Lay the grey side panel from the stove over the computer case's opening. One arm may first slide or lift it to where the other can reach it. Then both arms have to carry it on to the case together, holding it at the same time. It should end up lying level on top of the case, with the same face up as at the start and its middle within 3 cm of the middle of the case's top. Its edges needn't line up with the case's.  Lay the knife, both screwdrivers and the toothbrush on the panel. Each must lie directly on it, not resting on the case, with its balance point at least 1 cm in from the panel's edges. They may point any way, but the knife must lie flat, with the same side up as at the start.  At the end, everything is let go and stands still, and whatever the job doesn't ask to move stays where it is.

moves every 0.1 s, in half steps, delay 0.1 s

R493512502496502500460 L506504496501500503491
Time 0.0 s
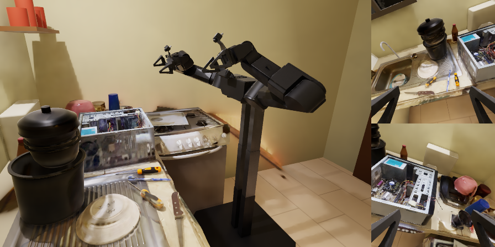C520 R458541600413536467456471585099e494538686 L523527484414539468478528593099e616542454

R485524505492504499460 L511512489502500501491
R469560514484508496460 L526528476503502503462
R458584521474512495460e488556510 L539540465506502507468
R452614542471518487460e492582521 L554562452507500509464
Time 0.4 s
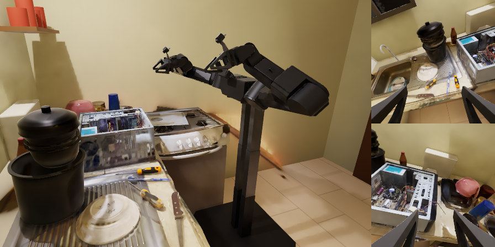C520 R452547601410528466461484590032e492545687 L526530481411534470478526594057e624549455

R454620555470522484468 L558574453507504511483
R458622567469524480487 L562590455505504510493
R465608577469524480500 L559594458502504511500
R468594591470526478500 L547604473500508506500
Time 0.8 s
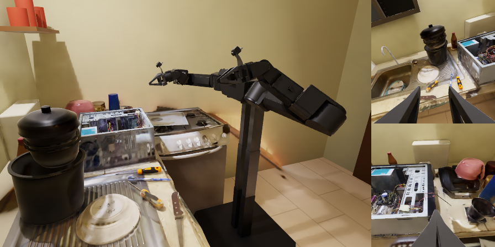C520 R443570612409532472473508596000e494564693 L537541473405521475481525595039e646567463

R468594603472530472500 L537606480498510506500
R471584613476532474500 L526606493494510504500e567560568
R470582621481532471500 L519608501493512502500e552550560
R473580629486530469500 L505600521489518507500
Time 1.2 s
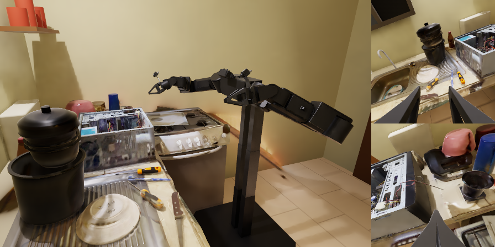C520 R440589629414546479492529595000e505579703 L542561472402514485490532594039e661579476

R473576635490530471500 L500598523487516506500
R474574638493528472500e571502544 L490606539487520501500
R476576638499526470500 L484606548485522501500
R476578638501524468500 L479602561485524499500
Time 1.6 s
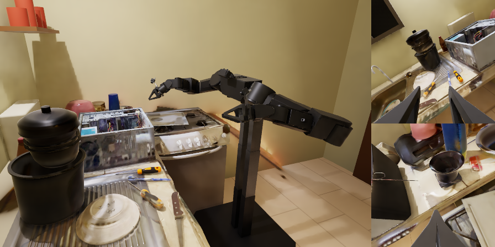C520 R436604651422562487512535593000e518581712 L539577479400504497499549587039e664583480

R475574642507524471500 L476594564487524500500
R472578643511522470500 L471584572485526501500
R472582637513518471500 L465574577484526503500e447524454
R471586639519516473500 L458568583482530502500e432526447
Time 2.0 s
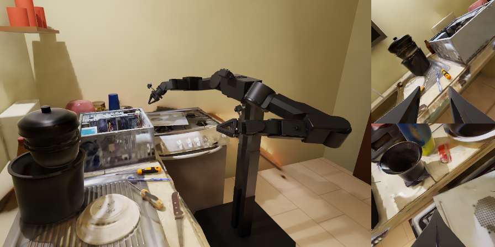C520 R430616673434575495525528593000e523577715 L534595492401503513512561578039e658586474

R474596638524512470500 L459564581484528503500
R471590628523510472500 L458564578485526501500
R464576614522510481500 L457568574483526500500
R469578589519506484500 L457564569484524503500
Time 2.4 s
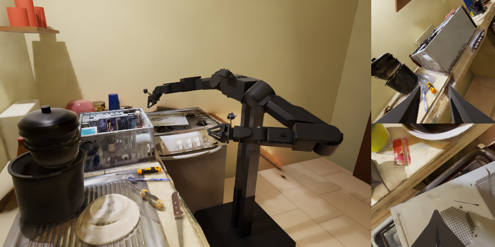C520 R423631697446583512530506595000e520577713 L527606510405503533524573564039e644594467

R475582572517504483500 L458560566486520503500
R481566563516504487500 L460554560490516503500
R482552555512504490500 L462548556493516502500
R490544539510504491500 L465540549492514504500
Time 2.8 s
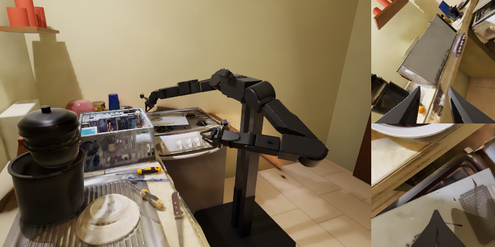C520 R418642707452585520528493596000e515582710 L520616524412505546531581550039e632609467

R495540526507506494500 L468536546494512504500
R500538513 L473532539495512502500
R502540505 L475528533496510500500
R503540503 L476524523496506500500
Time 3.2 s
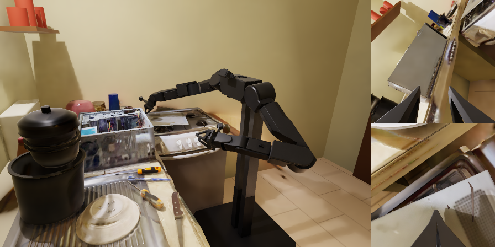C520 R417647710453585523530491595000e513585708 L516621532416505554533584542039e625618469

R507544503 L481520523497506501500
R509542504 L484516513
R511540504 L486512508
R511530506 L490510503
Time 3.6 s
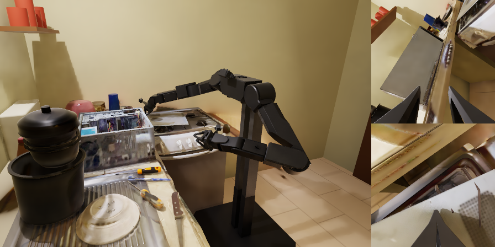C520 R416651710453585523530491595000e512587707 L514623535418505557533585540039e622621471

R511524504 L491508501
R509520505 L492506499
R509520504 L492506499
R509520504 L492506499
R508518501 L492506499
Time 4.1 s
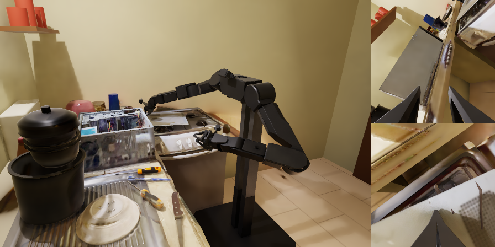C520 R416652710453585523530491595000e512588706 L514624536418505557533585540039e621622471

R507516503 L494504498
R505508504 L498504499
R503504503
hold
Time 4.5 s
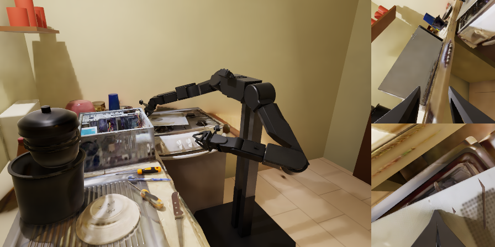C520 R417654710454586523530490595000e512588706 L513624536418505556533585541039e621622471

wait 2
R502506501
R502510501
R502510501
R503510499
R503510499
R503510499
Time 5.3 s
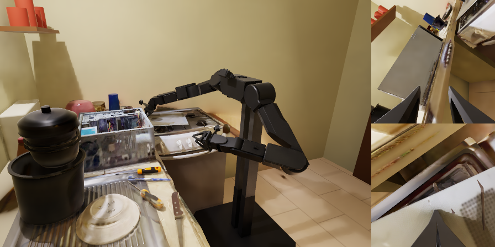C520 R417654711454585524530490595000e512588706 L513624536418506556534585541039e621622471

R503510499
R503510497
R503508497
R503508497
R503510497
R503508497
R503508497
R503510497
R503510497
R509510486498498499500
R516510474500496500500
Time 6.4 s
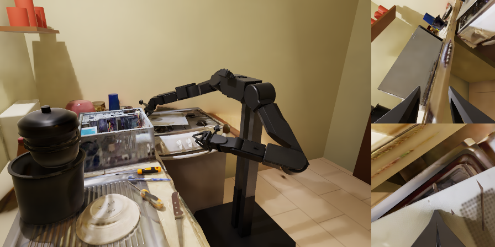C520 R417654711453585525531490595000e512588706 L513624536418506556534585541039e621622471

R532510450501490498500
R545510431501484496500
R549510416501482496500
R545510408499480497500
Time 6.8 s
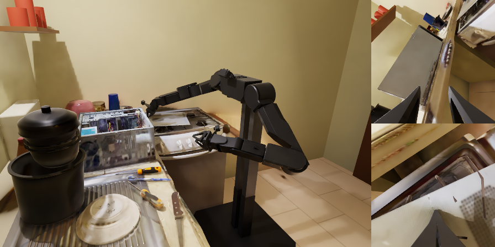C520 R422654705451583526528486595000e514588708 L513624536418506556534585541039e621622471

R500500500500500500500
R500500500500500500500
R491500529501510503500
R497500507
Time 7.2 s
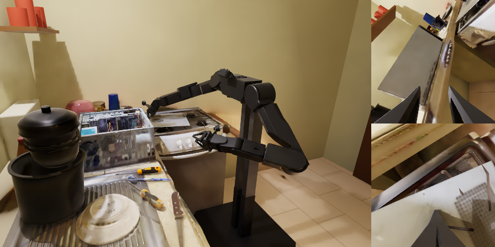C520 R422654705450582528529486595000e515588708 L513624536418506556534585541039e621622471

R499500504
hold
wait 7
R504502495
R509504488
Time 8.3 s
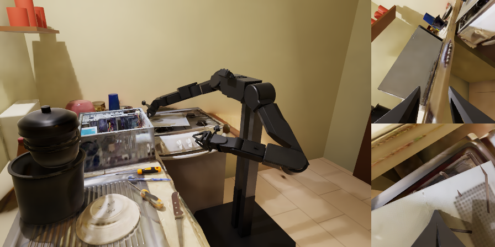C520 R422654706450582528530486594000e515588709 L513624536418506556534585541039e621622471

R515504476500496500500
R520506463501490498500
R528506455501488498500
R530506449501488498500
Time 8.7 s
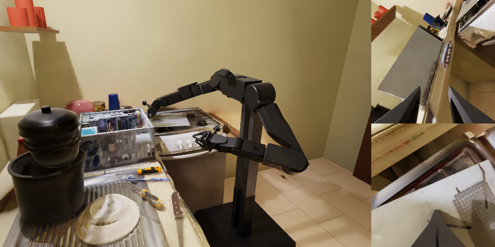C520 R424654704449581530530484594000e516587709 L513624536418506556534585541039e621622471

R533506442499486497500
R534506438499484497500
R537506435499484497500
R539508436500486496500
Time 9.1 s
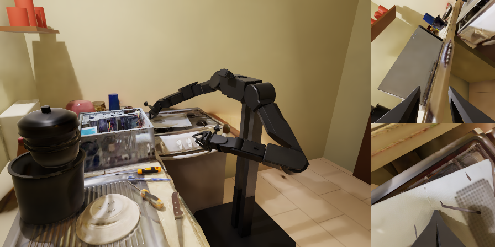C520 R429654697448580528526483595000e517587710 L513624536418506556534585541039e621622471

R542508434500484496500
R542508434501482496500
R546508434501482496500
R547508430500484496500
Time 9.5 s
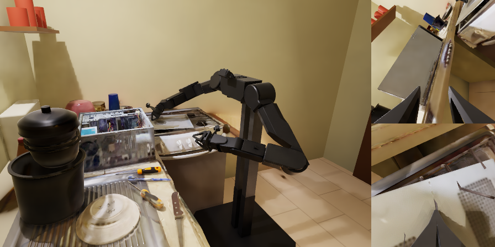C520 R434654688446580526521482596000e518587710 L513624536418506556534585541039e621622471

R550508429501482496500
R551508427501482496500
R552508423500482496500
R551508421497482497500
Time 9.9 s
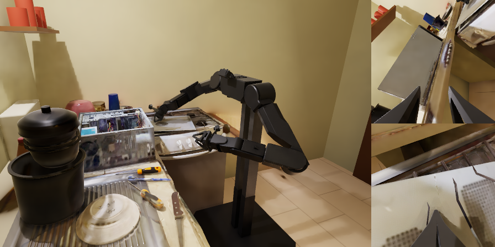C520 R441654679445579525514479597000e518587710 L513624536418506556534585541039e621622471

R545508425497484497500
R542508428497484497500
R533508440495486496500
R527508450495488496500
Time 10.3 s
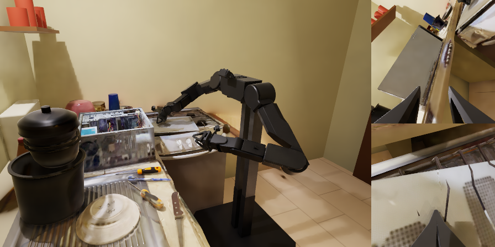C520 R446654671443579523509478597000e517588710 L513624536418506556534585541039e621622471

R520508465495492496500
R516508470495494496500
R515508471495494496500
R515508471495494496500
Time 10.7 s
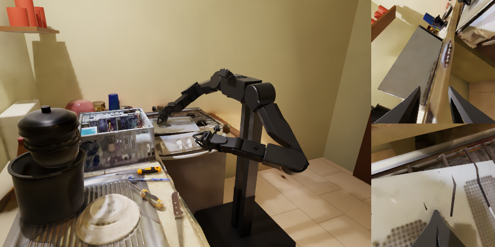C520 R447654670443579523508478597000e517589710 L513624536418506556534585541039e621622471

R515508471495492496500
R515508471495492496500
R514508473495494496500
R514508473497494497500
R514508473497494497500
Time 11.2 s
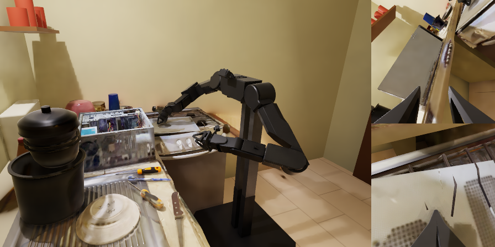C520 R447654670443579522508478597000e517589709 L513624536418506556534585541039e621622471

R514508473495494496500
R514508473495494496500
R514508473495494496500
R512508479495496496500
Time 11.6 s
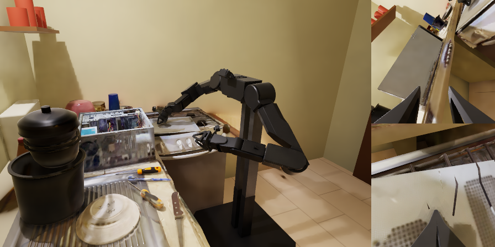C520 R447654668443579521507479597000e517589709 L513624536418506556534585541039e621622471

R509508486
R508508490
R508508490
R508508490
R508508490
R508508490
R508508490
R508508490
R508508490
R508508490
R508508490
R514506480499494497500
R518506468499492497500
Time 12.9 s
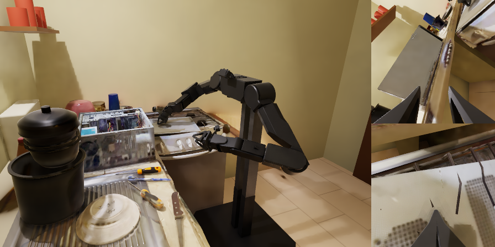C520 R447654667443580521506479598000e516590709 L513624536418506556534585541039e621622471

R528506448501488498500
R532504437501486498500
R533504435499484497500
R529504445499486497500
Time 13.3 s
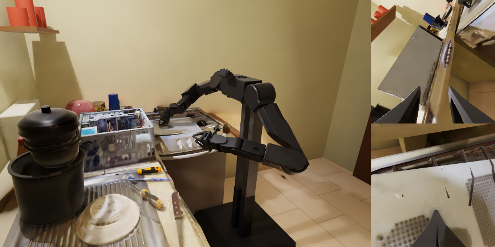C520 R451654660442579519500477597000e515591707 L513624536418506556534585541039e621622471

R522504463499490497500
R517504472499492497500
R510492485
R508478490
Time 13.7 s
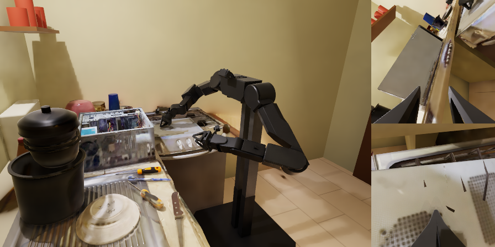C520 R454654654442580516495477597000e513593706 L513624536418506556534585541039e621622471

R502466494
R496456500
R487460506501500509500
R481464510500502511500
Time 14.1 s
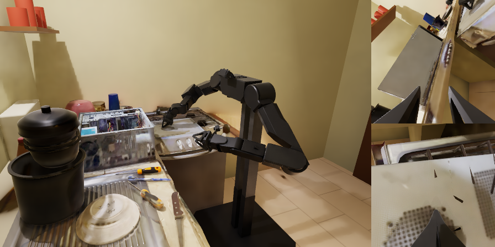C520 R458653651446583513492479597000e512592705 L513624536418506556534585541039e621622471

R482468515501502509500
R482470515501502509500
R480468514500502511500
R482470515501502509500
R488478510502502507500
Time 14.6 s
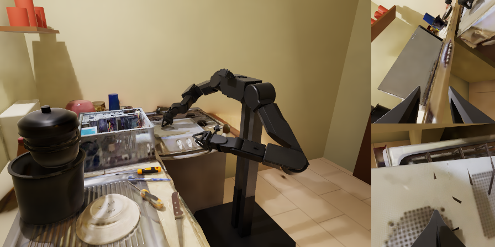C520 R457652651445582514492478597000e512592706 L513624536418506556534585541039e621622471

R490482505
R493490502
R495494502
R497496503
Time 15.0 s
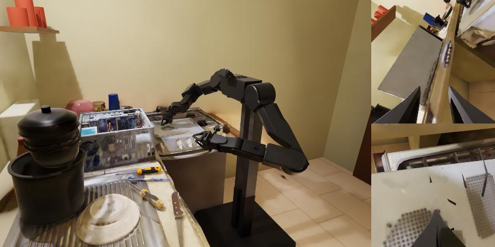C520 R456650652443581514493478597000e513590706 L513624536418506556534585541039e621623471

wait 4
R508494495505494504527 L493498506497502501500
R518490487507490509527 L489496513497506501500
R549490478513480516533 L476490530495510502500
R573492472518472520516 L466492541490514503500
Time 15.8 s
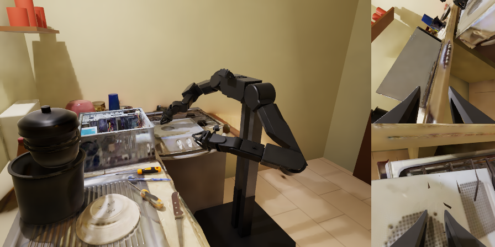C520 R455645651434573515492473596027e512590706 L512624538419507559535586538039e617624471

R602500474521468512508 L452488561486520508500
R611504482521468512500 L443490573484524509500
R624510493522468510500 L438496581486526510500
R634514501522470510500 L435504582483526511500
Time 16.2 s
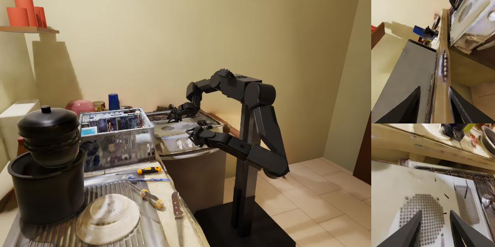C520 R473638646415552508480453586039e514591707 L501623552430511571535592520039e597630474

R643522511525472507500 L437518583485528511500
R648524515527472508500 L439522584487528512500
R645528522529478509500e594538535 L444536581488526510500
R641524523529480513500e609536534 L446542582489528513500
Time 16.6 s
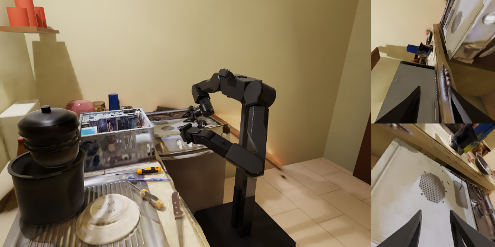C520 R501636647408538495470436571039e525596711 L490626570444513582527596503039e575633481

R637534521530486516500 L453554581493528512500
R636544513531490514500 L454564577493526512500
R621548503535496515500 L466576575494526511500
R610548496537500514500 L471576572498524512500
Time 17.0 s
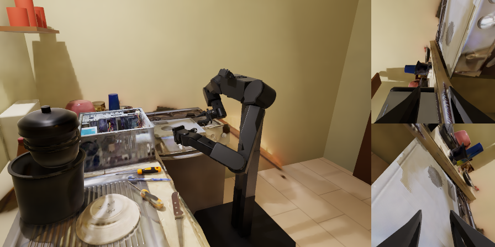C520 R524638648404525492474420554039e545602715 L483634584460510591515599496039e561634490

R584550482539506515500 L480574565500522511500
R569552475542512514500e650546471 L487576557502522507500e458506555
R548548463539516515500e647552455 L493568548504518506500
R538552461539520510500 L495564541502516505500
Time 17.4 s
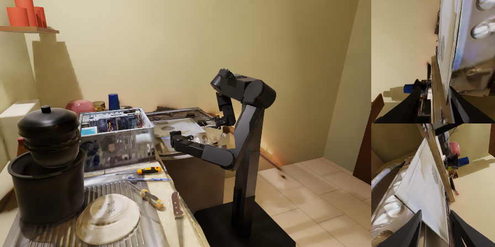C520 R539646641401511501490404527039e573613710 L481647599478503597502600498039e552637502

R519546456537518510500 L500550539504512501500
R505542453535518509500e603552425 L503544537503508499500
R491532462523516507500e591538434 L502528541
R490528481515518501500 L496518545
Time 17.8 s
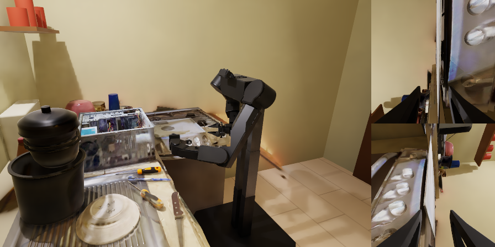C520 R539652632401500514501400505039e590621700 L481653607485500599499600500039e547638511

R475520497510506497500 L497508548
R455514507e513506488 L499506549
R445506509e518504487 L498508540
R456504515500508500500 L499508532
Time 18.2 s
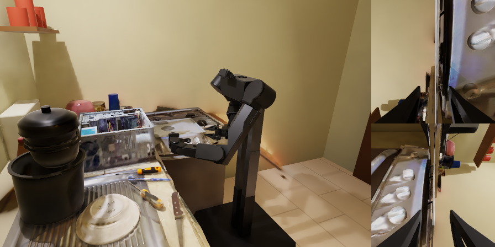C520 R530654632401499514501400499039e594624696 L480653616485500599499600500039e544638517

R477504504 L501508520
R481500499 L501508513
R492500499e521500489 L504508508e493494502
Re526498488 L504506506e494494500
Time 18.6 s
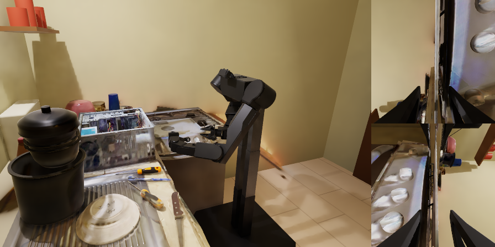C520 R526655633401499514501400499039e594625695 L479654619484500599500600500039e543638520

R507502503497506497500 L503504499
R511506500498502495500 L496500494
R510504502 L496500494
R508504501 L498502495
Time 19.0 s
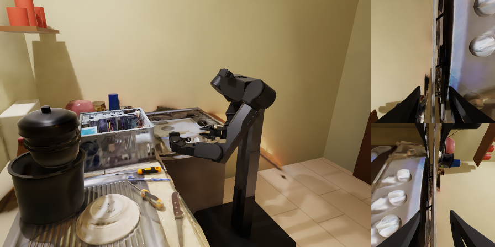C520 R526654633401499515501400499039e596625694 L480655620485500599500600500039e543638520

R506502500 L498502495
R503502499 L498502495
hold
hold
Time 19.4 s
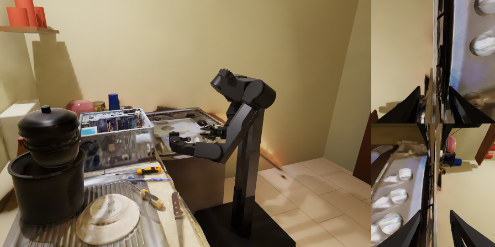C520 R526654633401500516500400500039e597625694 L480654620485500599500600500039e542638520

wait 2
R502500501500500500460 L500500500500500500461
R502500501500500500460 L500500500500500500461
R500500500500500500476 L500500500500500500475
R500500500500500500495 L500498500500500500495
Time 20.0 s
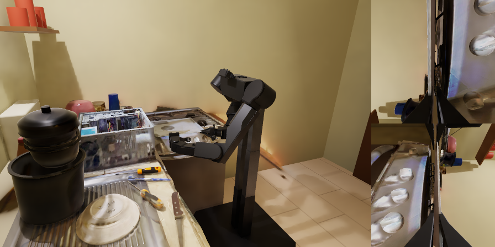C520 R527655633401500516500400500006e597625694 L480655620485500599500600500006e542637520

R500500500502500501495 L499496502501500503495
R498500499502500501495 L499496502501502503495
R498490499 L497484501
R496476500 L496474500
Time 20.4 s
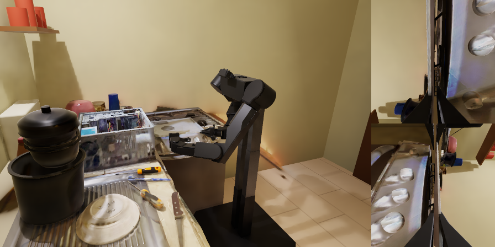C520 R527655633401501516499400499006e598624694 L480655619485500599501600500006e542637520

R488442504502500501495 L489440507503502503495
R481416510505500504495e515470518 L484410513507502505495
R473390526502496507494e500450540 L479380522507498509495
R468378539500492506494 L475368527507494509495
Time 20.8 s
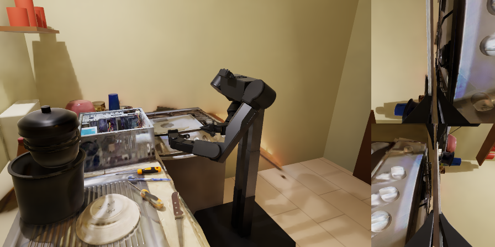C520 R524643634401502517497400498006e598618699 L477645621485501599503600499006e539634520

R464378555500484506494 L474370529507486509495
R464382563499480508494 L475372531505482508495e465468502
R459388564502472507494 L480380520505474508495e474472496
R458396561502466505494 L484386509503470510495
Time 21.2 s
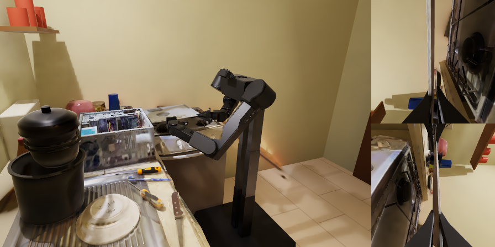C520 R517623647400501504499400499006e586595714 L473624628471500596502600501006e535631520

R457404546504460506494 L492394493504466508495
R453412534502458505494e538338506 L495402479504464506495
R449422515502456505494 L498410461504464506495
R457410540505476515494 L519404467508468507495e500496487
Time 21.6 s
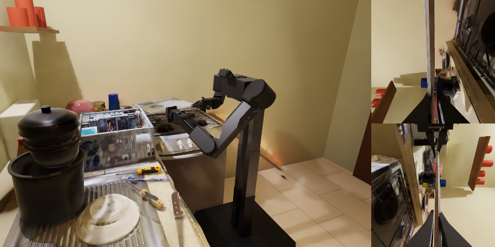C520 R509609653405503470497400499006e578566722 L469610624446502584501600498006e533629520

R446416518504474512494e588482469 L514406450508464507495e503496482
R441424497504466512495e517492494 L511416436503466510495
R435426480502464511495 L511418425503466510495
R429432473502466511495 L509424420504464508495
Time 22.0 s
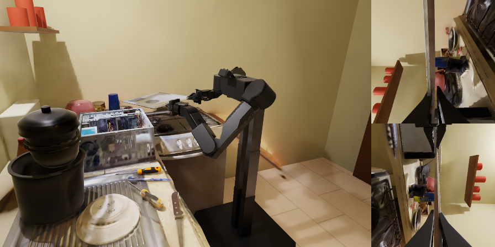C520 R500596652414502449498400500006e594561718 L469597614425500566500600500006e534629519

R423442454503460510495e405512531 L505436412504464506495
R421450449503462510495e402530527 L505448412505464504495e505496474
R412452437502462511495 L501452406507464505495e506494468
R407458429500462511495 L498456403502466507495
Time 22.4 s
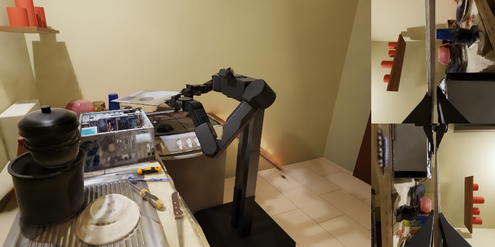C520 R486588642431502427498400500006e574562722 L468589596409500542500600500006e535629516

R402464425500462511495e340526506 L495462404502466507495
R403472423499464508495e339516491 L492470407502468505495
R404480421497468507495 L490484413501470503495e512496468
R405494417500470504495 L487496414501470503495e513496464
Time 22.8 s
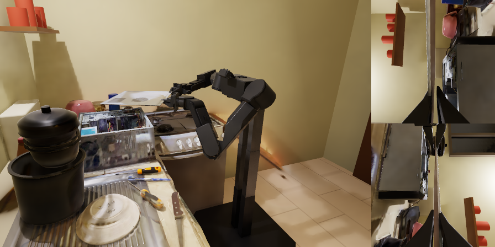C520 R472585628450499413500400501006e547563722 L465585579402499521499600500006e536629512

R406500416502472505495 L484500417499472504495
R403500417502472507495 L482504423500474504495
R404514419502474505495 L476516427502476501495
R405522422503478503495e354444377 L475528429501476498495
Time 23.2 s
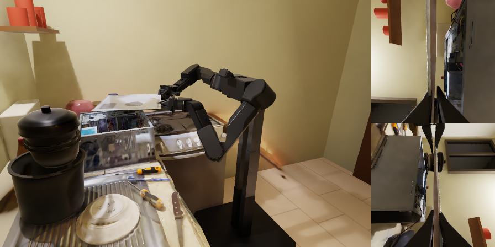C520 R455586609474497404501400502006e512552706 L460585560400496497496600499006e539629506

R413524429503482503495e376454375 L476530440501478498495
R421522432509482505494 L478534445503482499495
R436520448504488506494 L486528458503486499495
R445520460502492505495 L489528468503490499495
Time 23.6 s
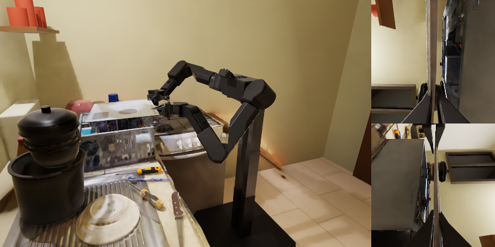C520 R443592596488499401499400502006e492547687 L454591548401498483498600498006e542630503

R463520478e462494441 L497524486
R476518491e473490453 L503526497
R484514496504502506494 L507526503
R485516499 L507520503
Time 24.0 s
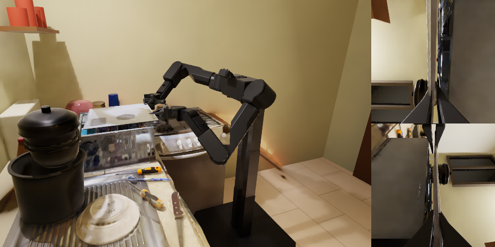C520 R440596593490498401499400502006e485547679 L453596546402498480498600499006e544632503

R484512498 L506518500502500501495
R484512498e485494471 L506516500
R485508499e487490472 L506508500e505500493
R486502497 L506506500e505500493
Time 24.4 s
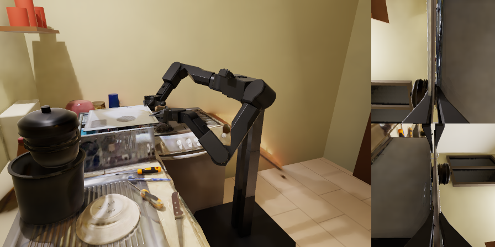C520 R440599593490498401500400502006e484548677 L453598546402498480498600499006e546633502

R485496499 L506502502
R485496499 L506502502
R485496499 L506502502
R487496500 L506502502
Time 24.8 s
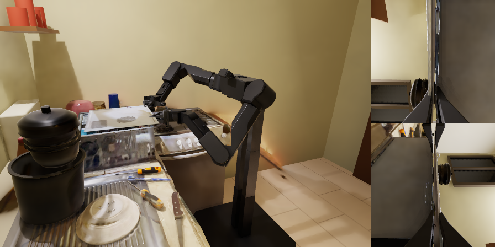C520 R440599593490498401500400502006e483547675 L453599546402498480498600499006e546633502

R489496500 L506500502
R491494501 L505498504
R493494502 L504496501
R495496502 L504496501
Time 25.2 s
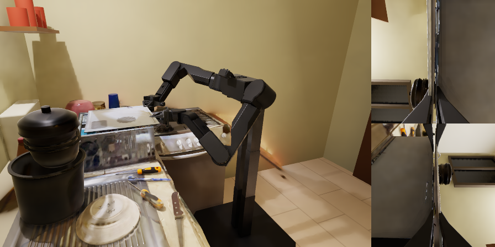C520 R439599593490499401501400501006e483547674 L453599546402498480498600499006e546633502

R495496502 L504498501
R495496502 L504496501
R497498503 L504498501
L504496501
L503496499
hold
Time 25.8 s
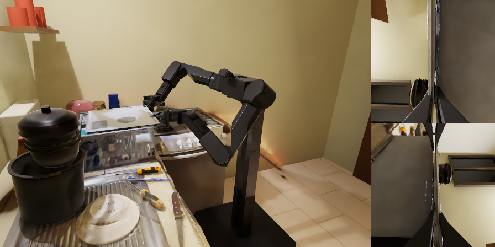C520 R439599593490499401501400501006e483547674 L454599546402498481498600500006e546633502

hold
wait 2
R498498499500500500531 L499498502500500500531
R500498500500500500531 L499500502500500500531
R510504497501496498523 L498504499499500497524
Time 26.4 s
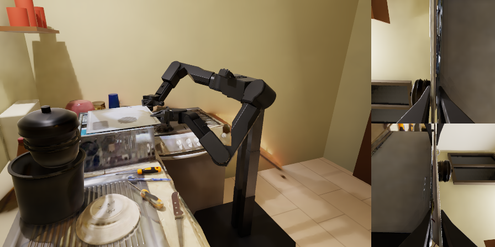C520 R437597594487498401502400502022e483547675 L455597547402496482496600500021e546633502

R515514493502496494505 L491516495498498495505
R517518494502496494500 L491514495
R517518494502496494500 L493512495
R517518494502496494500 L493510495
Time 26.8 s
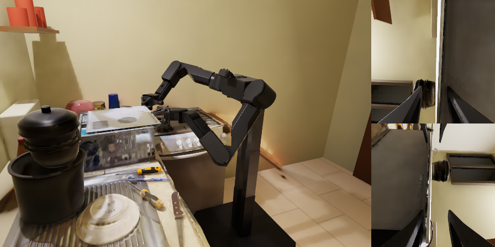C520 R436596594487497401504400502034e483546675 L455597547402496482496600500035e546633502

R530518499502496494500 L508508501
R542520503502496494500 L521506508
R558516505500494494500 L537500516
R572516512501494492500e513486516 L552498522
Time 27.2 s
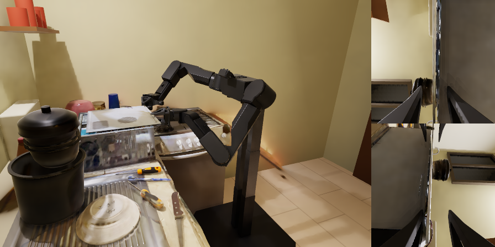C520 R437596595486498401505400501035e484545675 L457598546402498479498600499035e547633502

R571516510501494492500e511484511 L550498525
R566516499502490490500 L541496522
R550516497494494476500 L527496508516504504500
R537514499490502464500 L517498500532504506500
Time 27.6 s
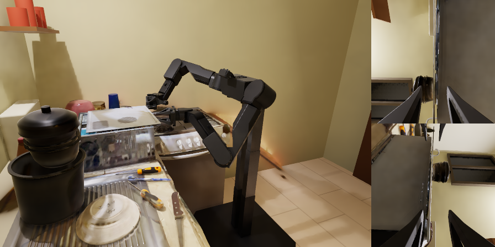C520 R443596597484498401501400502035e486543678 L463598549402497481497600502035e551637504

R534510494478512434495 L516502487563504509495
R540508489466516408495 L517498477591506513495
R553504484460514402491e517502528 L522498476604506513492
R551506483458516397495e517498523 L523494472606504514495e558550579
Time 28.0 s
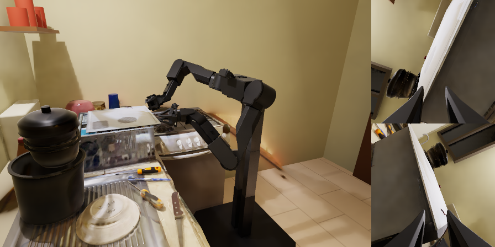C520 R441597600461492408450418528027e490544683 L466599545401501485492582557028e560646512

R553500477462512407494 L519490471599502516494e544536570
R547492483464514414500 L517490472586502515500
R537488482472508443500 L509496482561502508500
R533486476483498472500 L503494486535498504500
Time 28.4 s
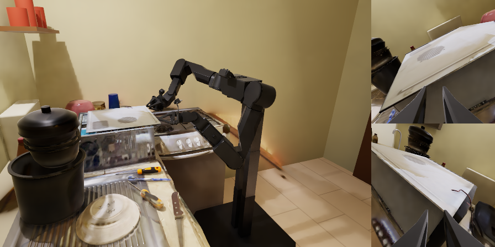C520 R443599600445500416422463551022e492543687 L467599540401501488490538592022e568652523

R515498476491496484500e491490484 L487488489517500506500e484492479
R505500474494492493500e484488475 L474494488507500503500e475484463
R497502469499490497500 L462498492494502500500
R486508474501494498500 L458496486
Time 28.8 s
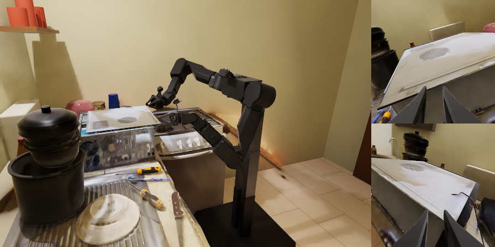C520 R441596597445499417419475553022e492542686 L464598537401499488488525596022e566651523

R484508479 L462500488
R491512478499494497500 L464504489e471480468
R500512477499494497500 L471504487e477482466
R506512479499494497500e485494473 L476504489494500498500
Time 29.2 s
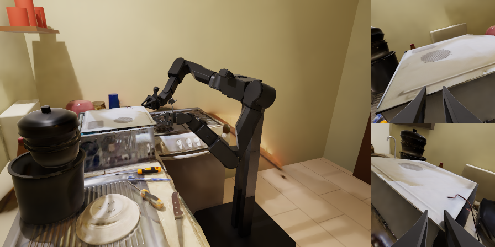C520 R435596596444499417420473554022e490541682 L458597535401498488488525596022e562649520

R515514482500494496500e489494479 L488504498
R520516482503492497500 L494502500
R521510489499492497500 L494502500
R521510489499494497500 L494502500
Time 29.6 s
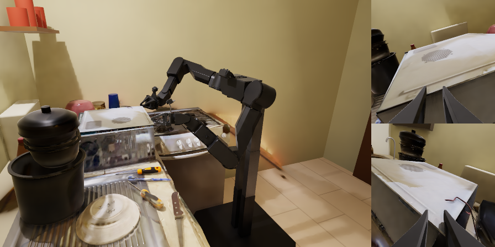C520 R434596594444498417420474554022e489540680 L457597535401498488488525596022e561648518

R521512489501494496500 L496502500
R522512487500492496500 L496502500
R519510488499494497500 L496502500
R514510490 L497502501
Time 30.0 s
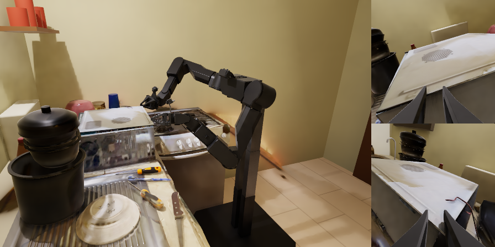C520 R434596594445498417420474554022e488540680 L457597534401499487487525596022e560648517

R511510493
R511508493
R510508495
R508508496
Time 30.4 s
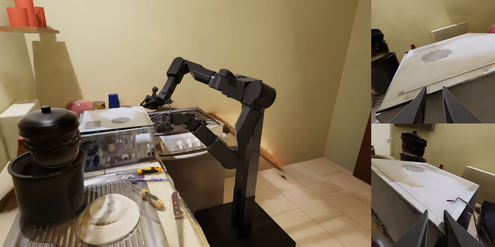C520 R435596594445498416420474553022e488540680 L457597534401499487488525596022e560647517

R505506498
R504506500
R504504500
R505506498
R503504499
R503504499
hold
hold
R502504501
R502504501
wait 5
R512500507 L511502504
R525498514 L525502507
R544488531 L549510506503502497507
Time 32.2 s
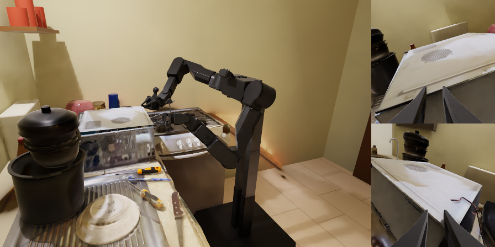C520 R437597593447499415418474551022e489540681 L457597535401499488488526596022e561648517

R550470549 L571524499508504496507
R533432559504508501518 L581538477513508494528e585520466
R520414555513508500518 L579540459516510491525e592512449
R508390552514508503536 L574544427516508487514
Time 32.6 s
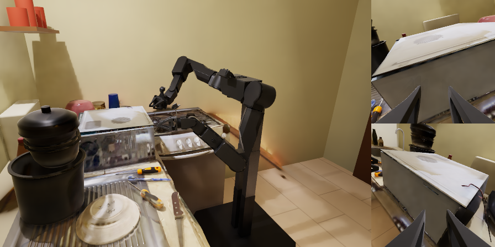C520 R449595601448513415416474548038e500537692 L469609535401510497499519598050e574650512

R503390555517510500527e606466576 L569548413523508483500
R498392551514510503533e596478562 L555538393520504482500
R497398544511508504521 L542528388517504478500
R494420538506508502523 L521510382515500478500
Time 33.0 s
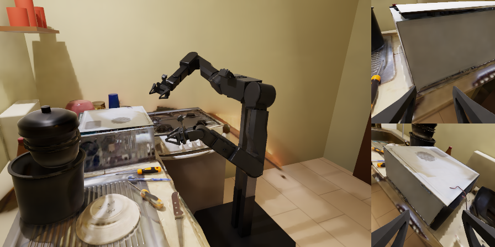C520 R453582608448530420416470544078e515531703 L478620521404525510510501599051e588648499

R490426533503508503513 L504506375514496475500
R486444525500506504511 L479488375512492473500
R482448521495508509505 L462468368508488473500
R481466516493508506500 L444458383505484474500
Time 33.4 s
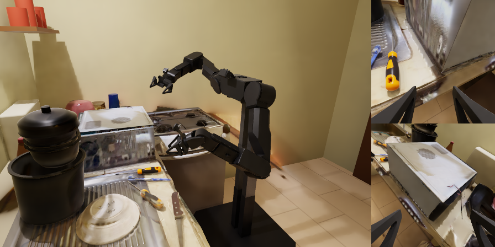C520 R455575612448538423415468542097e523530707 L479625501413547515510487599051e589640486

R482468513490506505500 L437464393502480471500
R481470510492506505500 L430474425501482475500
R481470510492506505500 L431486444498484476500
R481468510491506507500 L441512469498486478500
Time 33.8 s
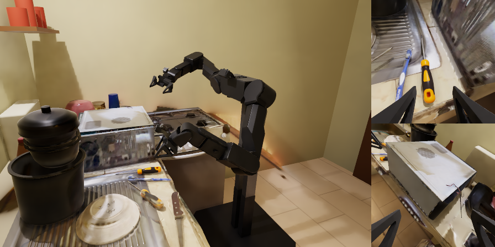C520 R455575612448538424415469542098e524531708 L467621480426567505493486599051e572628477

R481468510491506507500 L443522487498486482500e441462493
R484476509494504504500 L458532510500492487500e460474498
R486484508 L470526512498498493500
R492490505 L485516507
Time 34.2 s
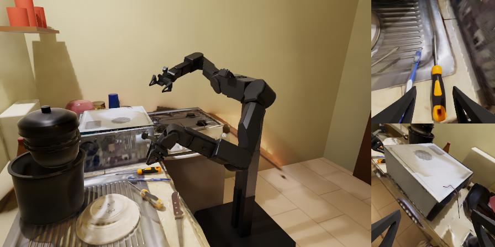C520 R453573614446536424416468545098e524532708 L460629478435576498485489598051e564622475

R497494503 L486502510501498503500
L489492513
L490488515e491496501
L491486514e494494500
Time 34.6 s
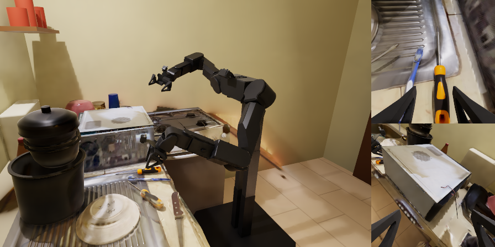C520 R453572614445535424417468545098e525532709 L459631477436577498483489598051e563622475

L492484510
L490476505
L492476505
L493480502
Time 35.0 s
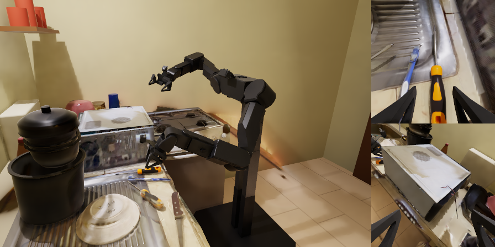C520 R453572614445535424417468545098e525532709 L458631478436577498484489598051e563622475

L497490503
L499494502
L499494502
L499494502
L499494504
L499496502
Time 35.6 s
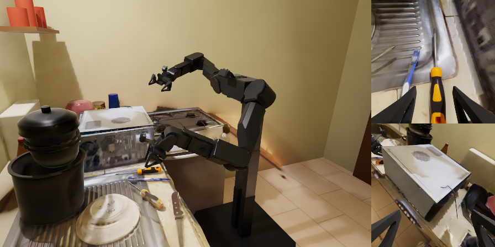C520 R453572614445535424417468545098e525532709 L458630478435576498484489598051e562622475

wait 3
L501512503499500497500
L500524506
L500544511498500493500
L505562515500500489500
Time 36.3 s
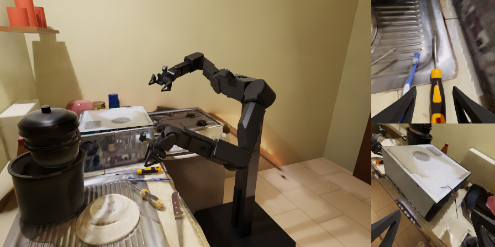C520 R453572614445535424417468545098e525532709 L457629478434575496484490598051e562622475

L504564518501502492500
L508568514502500490500e509508504
L510568508502500488500e511506500
L509560504502500490500
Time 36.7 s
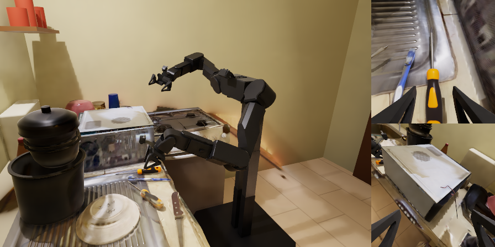C520 R453572614445535424417468545098e525532709 L456635482435576497485491598051e562623476

L510554497501498492500
L513552499501498492500
L514546497501498492500
L514540497501498492500
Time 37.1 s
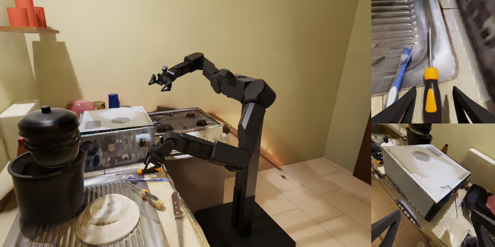C520 R453572614445535424417468545098e525532709 L456638481434576497485490598051e562623476

L512536496501498492500
L511534498501500492500
L511534498501500492500
L512534496501498492500
L509528499
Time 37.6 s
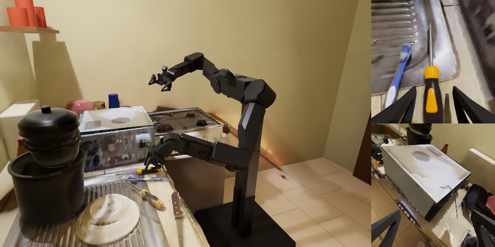C520 R453572614445535424417468545098e525532709 L457640481436577497484490598051e563623477

L504516500
L503504499
hold
hold
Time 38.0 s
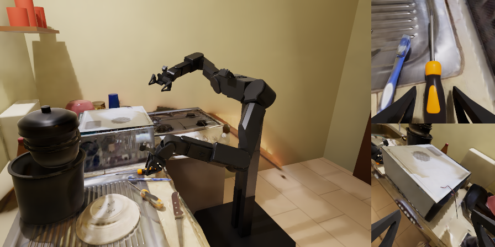C520 R453572614445535424417468545098e525532709 L457642481437578497484490598051e563624477

L500500500500500500460
L499500502500500500460
L500500500500500500463
L500500500499500502473
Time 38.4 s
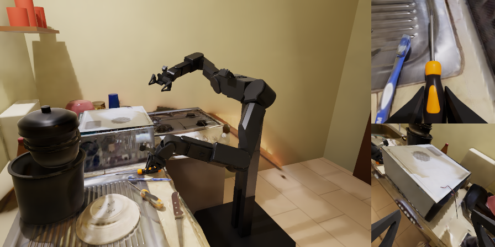C520 R453572614445535424417468545098e525532709 L457642481437578497484491598028e563624477

L500500500500500500473
L501502503500500500473
L499488502
L500474500
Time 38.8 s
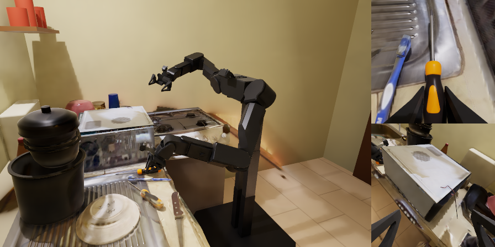C520 R453572614445535424417468545098e525532709 L457642481437578497483491598028e563624477

L500444500
L497414497500504504490
L494372493497510514490
L497336484495514519490
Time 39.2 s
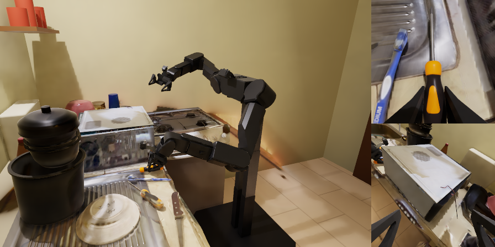C520 R453572614445535424417468545098e525532709 L460636483441581500487490599028e563620474

L501328481496518522490e500424444
L499336485495522524490e501418445
L494360493494524521490
L484380513499526519490
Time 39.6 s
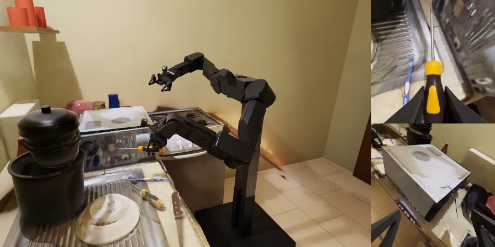C520 R453572614445535424417468545098e525532709 L460609481433574510503489599028e561609467

L467402530503524514490
L452412536506518513490e454436491
L429428563510518508490e431434508
L422444578502518501490
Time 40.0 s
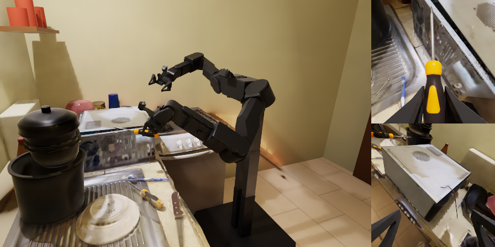C520 R453572614445535424417468545098e525532709 L453595489431569523520487597028e553600467

L411452590505514498490
L409456600504512495490
L420458588498510493490e413426549
L430458574495508492490e425418547
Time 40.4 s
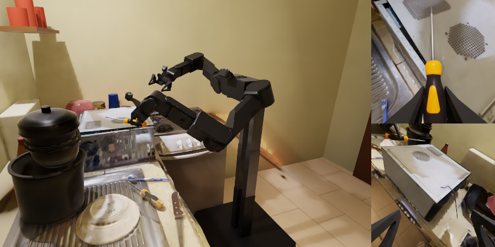C520 R453572614445535424417468545098e525532709 L437590508438571531528483594028e537591475

L443464555492504493490
L450472554492504493490
L467496541491504495490
L476508530494504498490e480466518
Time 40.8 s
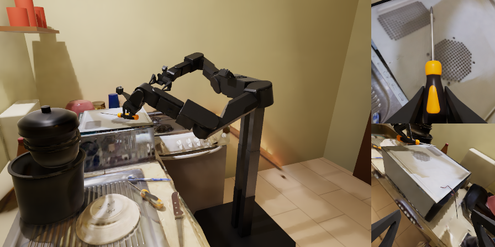C520 R453572614445535424417468545098e525532709 L428588519443577529530486594028e527581483

L488514510e495476502
L493510495
L494502493
L496510492
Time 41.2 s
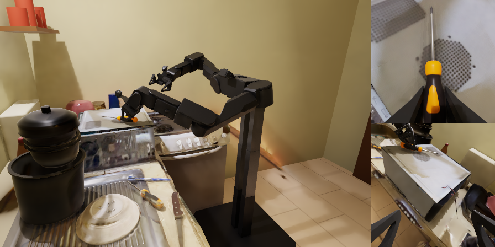C520 R453572614445535424417468545098e525532709 L427593522445578530532487594028e525580485

L498508493
L499514491e505492491
L499506491e505488491
L501496485
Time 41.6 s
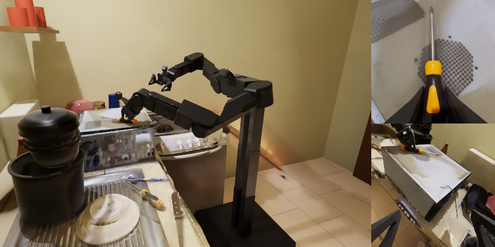C520 R453572614445535424417468545098e525532709 L426596523444577531533486593028e525580484

L500492489
L500492489
L500492489
L500492489
L502496490
L501498492
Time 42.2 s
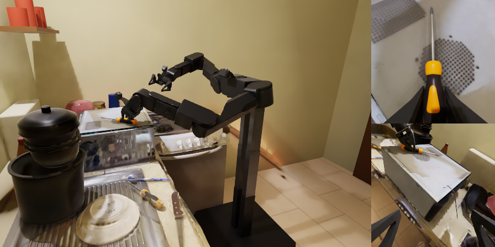C520 R453572614445535424417468545098e525532709 L426596522444577530533487594028e526580484

L500498496
hold
hold
L500498500500500500519
L500498500500500500519
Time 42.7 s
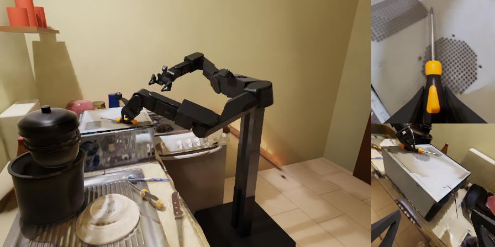C520 R453572614445535424417468545098e525532709 L426596521444577530532487594028e526579484

L500498500500500500517
L499494502
L499494502
L499494502
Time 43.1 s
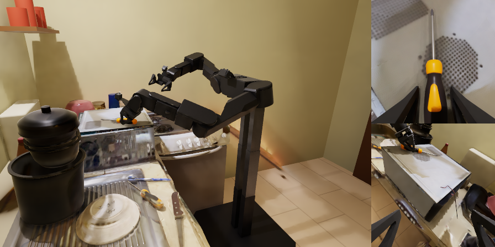C520 R453572614445535424417468545098e525532709 L427596521444578529532488594044e526579484

L499496502
L498482499
L498468499
L496436492497500501500
L495414485
L497420469492502504506
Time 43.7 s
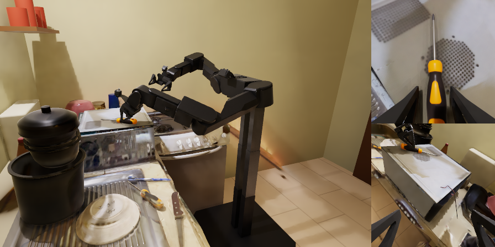C520 R453572614445535424417468545098e525532709 L427588519445579527532490594044e526574483

L502440456487502501506
L512482428479500499500e521452474
L518504402475500499500e534458461
L532530375470500495500
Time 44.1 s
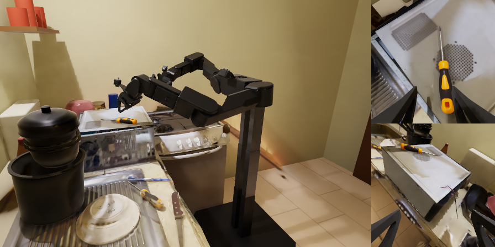C520 R453572614445535424417468545098e525532709 L429580508445581519537503593049e529565479

L538544371470500495500
L544558376475500493500
L549568382480502490500
L555576388486502491500
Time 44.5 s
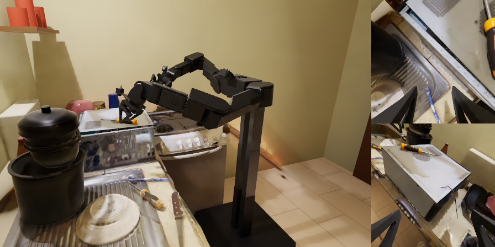C520 R453572614445535424417468545098e525532709 L437586484446584503539521589049e538564470

L558592391492500486500
L566596388495502485500
L567592390497502486500
L570590392497502486500
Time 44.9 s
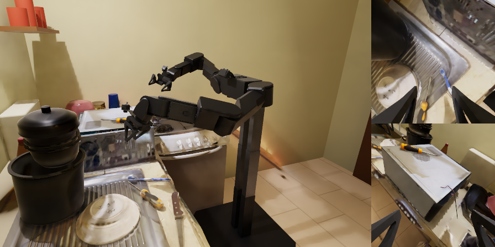C520 R453572614445535424417468545098e525532709 L447599467451587501545524586049e547566463

L573592395497502484500
L570588404495502485500
L565584413494504487500
L553576432495504490500
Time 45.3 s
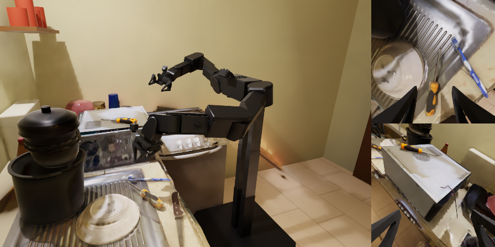C520 R453572614445535424417468545098e525532709 L461614446457590499553525581049e555569459

L546572440495500490500e510524495
L535564458497502490500e504524500
L521556472501500496500
L511538481
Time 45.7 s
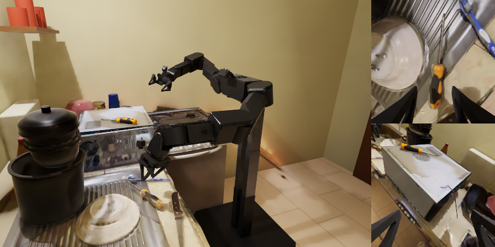C520 R453572614445535424417468545098e525532709 L467625436461592495555527579049e557571458

L507530494
L507526498
L506522502
L502520507
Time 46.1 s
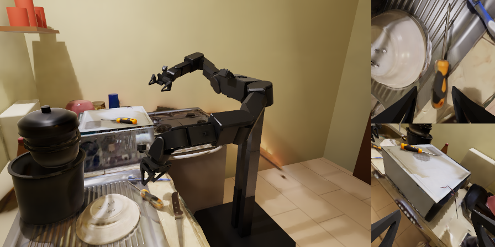C520 R453572614445535424417468545098e525532709 L468626434461592496555527579049e557571458

L502518507
L502518507
L503514503
L501508503
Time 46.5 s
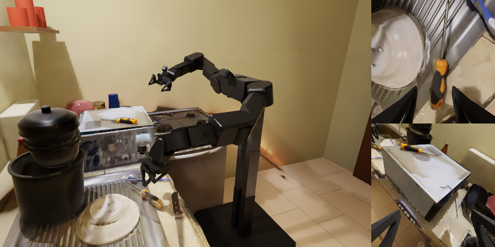C520 R453572614445535424417468545098e525532709 L468628434462592496555526579049e557572458

hold
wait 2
L507512503499508497500
L514522503497512497500
L510540495497508497500
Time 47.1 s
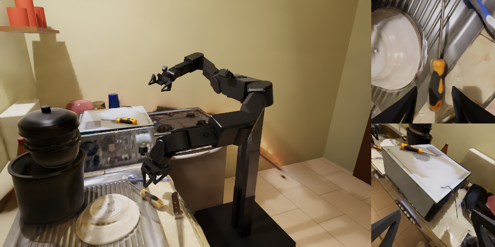C520 R453572614445535424417468545098e525532709 L469629435462592497558526577049e556572458

L500552494
L499550491
L491540501
L488530504
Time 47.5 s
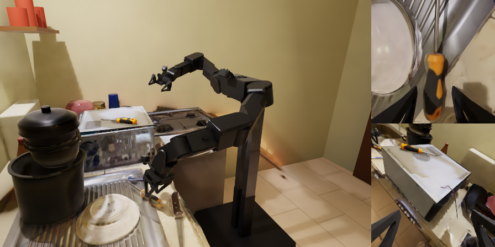C520 R453572614445535424417468545098e525532709 L470638433463593497560526576049e555573459

L491526501
L494522498
L496520500
L494510504
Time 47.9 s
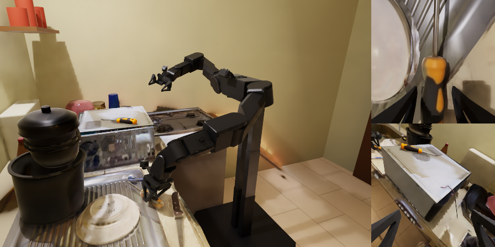C520 R453572614445535424417468545098e525532709 L469643432463593497560526576049e551574461

L493508506
L495508507
L495508507
L493508508
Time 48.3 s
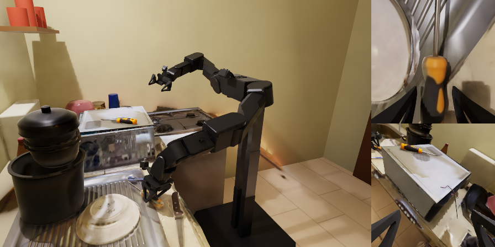C520 R453572614445535424417468545099e525532709 L469643432462593498560526576049e551574461

L493506508
L493508508
L493506508
L495508507
L493506508
L493508508
L495508509
L495508507
L495504509
L493502508
L493502508501502498460
L493502508501502498460
L492498504498500499464
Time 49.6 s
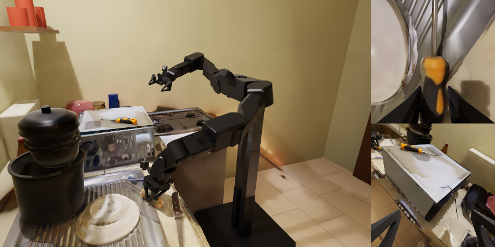C520 R453572614445535424417468545099e525532709 L469643432463593499560525576033e550574461

L492496504498500499471
L492496504497502501471
L493496506499502502471
L492482505
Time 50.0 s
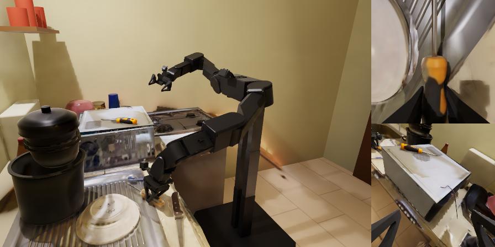C520 R453572614445535424417468545099e525532709 L469643432463593498560525576030e550574462

L490470503
L490440505499504502490
L486410508500506504490
L490372520498514510490
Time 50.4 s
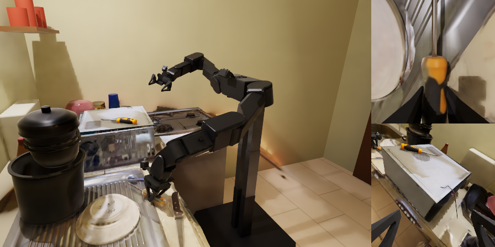C520 R453572614445535424417468545099e525532709 L471639433468595498562522575030e551572461

L499352536500524513490
L515354546500530513490
L515358557502530511490
L502366580503532510490
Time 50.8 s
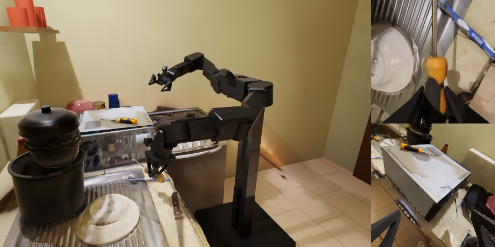C520 R453572614445535424417468545099e525532709 L473616444466594507574522564030e557565458

L493372587504530508490
L486386589503524503490
L478400592504516500490
L461416603503508497490
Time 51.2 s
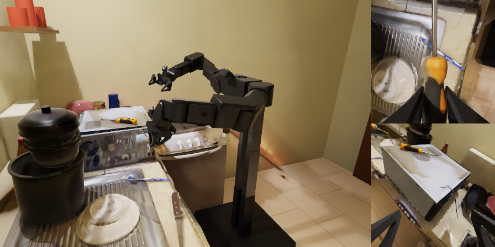C520 R453572614445535424417468545099e525532709 L471595460467592519581518556030e556555459

L446422621503504497490
L437434628503500497490
L434440620503494497490
L430450619503486497490
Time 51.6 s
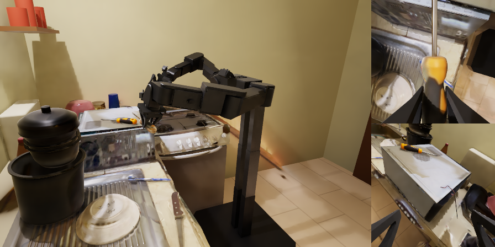C520 R453572614445535424417468545099e525532709 L459584482470593521578511561030e546546467

L426456618500480496490e437452566
L427462620497478497490e435450576
L424464617494474500490
L426476613493470502490
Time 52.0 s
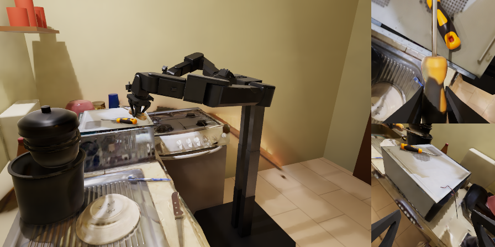C520 R453572614445535424417468545099e525532709 L443580505471595515565507576030e532541482

L425484609489466502490
L434494603486468503490
L441496600485472505490
L453504579485476505490
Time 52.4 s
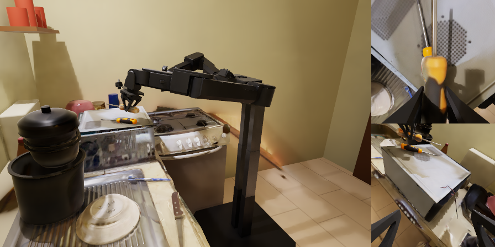C520 R453572614445535424417468545099e525532709 L430583526470595499544515589030e520538500

L462510563486478508490
L474522541489484507490
L484534530492490504490e483506545
L491536512496492500490e489506528
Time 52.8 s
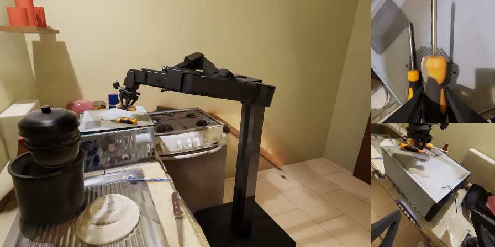C520 R453572614445535424417468545099e525532709 L424586536466593488533524591030e514538513

L497536503
L498528499
L499528497
L500524500
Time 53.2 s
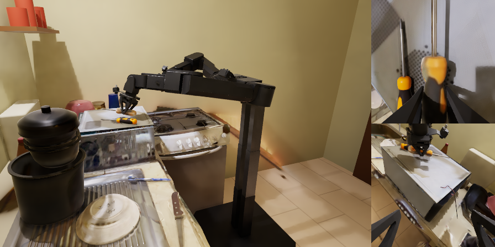C520 R453572614445535424417468545099e525532709 L423593537467593485530525592030e513540517

L502520501
L502512501
L502504501
hold
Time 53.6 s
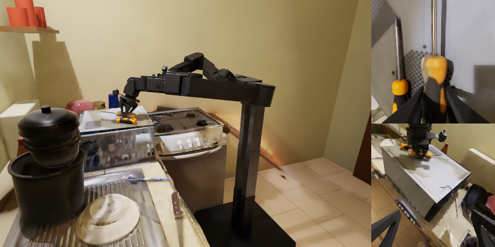C520 R453572614445535424417468545099e525532709 L423595537467593485530525592030e512542517

hold
L502506501
L502512501
L502512501
L502506501
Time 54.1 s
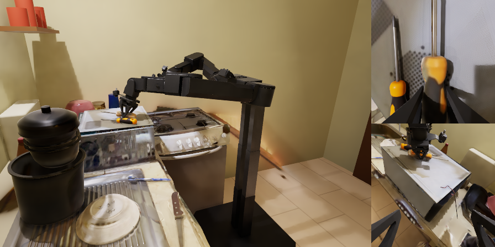C520 R453572614445535424417468545099e525532709 L423596538467593486530525592030e512542517

hold
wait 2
L502498501500500500519
L501498503500500500519
L500498500500500500517
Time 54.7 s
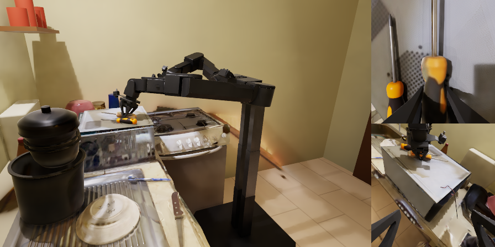C520 R453572614445535424417468545099e525532709 L423596538467593485530525592044e512543516

hold
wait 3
L501482503
L502462505
L507436509500502500500
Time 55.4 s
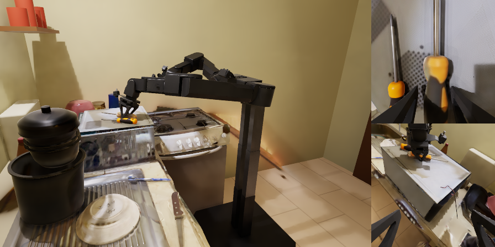C520 R453572614445535424417468545099e525532709 L424596538468594485531525592046e512542516

L507406509
L515404495502508507505
L524426481502516505505
L541460443502522501506
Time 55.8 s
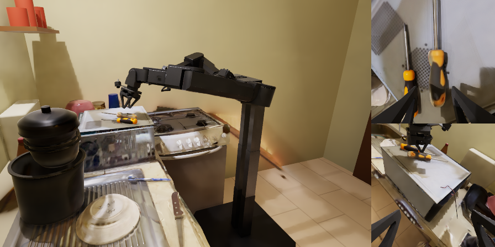C520 R453572614445535424417468545099e525532709 L427582539467593488538525589050e517535512

L549474416502526501500
L560488397498534499500e565478390
L566500388494538500500e570486392
L565514377487536500500
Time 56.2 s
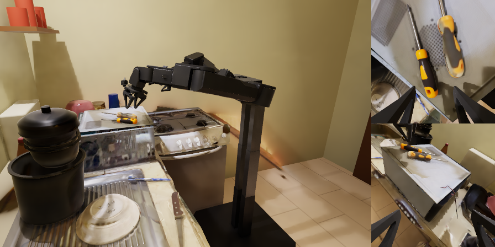C520 R453572614445535424417468545099e525532709 L438580521465594496559525576053e526533494

L562528376486534497500
L560538375483532494500
L558544379483530494500
L556546378481526493500
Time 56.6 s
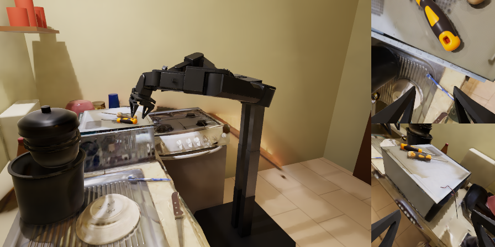C520 R453572614445535424417468545099e525532709 L449586497466594493578532553053e538534478

L557554376480524490500
L556560380479520488500e536548449
L556564378480516486500e533558451
L552562383485512488500
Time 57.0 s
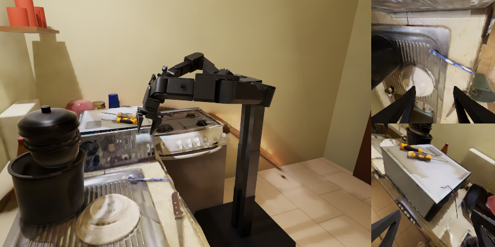C520 R453572614445535424417468545099e525532709 L461598474471594482590533529053e545539470

L554552379482508487500
L556550384482508485500
L560560386484506481500
L567564390487500478500
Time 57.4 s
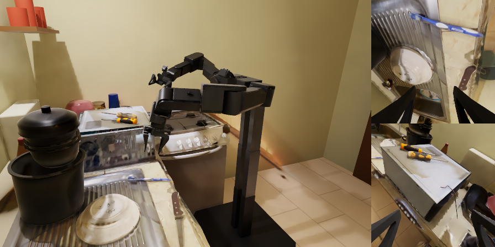C520 R453572614445535424417468545099e525532709 L472608450480593468596525513053e550546464

L569564396489498479500
L565558407493498480500
L567558418498494478500
L562554425495492479500
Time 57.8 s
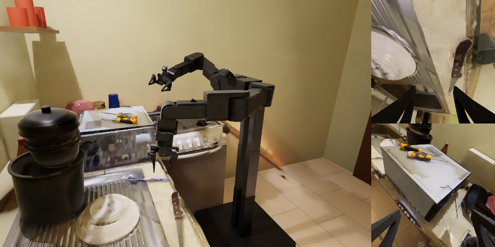C520 R453572614445535424417468545099e525532709 L484619432493592463599512510053e552550462

L556550436498492482500
L543542448499494487500
L537540458498494489500
L522530474498496493500
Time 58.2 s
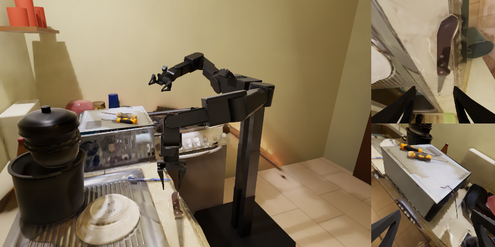C520 R453572614445535424417468545099e525532709 L492627423502593462599503513053e550551463

L515524482
L507512488e492498505
L508506490e493496506
L506496489
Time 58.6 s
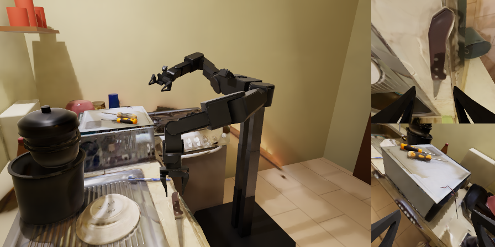C520 R453572614445535424417468545099e525532709 L495632422506593463599499514053e550552463

L495490492
L494490493
L494490493
L493490497
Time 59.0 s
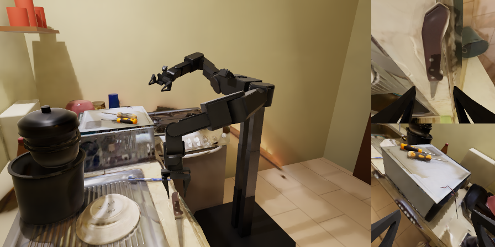C520 R453572614445535424417468545099e525532709 L495632421506593463599500515053e549552463

L494492498
L494494500
L495498502
hold
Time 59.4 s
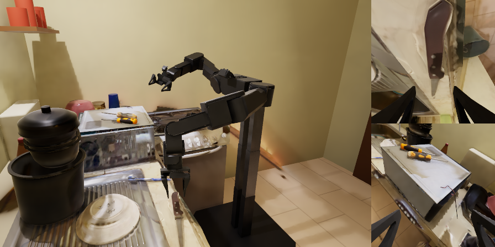C520 R453572614445535424417468545099e525532709 L494631421505592462599500515053e549552463

hold
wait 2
L503514497
L502526494501498498500
L510548491500498494500
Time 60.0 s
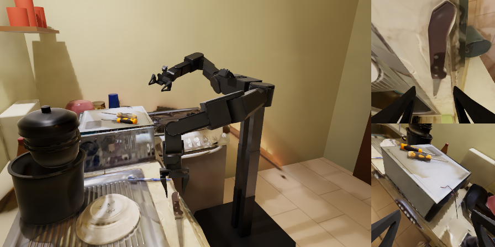C520 R453572614445535424417468545099e525532709 L493631420504593462599502515053e548553464

L512564490499498491500
L518570496502498490500
L518554496501498492500
L512540496
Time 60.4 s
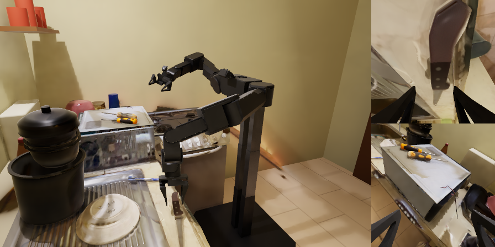C520 R453572614445535424417468545099e525532709 L493638419506592462599500516053e545556465

L511540500
L512542502
L513538505
L511528504e504522495
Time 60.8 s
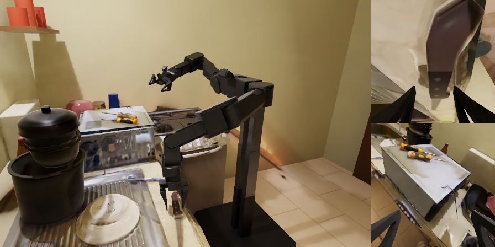C520 R453572614445535424417468545099e525532709 L494642418506592462599500516053e544559466

L509522504
L508522507
L512518502
L512518502
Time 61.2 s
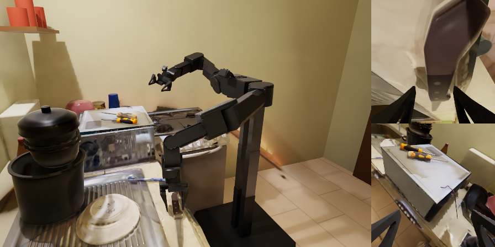C520 R453572614445535424417468545099e525532709 L494643418507592461599499515053e544561465

L511518504
L509514504
L508510501
L506510500
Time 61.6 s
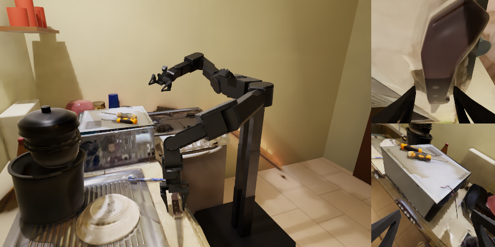C520 R453572614445535424417468545099e525532709 L494644418507592461599499516053e544561465

L506510502
L506508500
L506508502
L506508502
L504508501
L502508505
L503508503
L503508503
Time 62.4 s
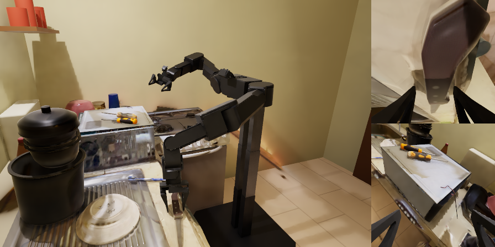C520 R453572614445535424417468545099e525532709 L494644418507592462599499516053e544561465

L502508505
L503508503
L503508503
L503508503
L503504503
L502502505
L502502505500502500460
L499500504500502500460
L503502503503500499461
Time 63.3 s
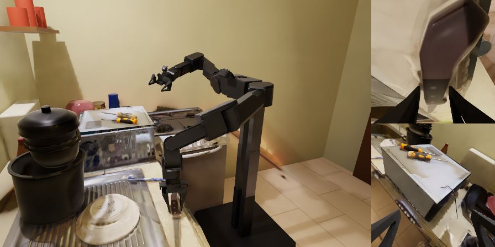C520 R453572614445535424417468545099e525532709 L494644418507592461599499516033e544561465

L503500503501500498468
L503500503501500498468
L501500503501502498468
L499486502
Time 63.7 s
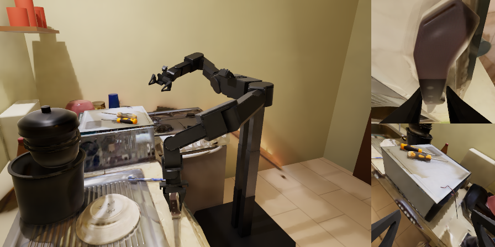C520 R453572614445535424417468545099e525532709 L494644418507592461599499516033e544561465

L497472501
L488442504500504500490
L476414506499508504490
L454394519497518507490
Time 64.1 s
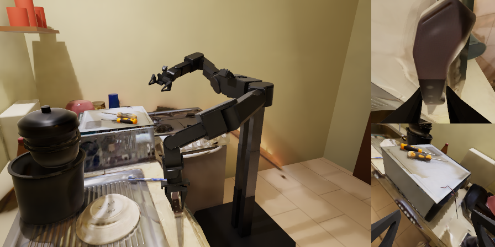C520 R453572614445535424417468545099e525532709 L495641420510593464599495515032e544558466

L443388532498526510490
L437402560498536510490
L430410578499544508490
L428414595499550508490
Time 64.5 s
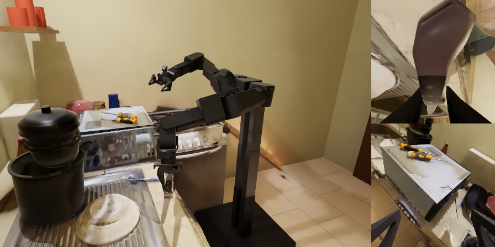C520 R453572614445535424417468545099e525532709 L485626431499594466600499494032e546547467

L430412596496550509490e508444512
L426414613498552510490e505450515
L425420626502552511490
L425412626496554511490
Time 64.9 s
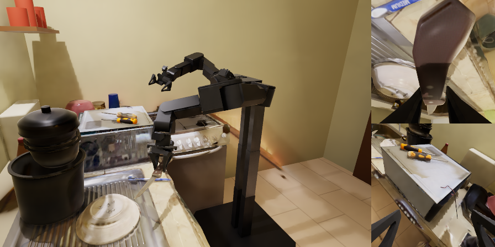C520 R453572614445535424417468545099e525532709 L475616449485594469593502463032e546539469

L433406622494552511490
L439410622492550510490
L446414621492548510490e490456533
L447414623493550508490e487460534
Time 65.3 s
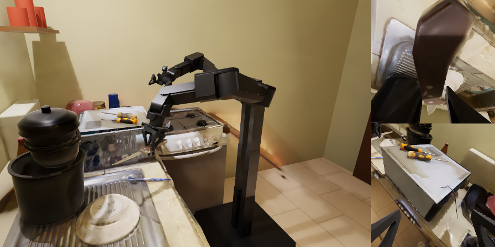C520 R453572614445535424417468545099e525532709 L464604470473593473576504435032e543531475

L448416634496550509490
L448412632490550509490
L450408633490550509490
L450414627490548509490
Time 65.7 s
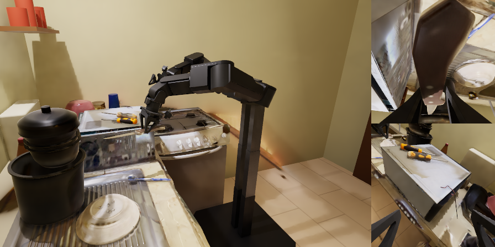C520 R453572614445535424417468545099e525532709 L456595493465592483554505416032e539526482

L454422622491546507490
L452430617491546507490e476472557
L447430613490544509490e474478559
L445442607497540507490
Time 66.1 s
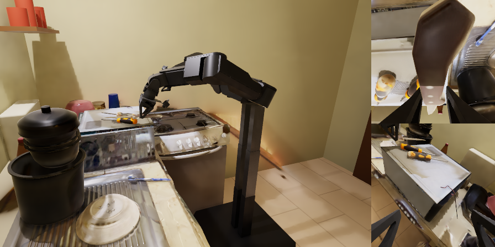C520 R453572614445535424417468545099e525532709 L447585520461592494517501402032e533520495

L444454605493542506490
L440468597494540504490
L438482590497538503490
L442506570497532503490
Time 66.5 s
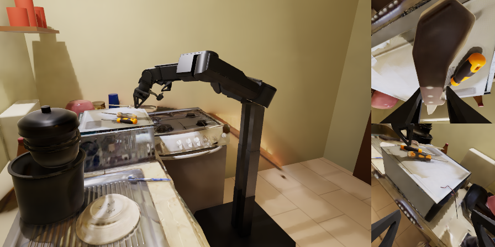C520 R453572614445535424417468545099e525532709 L437583541462592505484499401032e525521506

L445516556499526504490
L459520536499518502490
L467522520499510504490
L478516507498504506490e485526505
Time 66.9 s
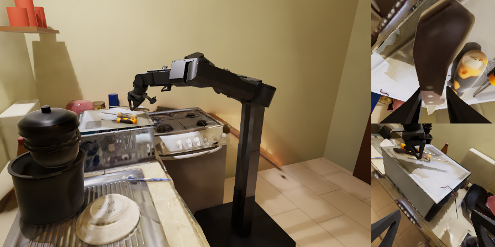C520 R453572614445535424417468545099e525532709 L431591550465593511469499405032e518529514

L484512503498502506490e492520499
L492510510
L492504504
L491498501
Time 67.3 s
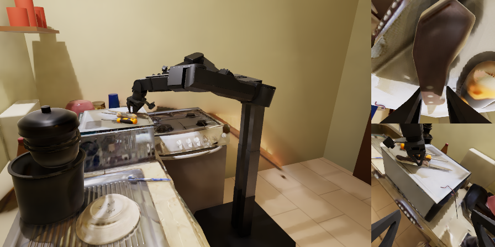C520 R453572614445535424417468545099e525532709 L430597550464593511468499405032e516533514

L494500500
L495494502
L497490503
L497490503
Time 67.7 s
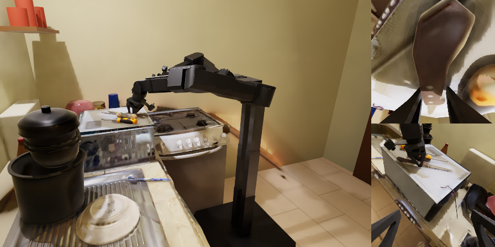C520 R453572614445535424417468545099e525532709 L429598550463592511468499405032e516534514

L497490503
L497490503
L499490504
L499490504
L499490504
L497492501
L499494502
L499496502
L499496502
L499496502
hold
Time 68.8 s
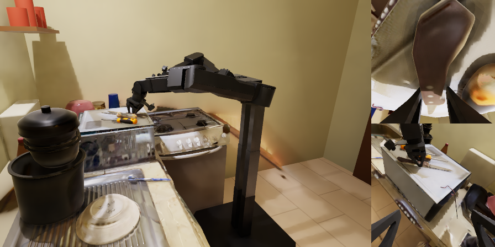C520 R453572614445535424417468545099e525532709 L429598551463592511468498405032e516534514

hold
L498496499
hold
L500498500500500500514
L500498500500500500513
L501498498500498500512
hold
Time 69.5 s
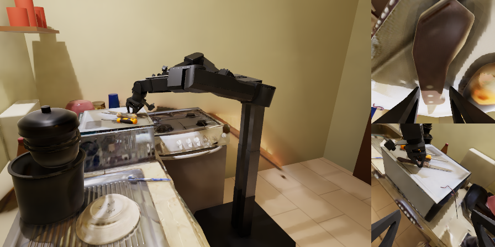C520 R453572614445535424417468545099e525532709 L429597551463592511468498405043e516534514

hold
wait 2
L500488500
L500474500
L500442500
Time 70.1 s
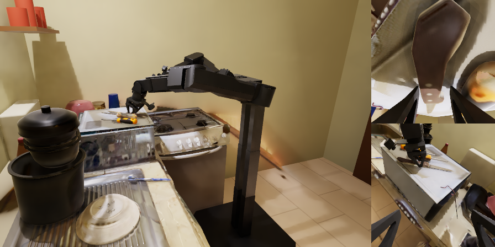C520 R453572614445535424417468545099e525532709 L429596550463592510468497405043e516532514

L503420499
L507414488502502505490
L515426476503502503490
L535460451504500500493
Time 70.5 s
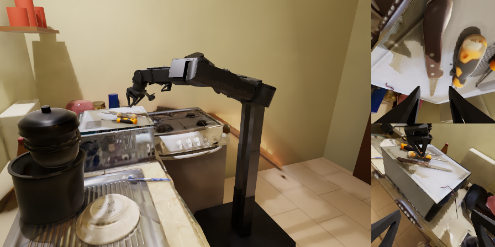C520 R453572614445535424417468545099e525532709 L430583551463592510466497406036e520526513

L547484426
L562506404505496498500
L567516395505494498500e562504386
L568528387503492497500e563514389
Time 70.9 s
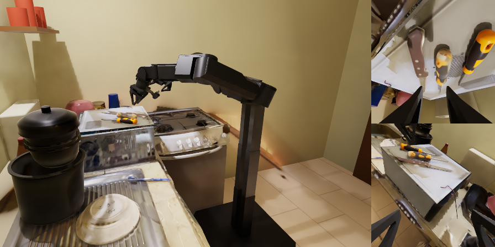C520 R453572614445535424417468545099e525532709 L440579534462592511469499405033e529523498

L563538383505490498500
L556550384503486497500
L551556382501484496500
L547570381501484496500
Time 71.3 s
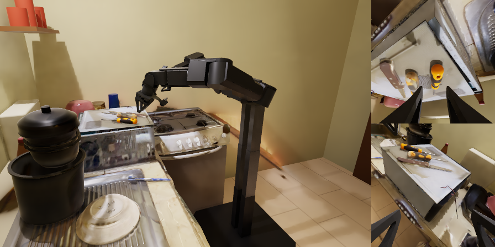C520 R453572614445535424417468545099e525532709 L449583511459591509478500403033e541526481

L545580380503482497500
L544596384502484494500
L542602388502486494500e538570437
L538608399503486497500e534576444
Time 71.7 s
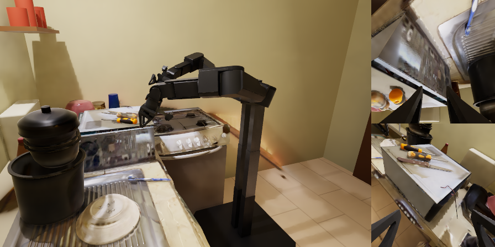C520 R453572614445535424417468545099e525532709 L455596489457590504487498401033e549533470

L538612405507486498500
L532604416501490496500
L527596423501490498500
L525594433501490498500e515560476
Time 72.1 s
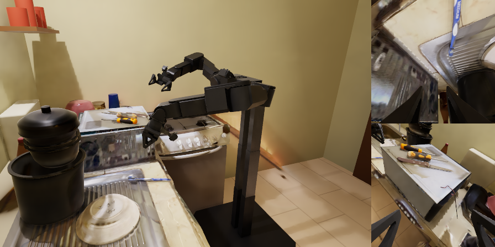C520 R453572614445535424417468545099e525532709 L459611477455589505490500400033e553542463

L529592440501492496500e515560476
L521574456503494497500
L515556465
L511538472
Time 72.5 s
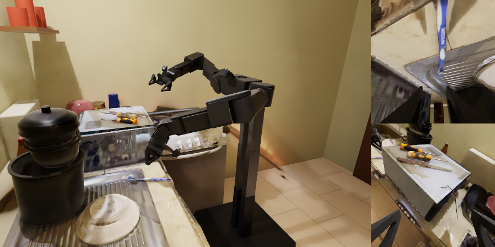C520 R453572614445535424417468545099e525532709 L462625470456590504492500400033e554551460

L515538478
L514530480
L513522483
L511518483
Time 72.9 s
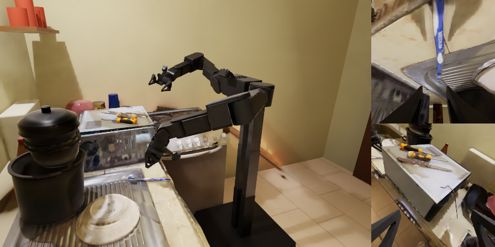C520 R453572614445535424417468545099e525532709 L462627469456590504492500400033e554552460

L511518483
L511518483
L512518485
L511514487
L506508489
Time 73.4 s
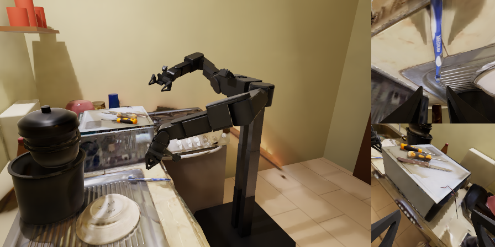C520 R453572614445535424417468545099e525532709 L463629468457590504493501400033e554553460

L502504494
hold
hold
hold
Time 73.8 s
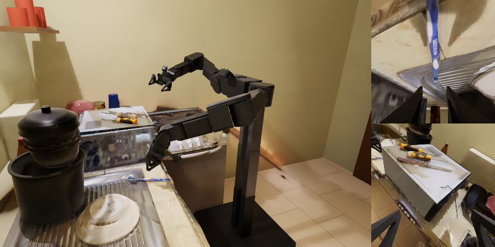C520 R453572614445535424417468545099e525532709 L463630467457590503494501400033e554554460

hold
L500514500
L498526499501498498500
L496544499500498496500
L490550505500498496500
L488542508
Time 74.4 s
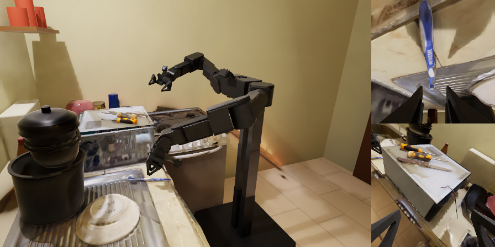C520 R453572614445535424417468545099e525532709 L464636464458591502497501400033e553557460

L487534517500504496500
L491526512
L491524507
L494522511
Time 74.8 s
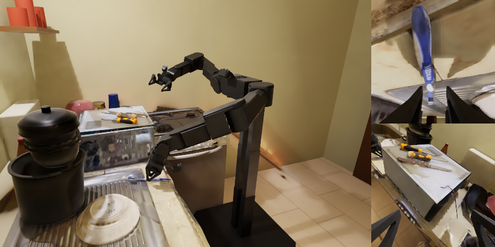C520 R453572614445535424417468545099e525532709 L463642464459591502497501400033e551560461

L493520514e492518505
L493510514e492514504
L492504516
L492502516
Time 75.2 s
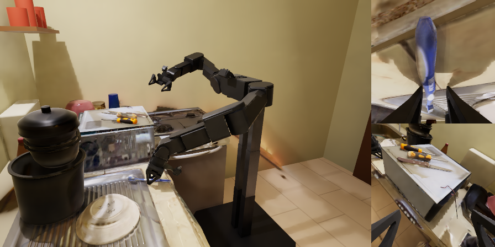C520 R453572614445535424417468545099e525532709 L463644464460591501497500400033e550562461

L494504515
L494504515
L494504515
L494504515
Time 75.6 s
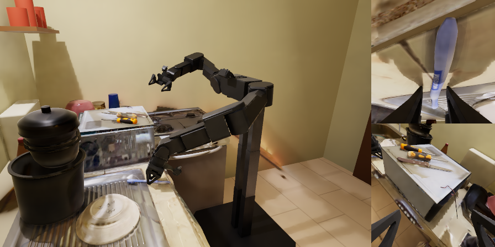C520 R453572614445535424417468545099e525532709 L463644464460591501497500400033e550562461

L495504513
L498504510
L499502508
L500502506
L500502506
L500502506
L500502506
L500502504
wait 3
L499500497500500500495
L499500491500500500495
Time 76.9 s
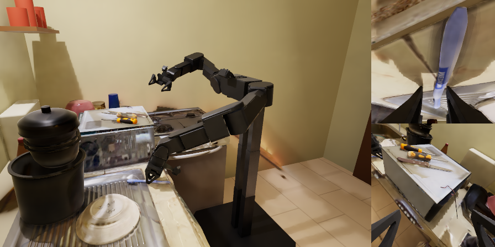C520 R453572614445535424417468545099e525532709 L462644465459591502496500400031e549562462

L501500492500500500495
L500502494500498500495
L501502496500498500495
L501502498500500500495
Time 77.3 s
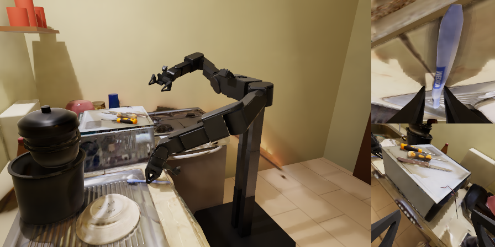C520 R453572614445535424417468545099e525532709 L462644464459591502496500400023e549562462

L503502499500500500495
L503502499500500500495
L503502499500500500495
L503502499500500500495
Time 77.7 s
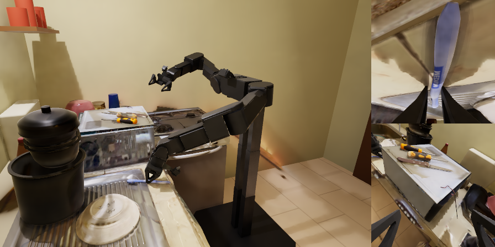C520 R453572614445535424417468545099e525532709 L462644464459591502496500400017e549562462

hold
hold
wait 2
L502500501500500500495
L502500501500500500495
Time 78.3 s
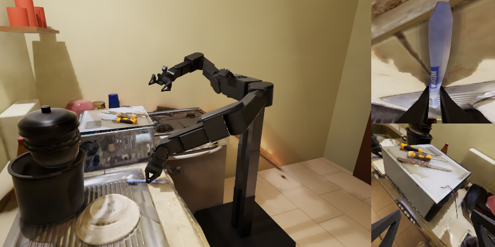C520 R453572614445535424417468545099e525532709 L462644464459591501496500400012e549562462

L504500501500500500495
L502500501500500500495
L502500501500500500495
L503500499500500500495
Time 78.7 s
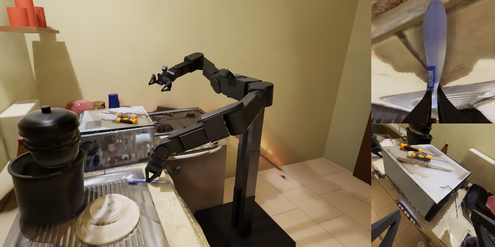C520 R453572614445535424417468545099e525532709 L462644464459591502496500400007e549562462

L503500499500500500495
L503500499501500498508
hold
hold
hold
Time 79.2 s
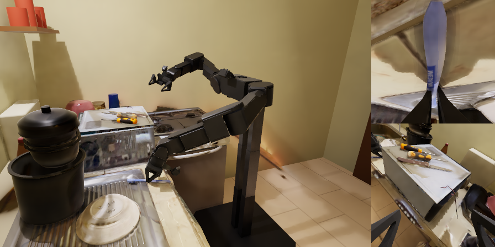C520 R453572614445535424417468545099e525532709 L462644464459591502496500400007e549562462

hold
L499488497
L499478497
L494464493
L488450491
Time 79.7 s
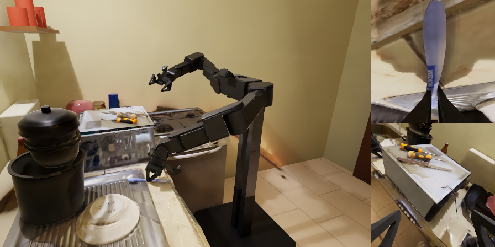C520 R453572614445535424417468545099e525532709 L462644465461592503495501400007e549562462

L485434488
L482416491500500506500
L478384496504504506500
L481362493507506503500
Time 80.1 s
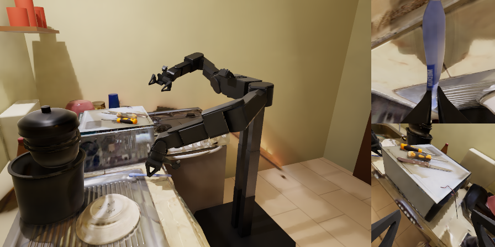C520 R453572614445535424417468545099e525532709 L463638468464593506491503400007e550558462

L471338498509508505500
L464332506511508504500
L455342517512508502500e489458517
L445350533512508502500e472462528
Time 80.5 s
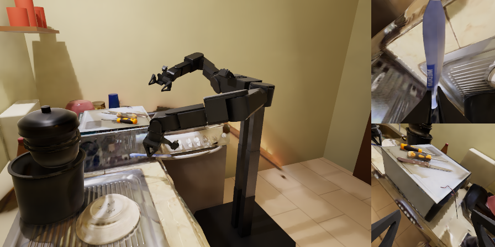C520 R453572614445535424417468545099e525532709 L462613474473595519480513403007e550548464

L436362563515510506500
L434368567511508504500
L433380575509504504500
L431392581506500507500
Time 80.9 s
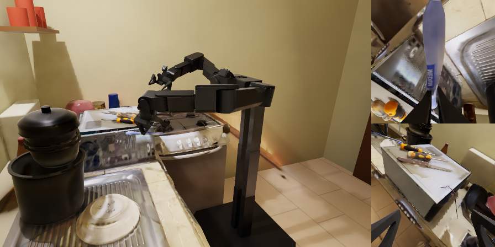C520 R453572614445535424417468545099e525532709 L454596489480593530472524407007e543544470

L435410593505498508500
L435420600504496508500
L437432605503496510500e452454578
L437438611500496511500e454454583
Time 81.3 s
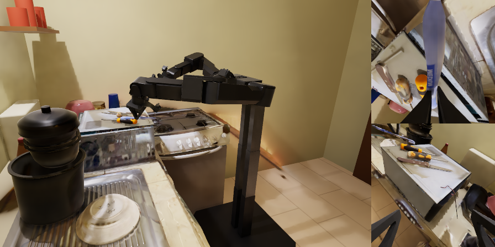C520 R453572614445535424417468545099e525532709 L442585514479591536470530409007e530539484

L444450603491494512500
L443460607495492513500
L449472609494494515500
L450472611494496517500
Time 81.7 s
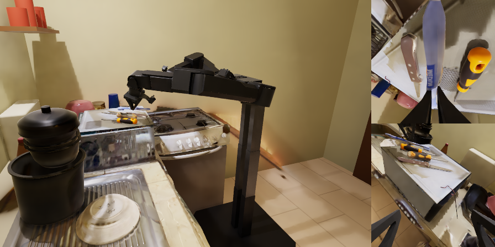C520 R453572614445535424417468545099e525532709 L433584538474591533470525408007e521535499

L460480602494496515500
L461486592496496518500
L470496570496498516500
L476506557496498511500
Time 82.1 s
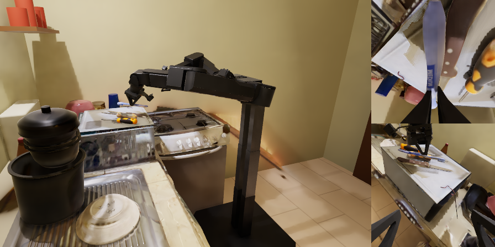C520 R453572614445535424417468545099e525532709 L428585559466589531467520408007e516536512

L483518534496496509500
L487530523498496506500
L490528503
L493520502
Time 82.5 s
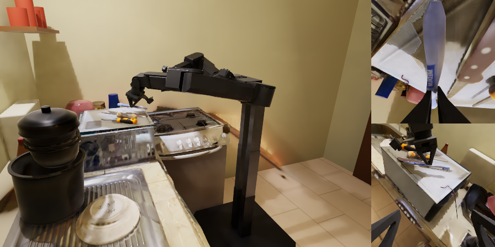C520 R453572614445535424417468545099e525532709 L426590565463588529468518407007e514538516

L493512502
L494514500
L493510497
L494506498
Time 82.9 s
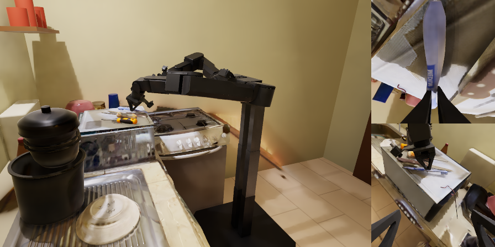C520 R453572614445535424417468545099e525532709 L426597565464588529468518407007e513541516

L493496497
L493490497
L493490495
L493490495
L493490495
L493490495
L493490495
L493490497
L494490498
L496492499
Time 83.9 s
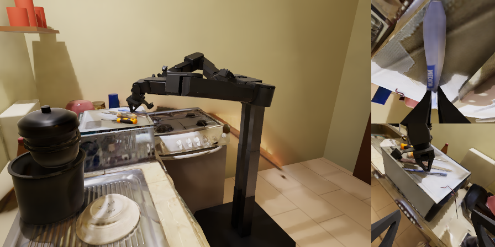C520 R453572614445535424417468545099e525532709 L426597565463588529468517407007e512542516

L496494499
L497496497
L497498497
L497498497
L499498497
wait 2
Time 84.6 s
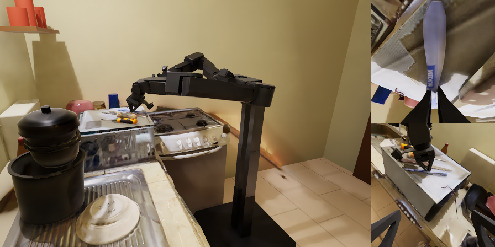C520 R453572614445535424417468545099e525532709 L425597565463588529468517407007e512542517

hold
L500498500500502500523
L500498500500502500523
L499498497502500501515
hold
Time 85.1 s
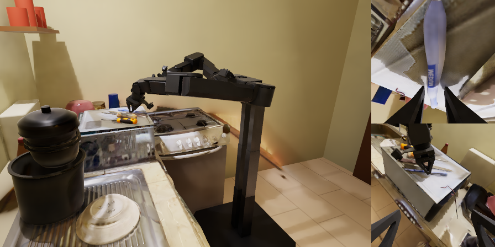C520 R453572614445535424417468545099e525532709 L425597566463588529467517407029e512542517

hold
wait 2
L499488497
L500476496
L495440490
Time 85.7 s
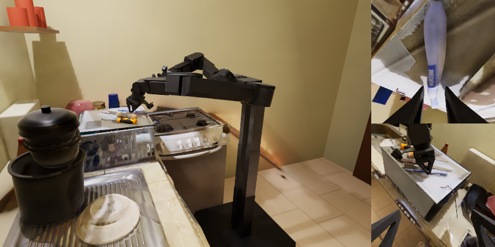C520 R453572614445535424417468545099e525532709 L426597565464589529467517407029e513540517

L491408484
L496386482500496506510
L510390480500496504510
L537406486501502503528
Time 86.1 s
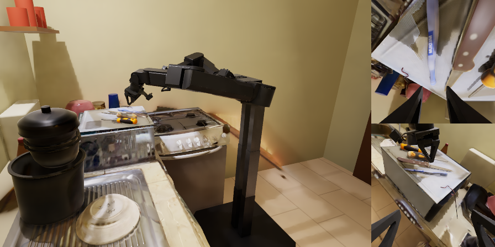C520 R453572614445535424417468545099e525532709 L426579563463589528468516407037e516532516

L553418477501500503524
L563432481500502500529
L560442495500506500518
L549456506500508500520
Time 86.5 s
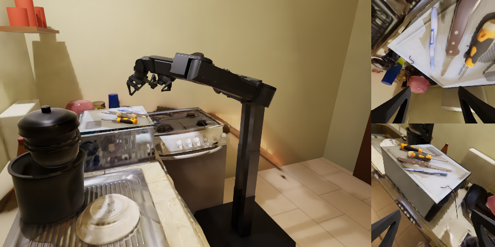C520 R453572614445535424417468545099e525532709 L435565558462588528470516406075e523523509

L540466500500506500512
L529474498500502500510
L522480498
L514488503
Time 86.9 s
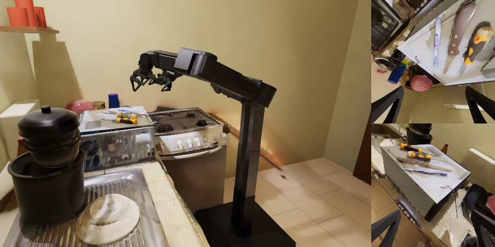C520 R453572614445535424417468545099e525532709 L440561557462588528469516406089e526520506

L509494504
L508494501
L508494501
L508494501
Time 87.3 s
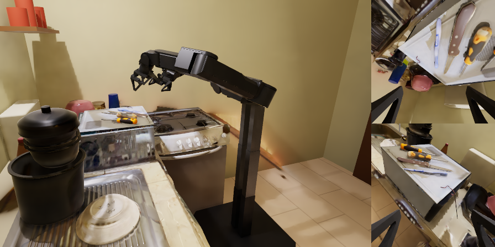C520 R453572614445535424417468545099e525532709 L440560557463588528468516407089e527519506

L506494502
L504496501
hold
hold
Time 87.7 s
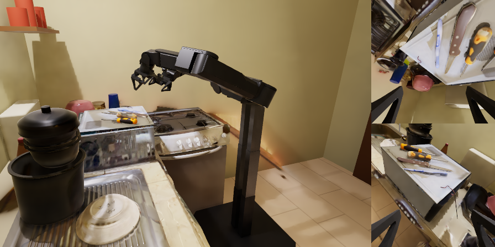C520 R453572614445535424417468545099e525532709 L441560558462588528468516407089e527519505

hold
hold
hold
hold
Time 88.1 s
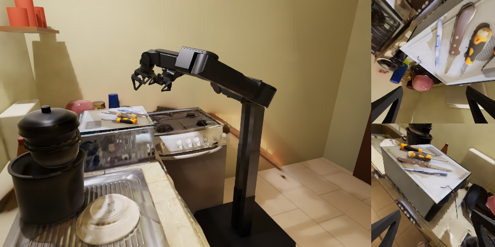C520 R453572614445535424417468545099e525532709 L441560558463588528468516407089e527519505

hold
hold
hold
hold
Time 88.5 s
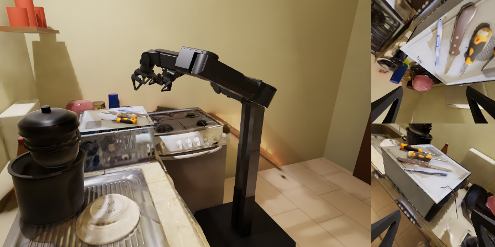C520 R453572614445535424417468545099e525532709 L441560558463588528468516407089e527519505

hold
hold
hold
hold
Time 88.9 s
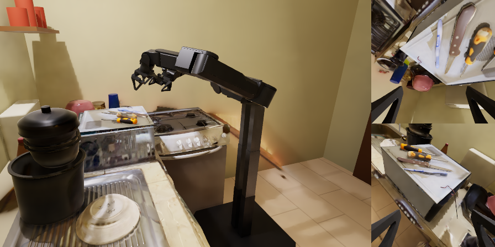C520 R453572614445535424417468545099e525532709 L441560558463588528468516407089e527519505

done
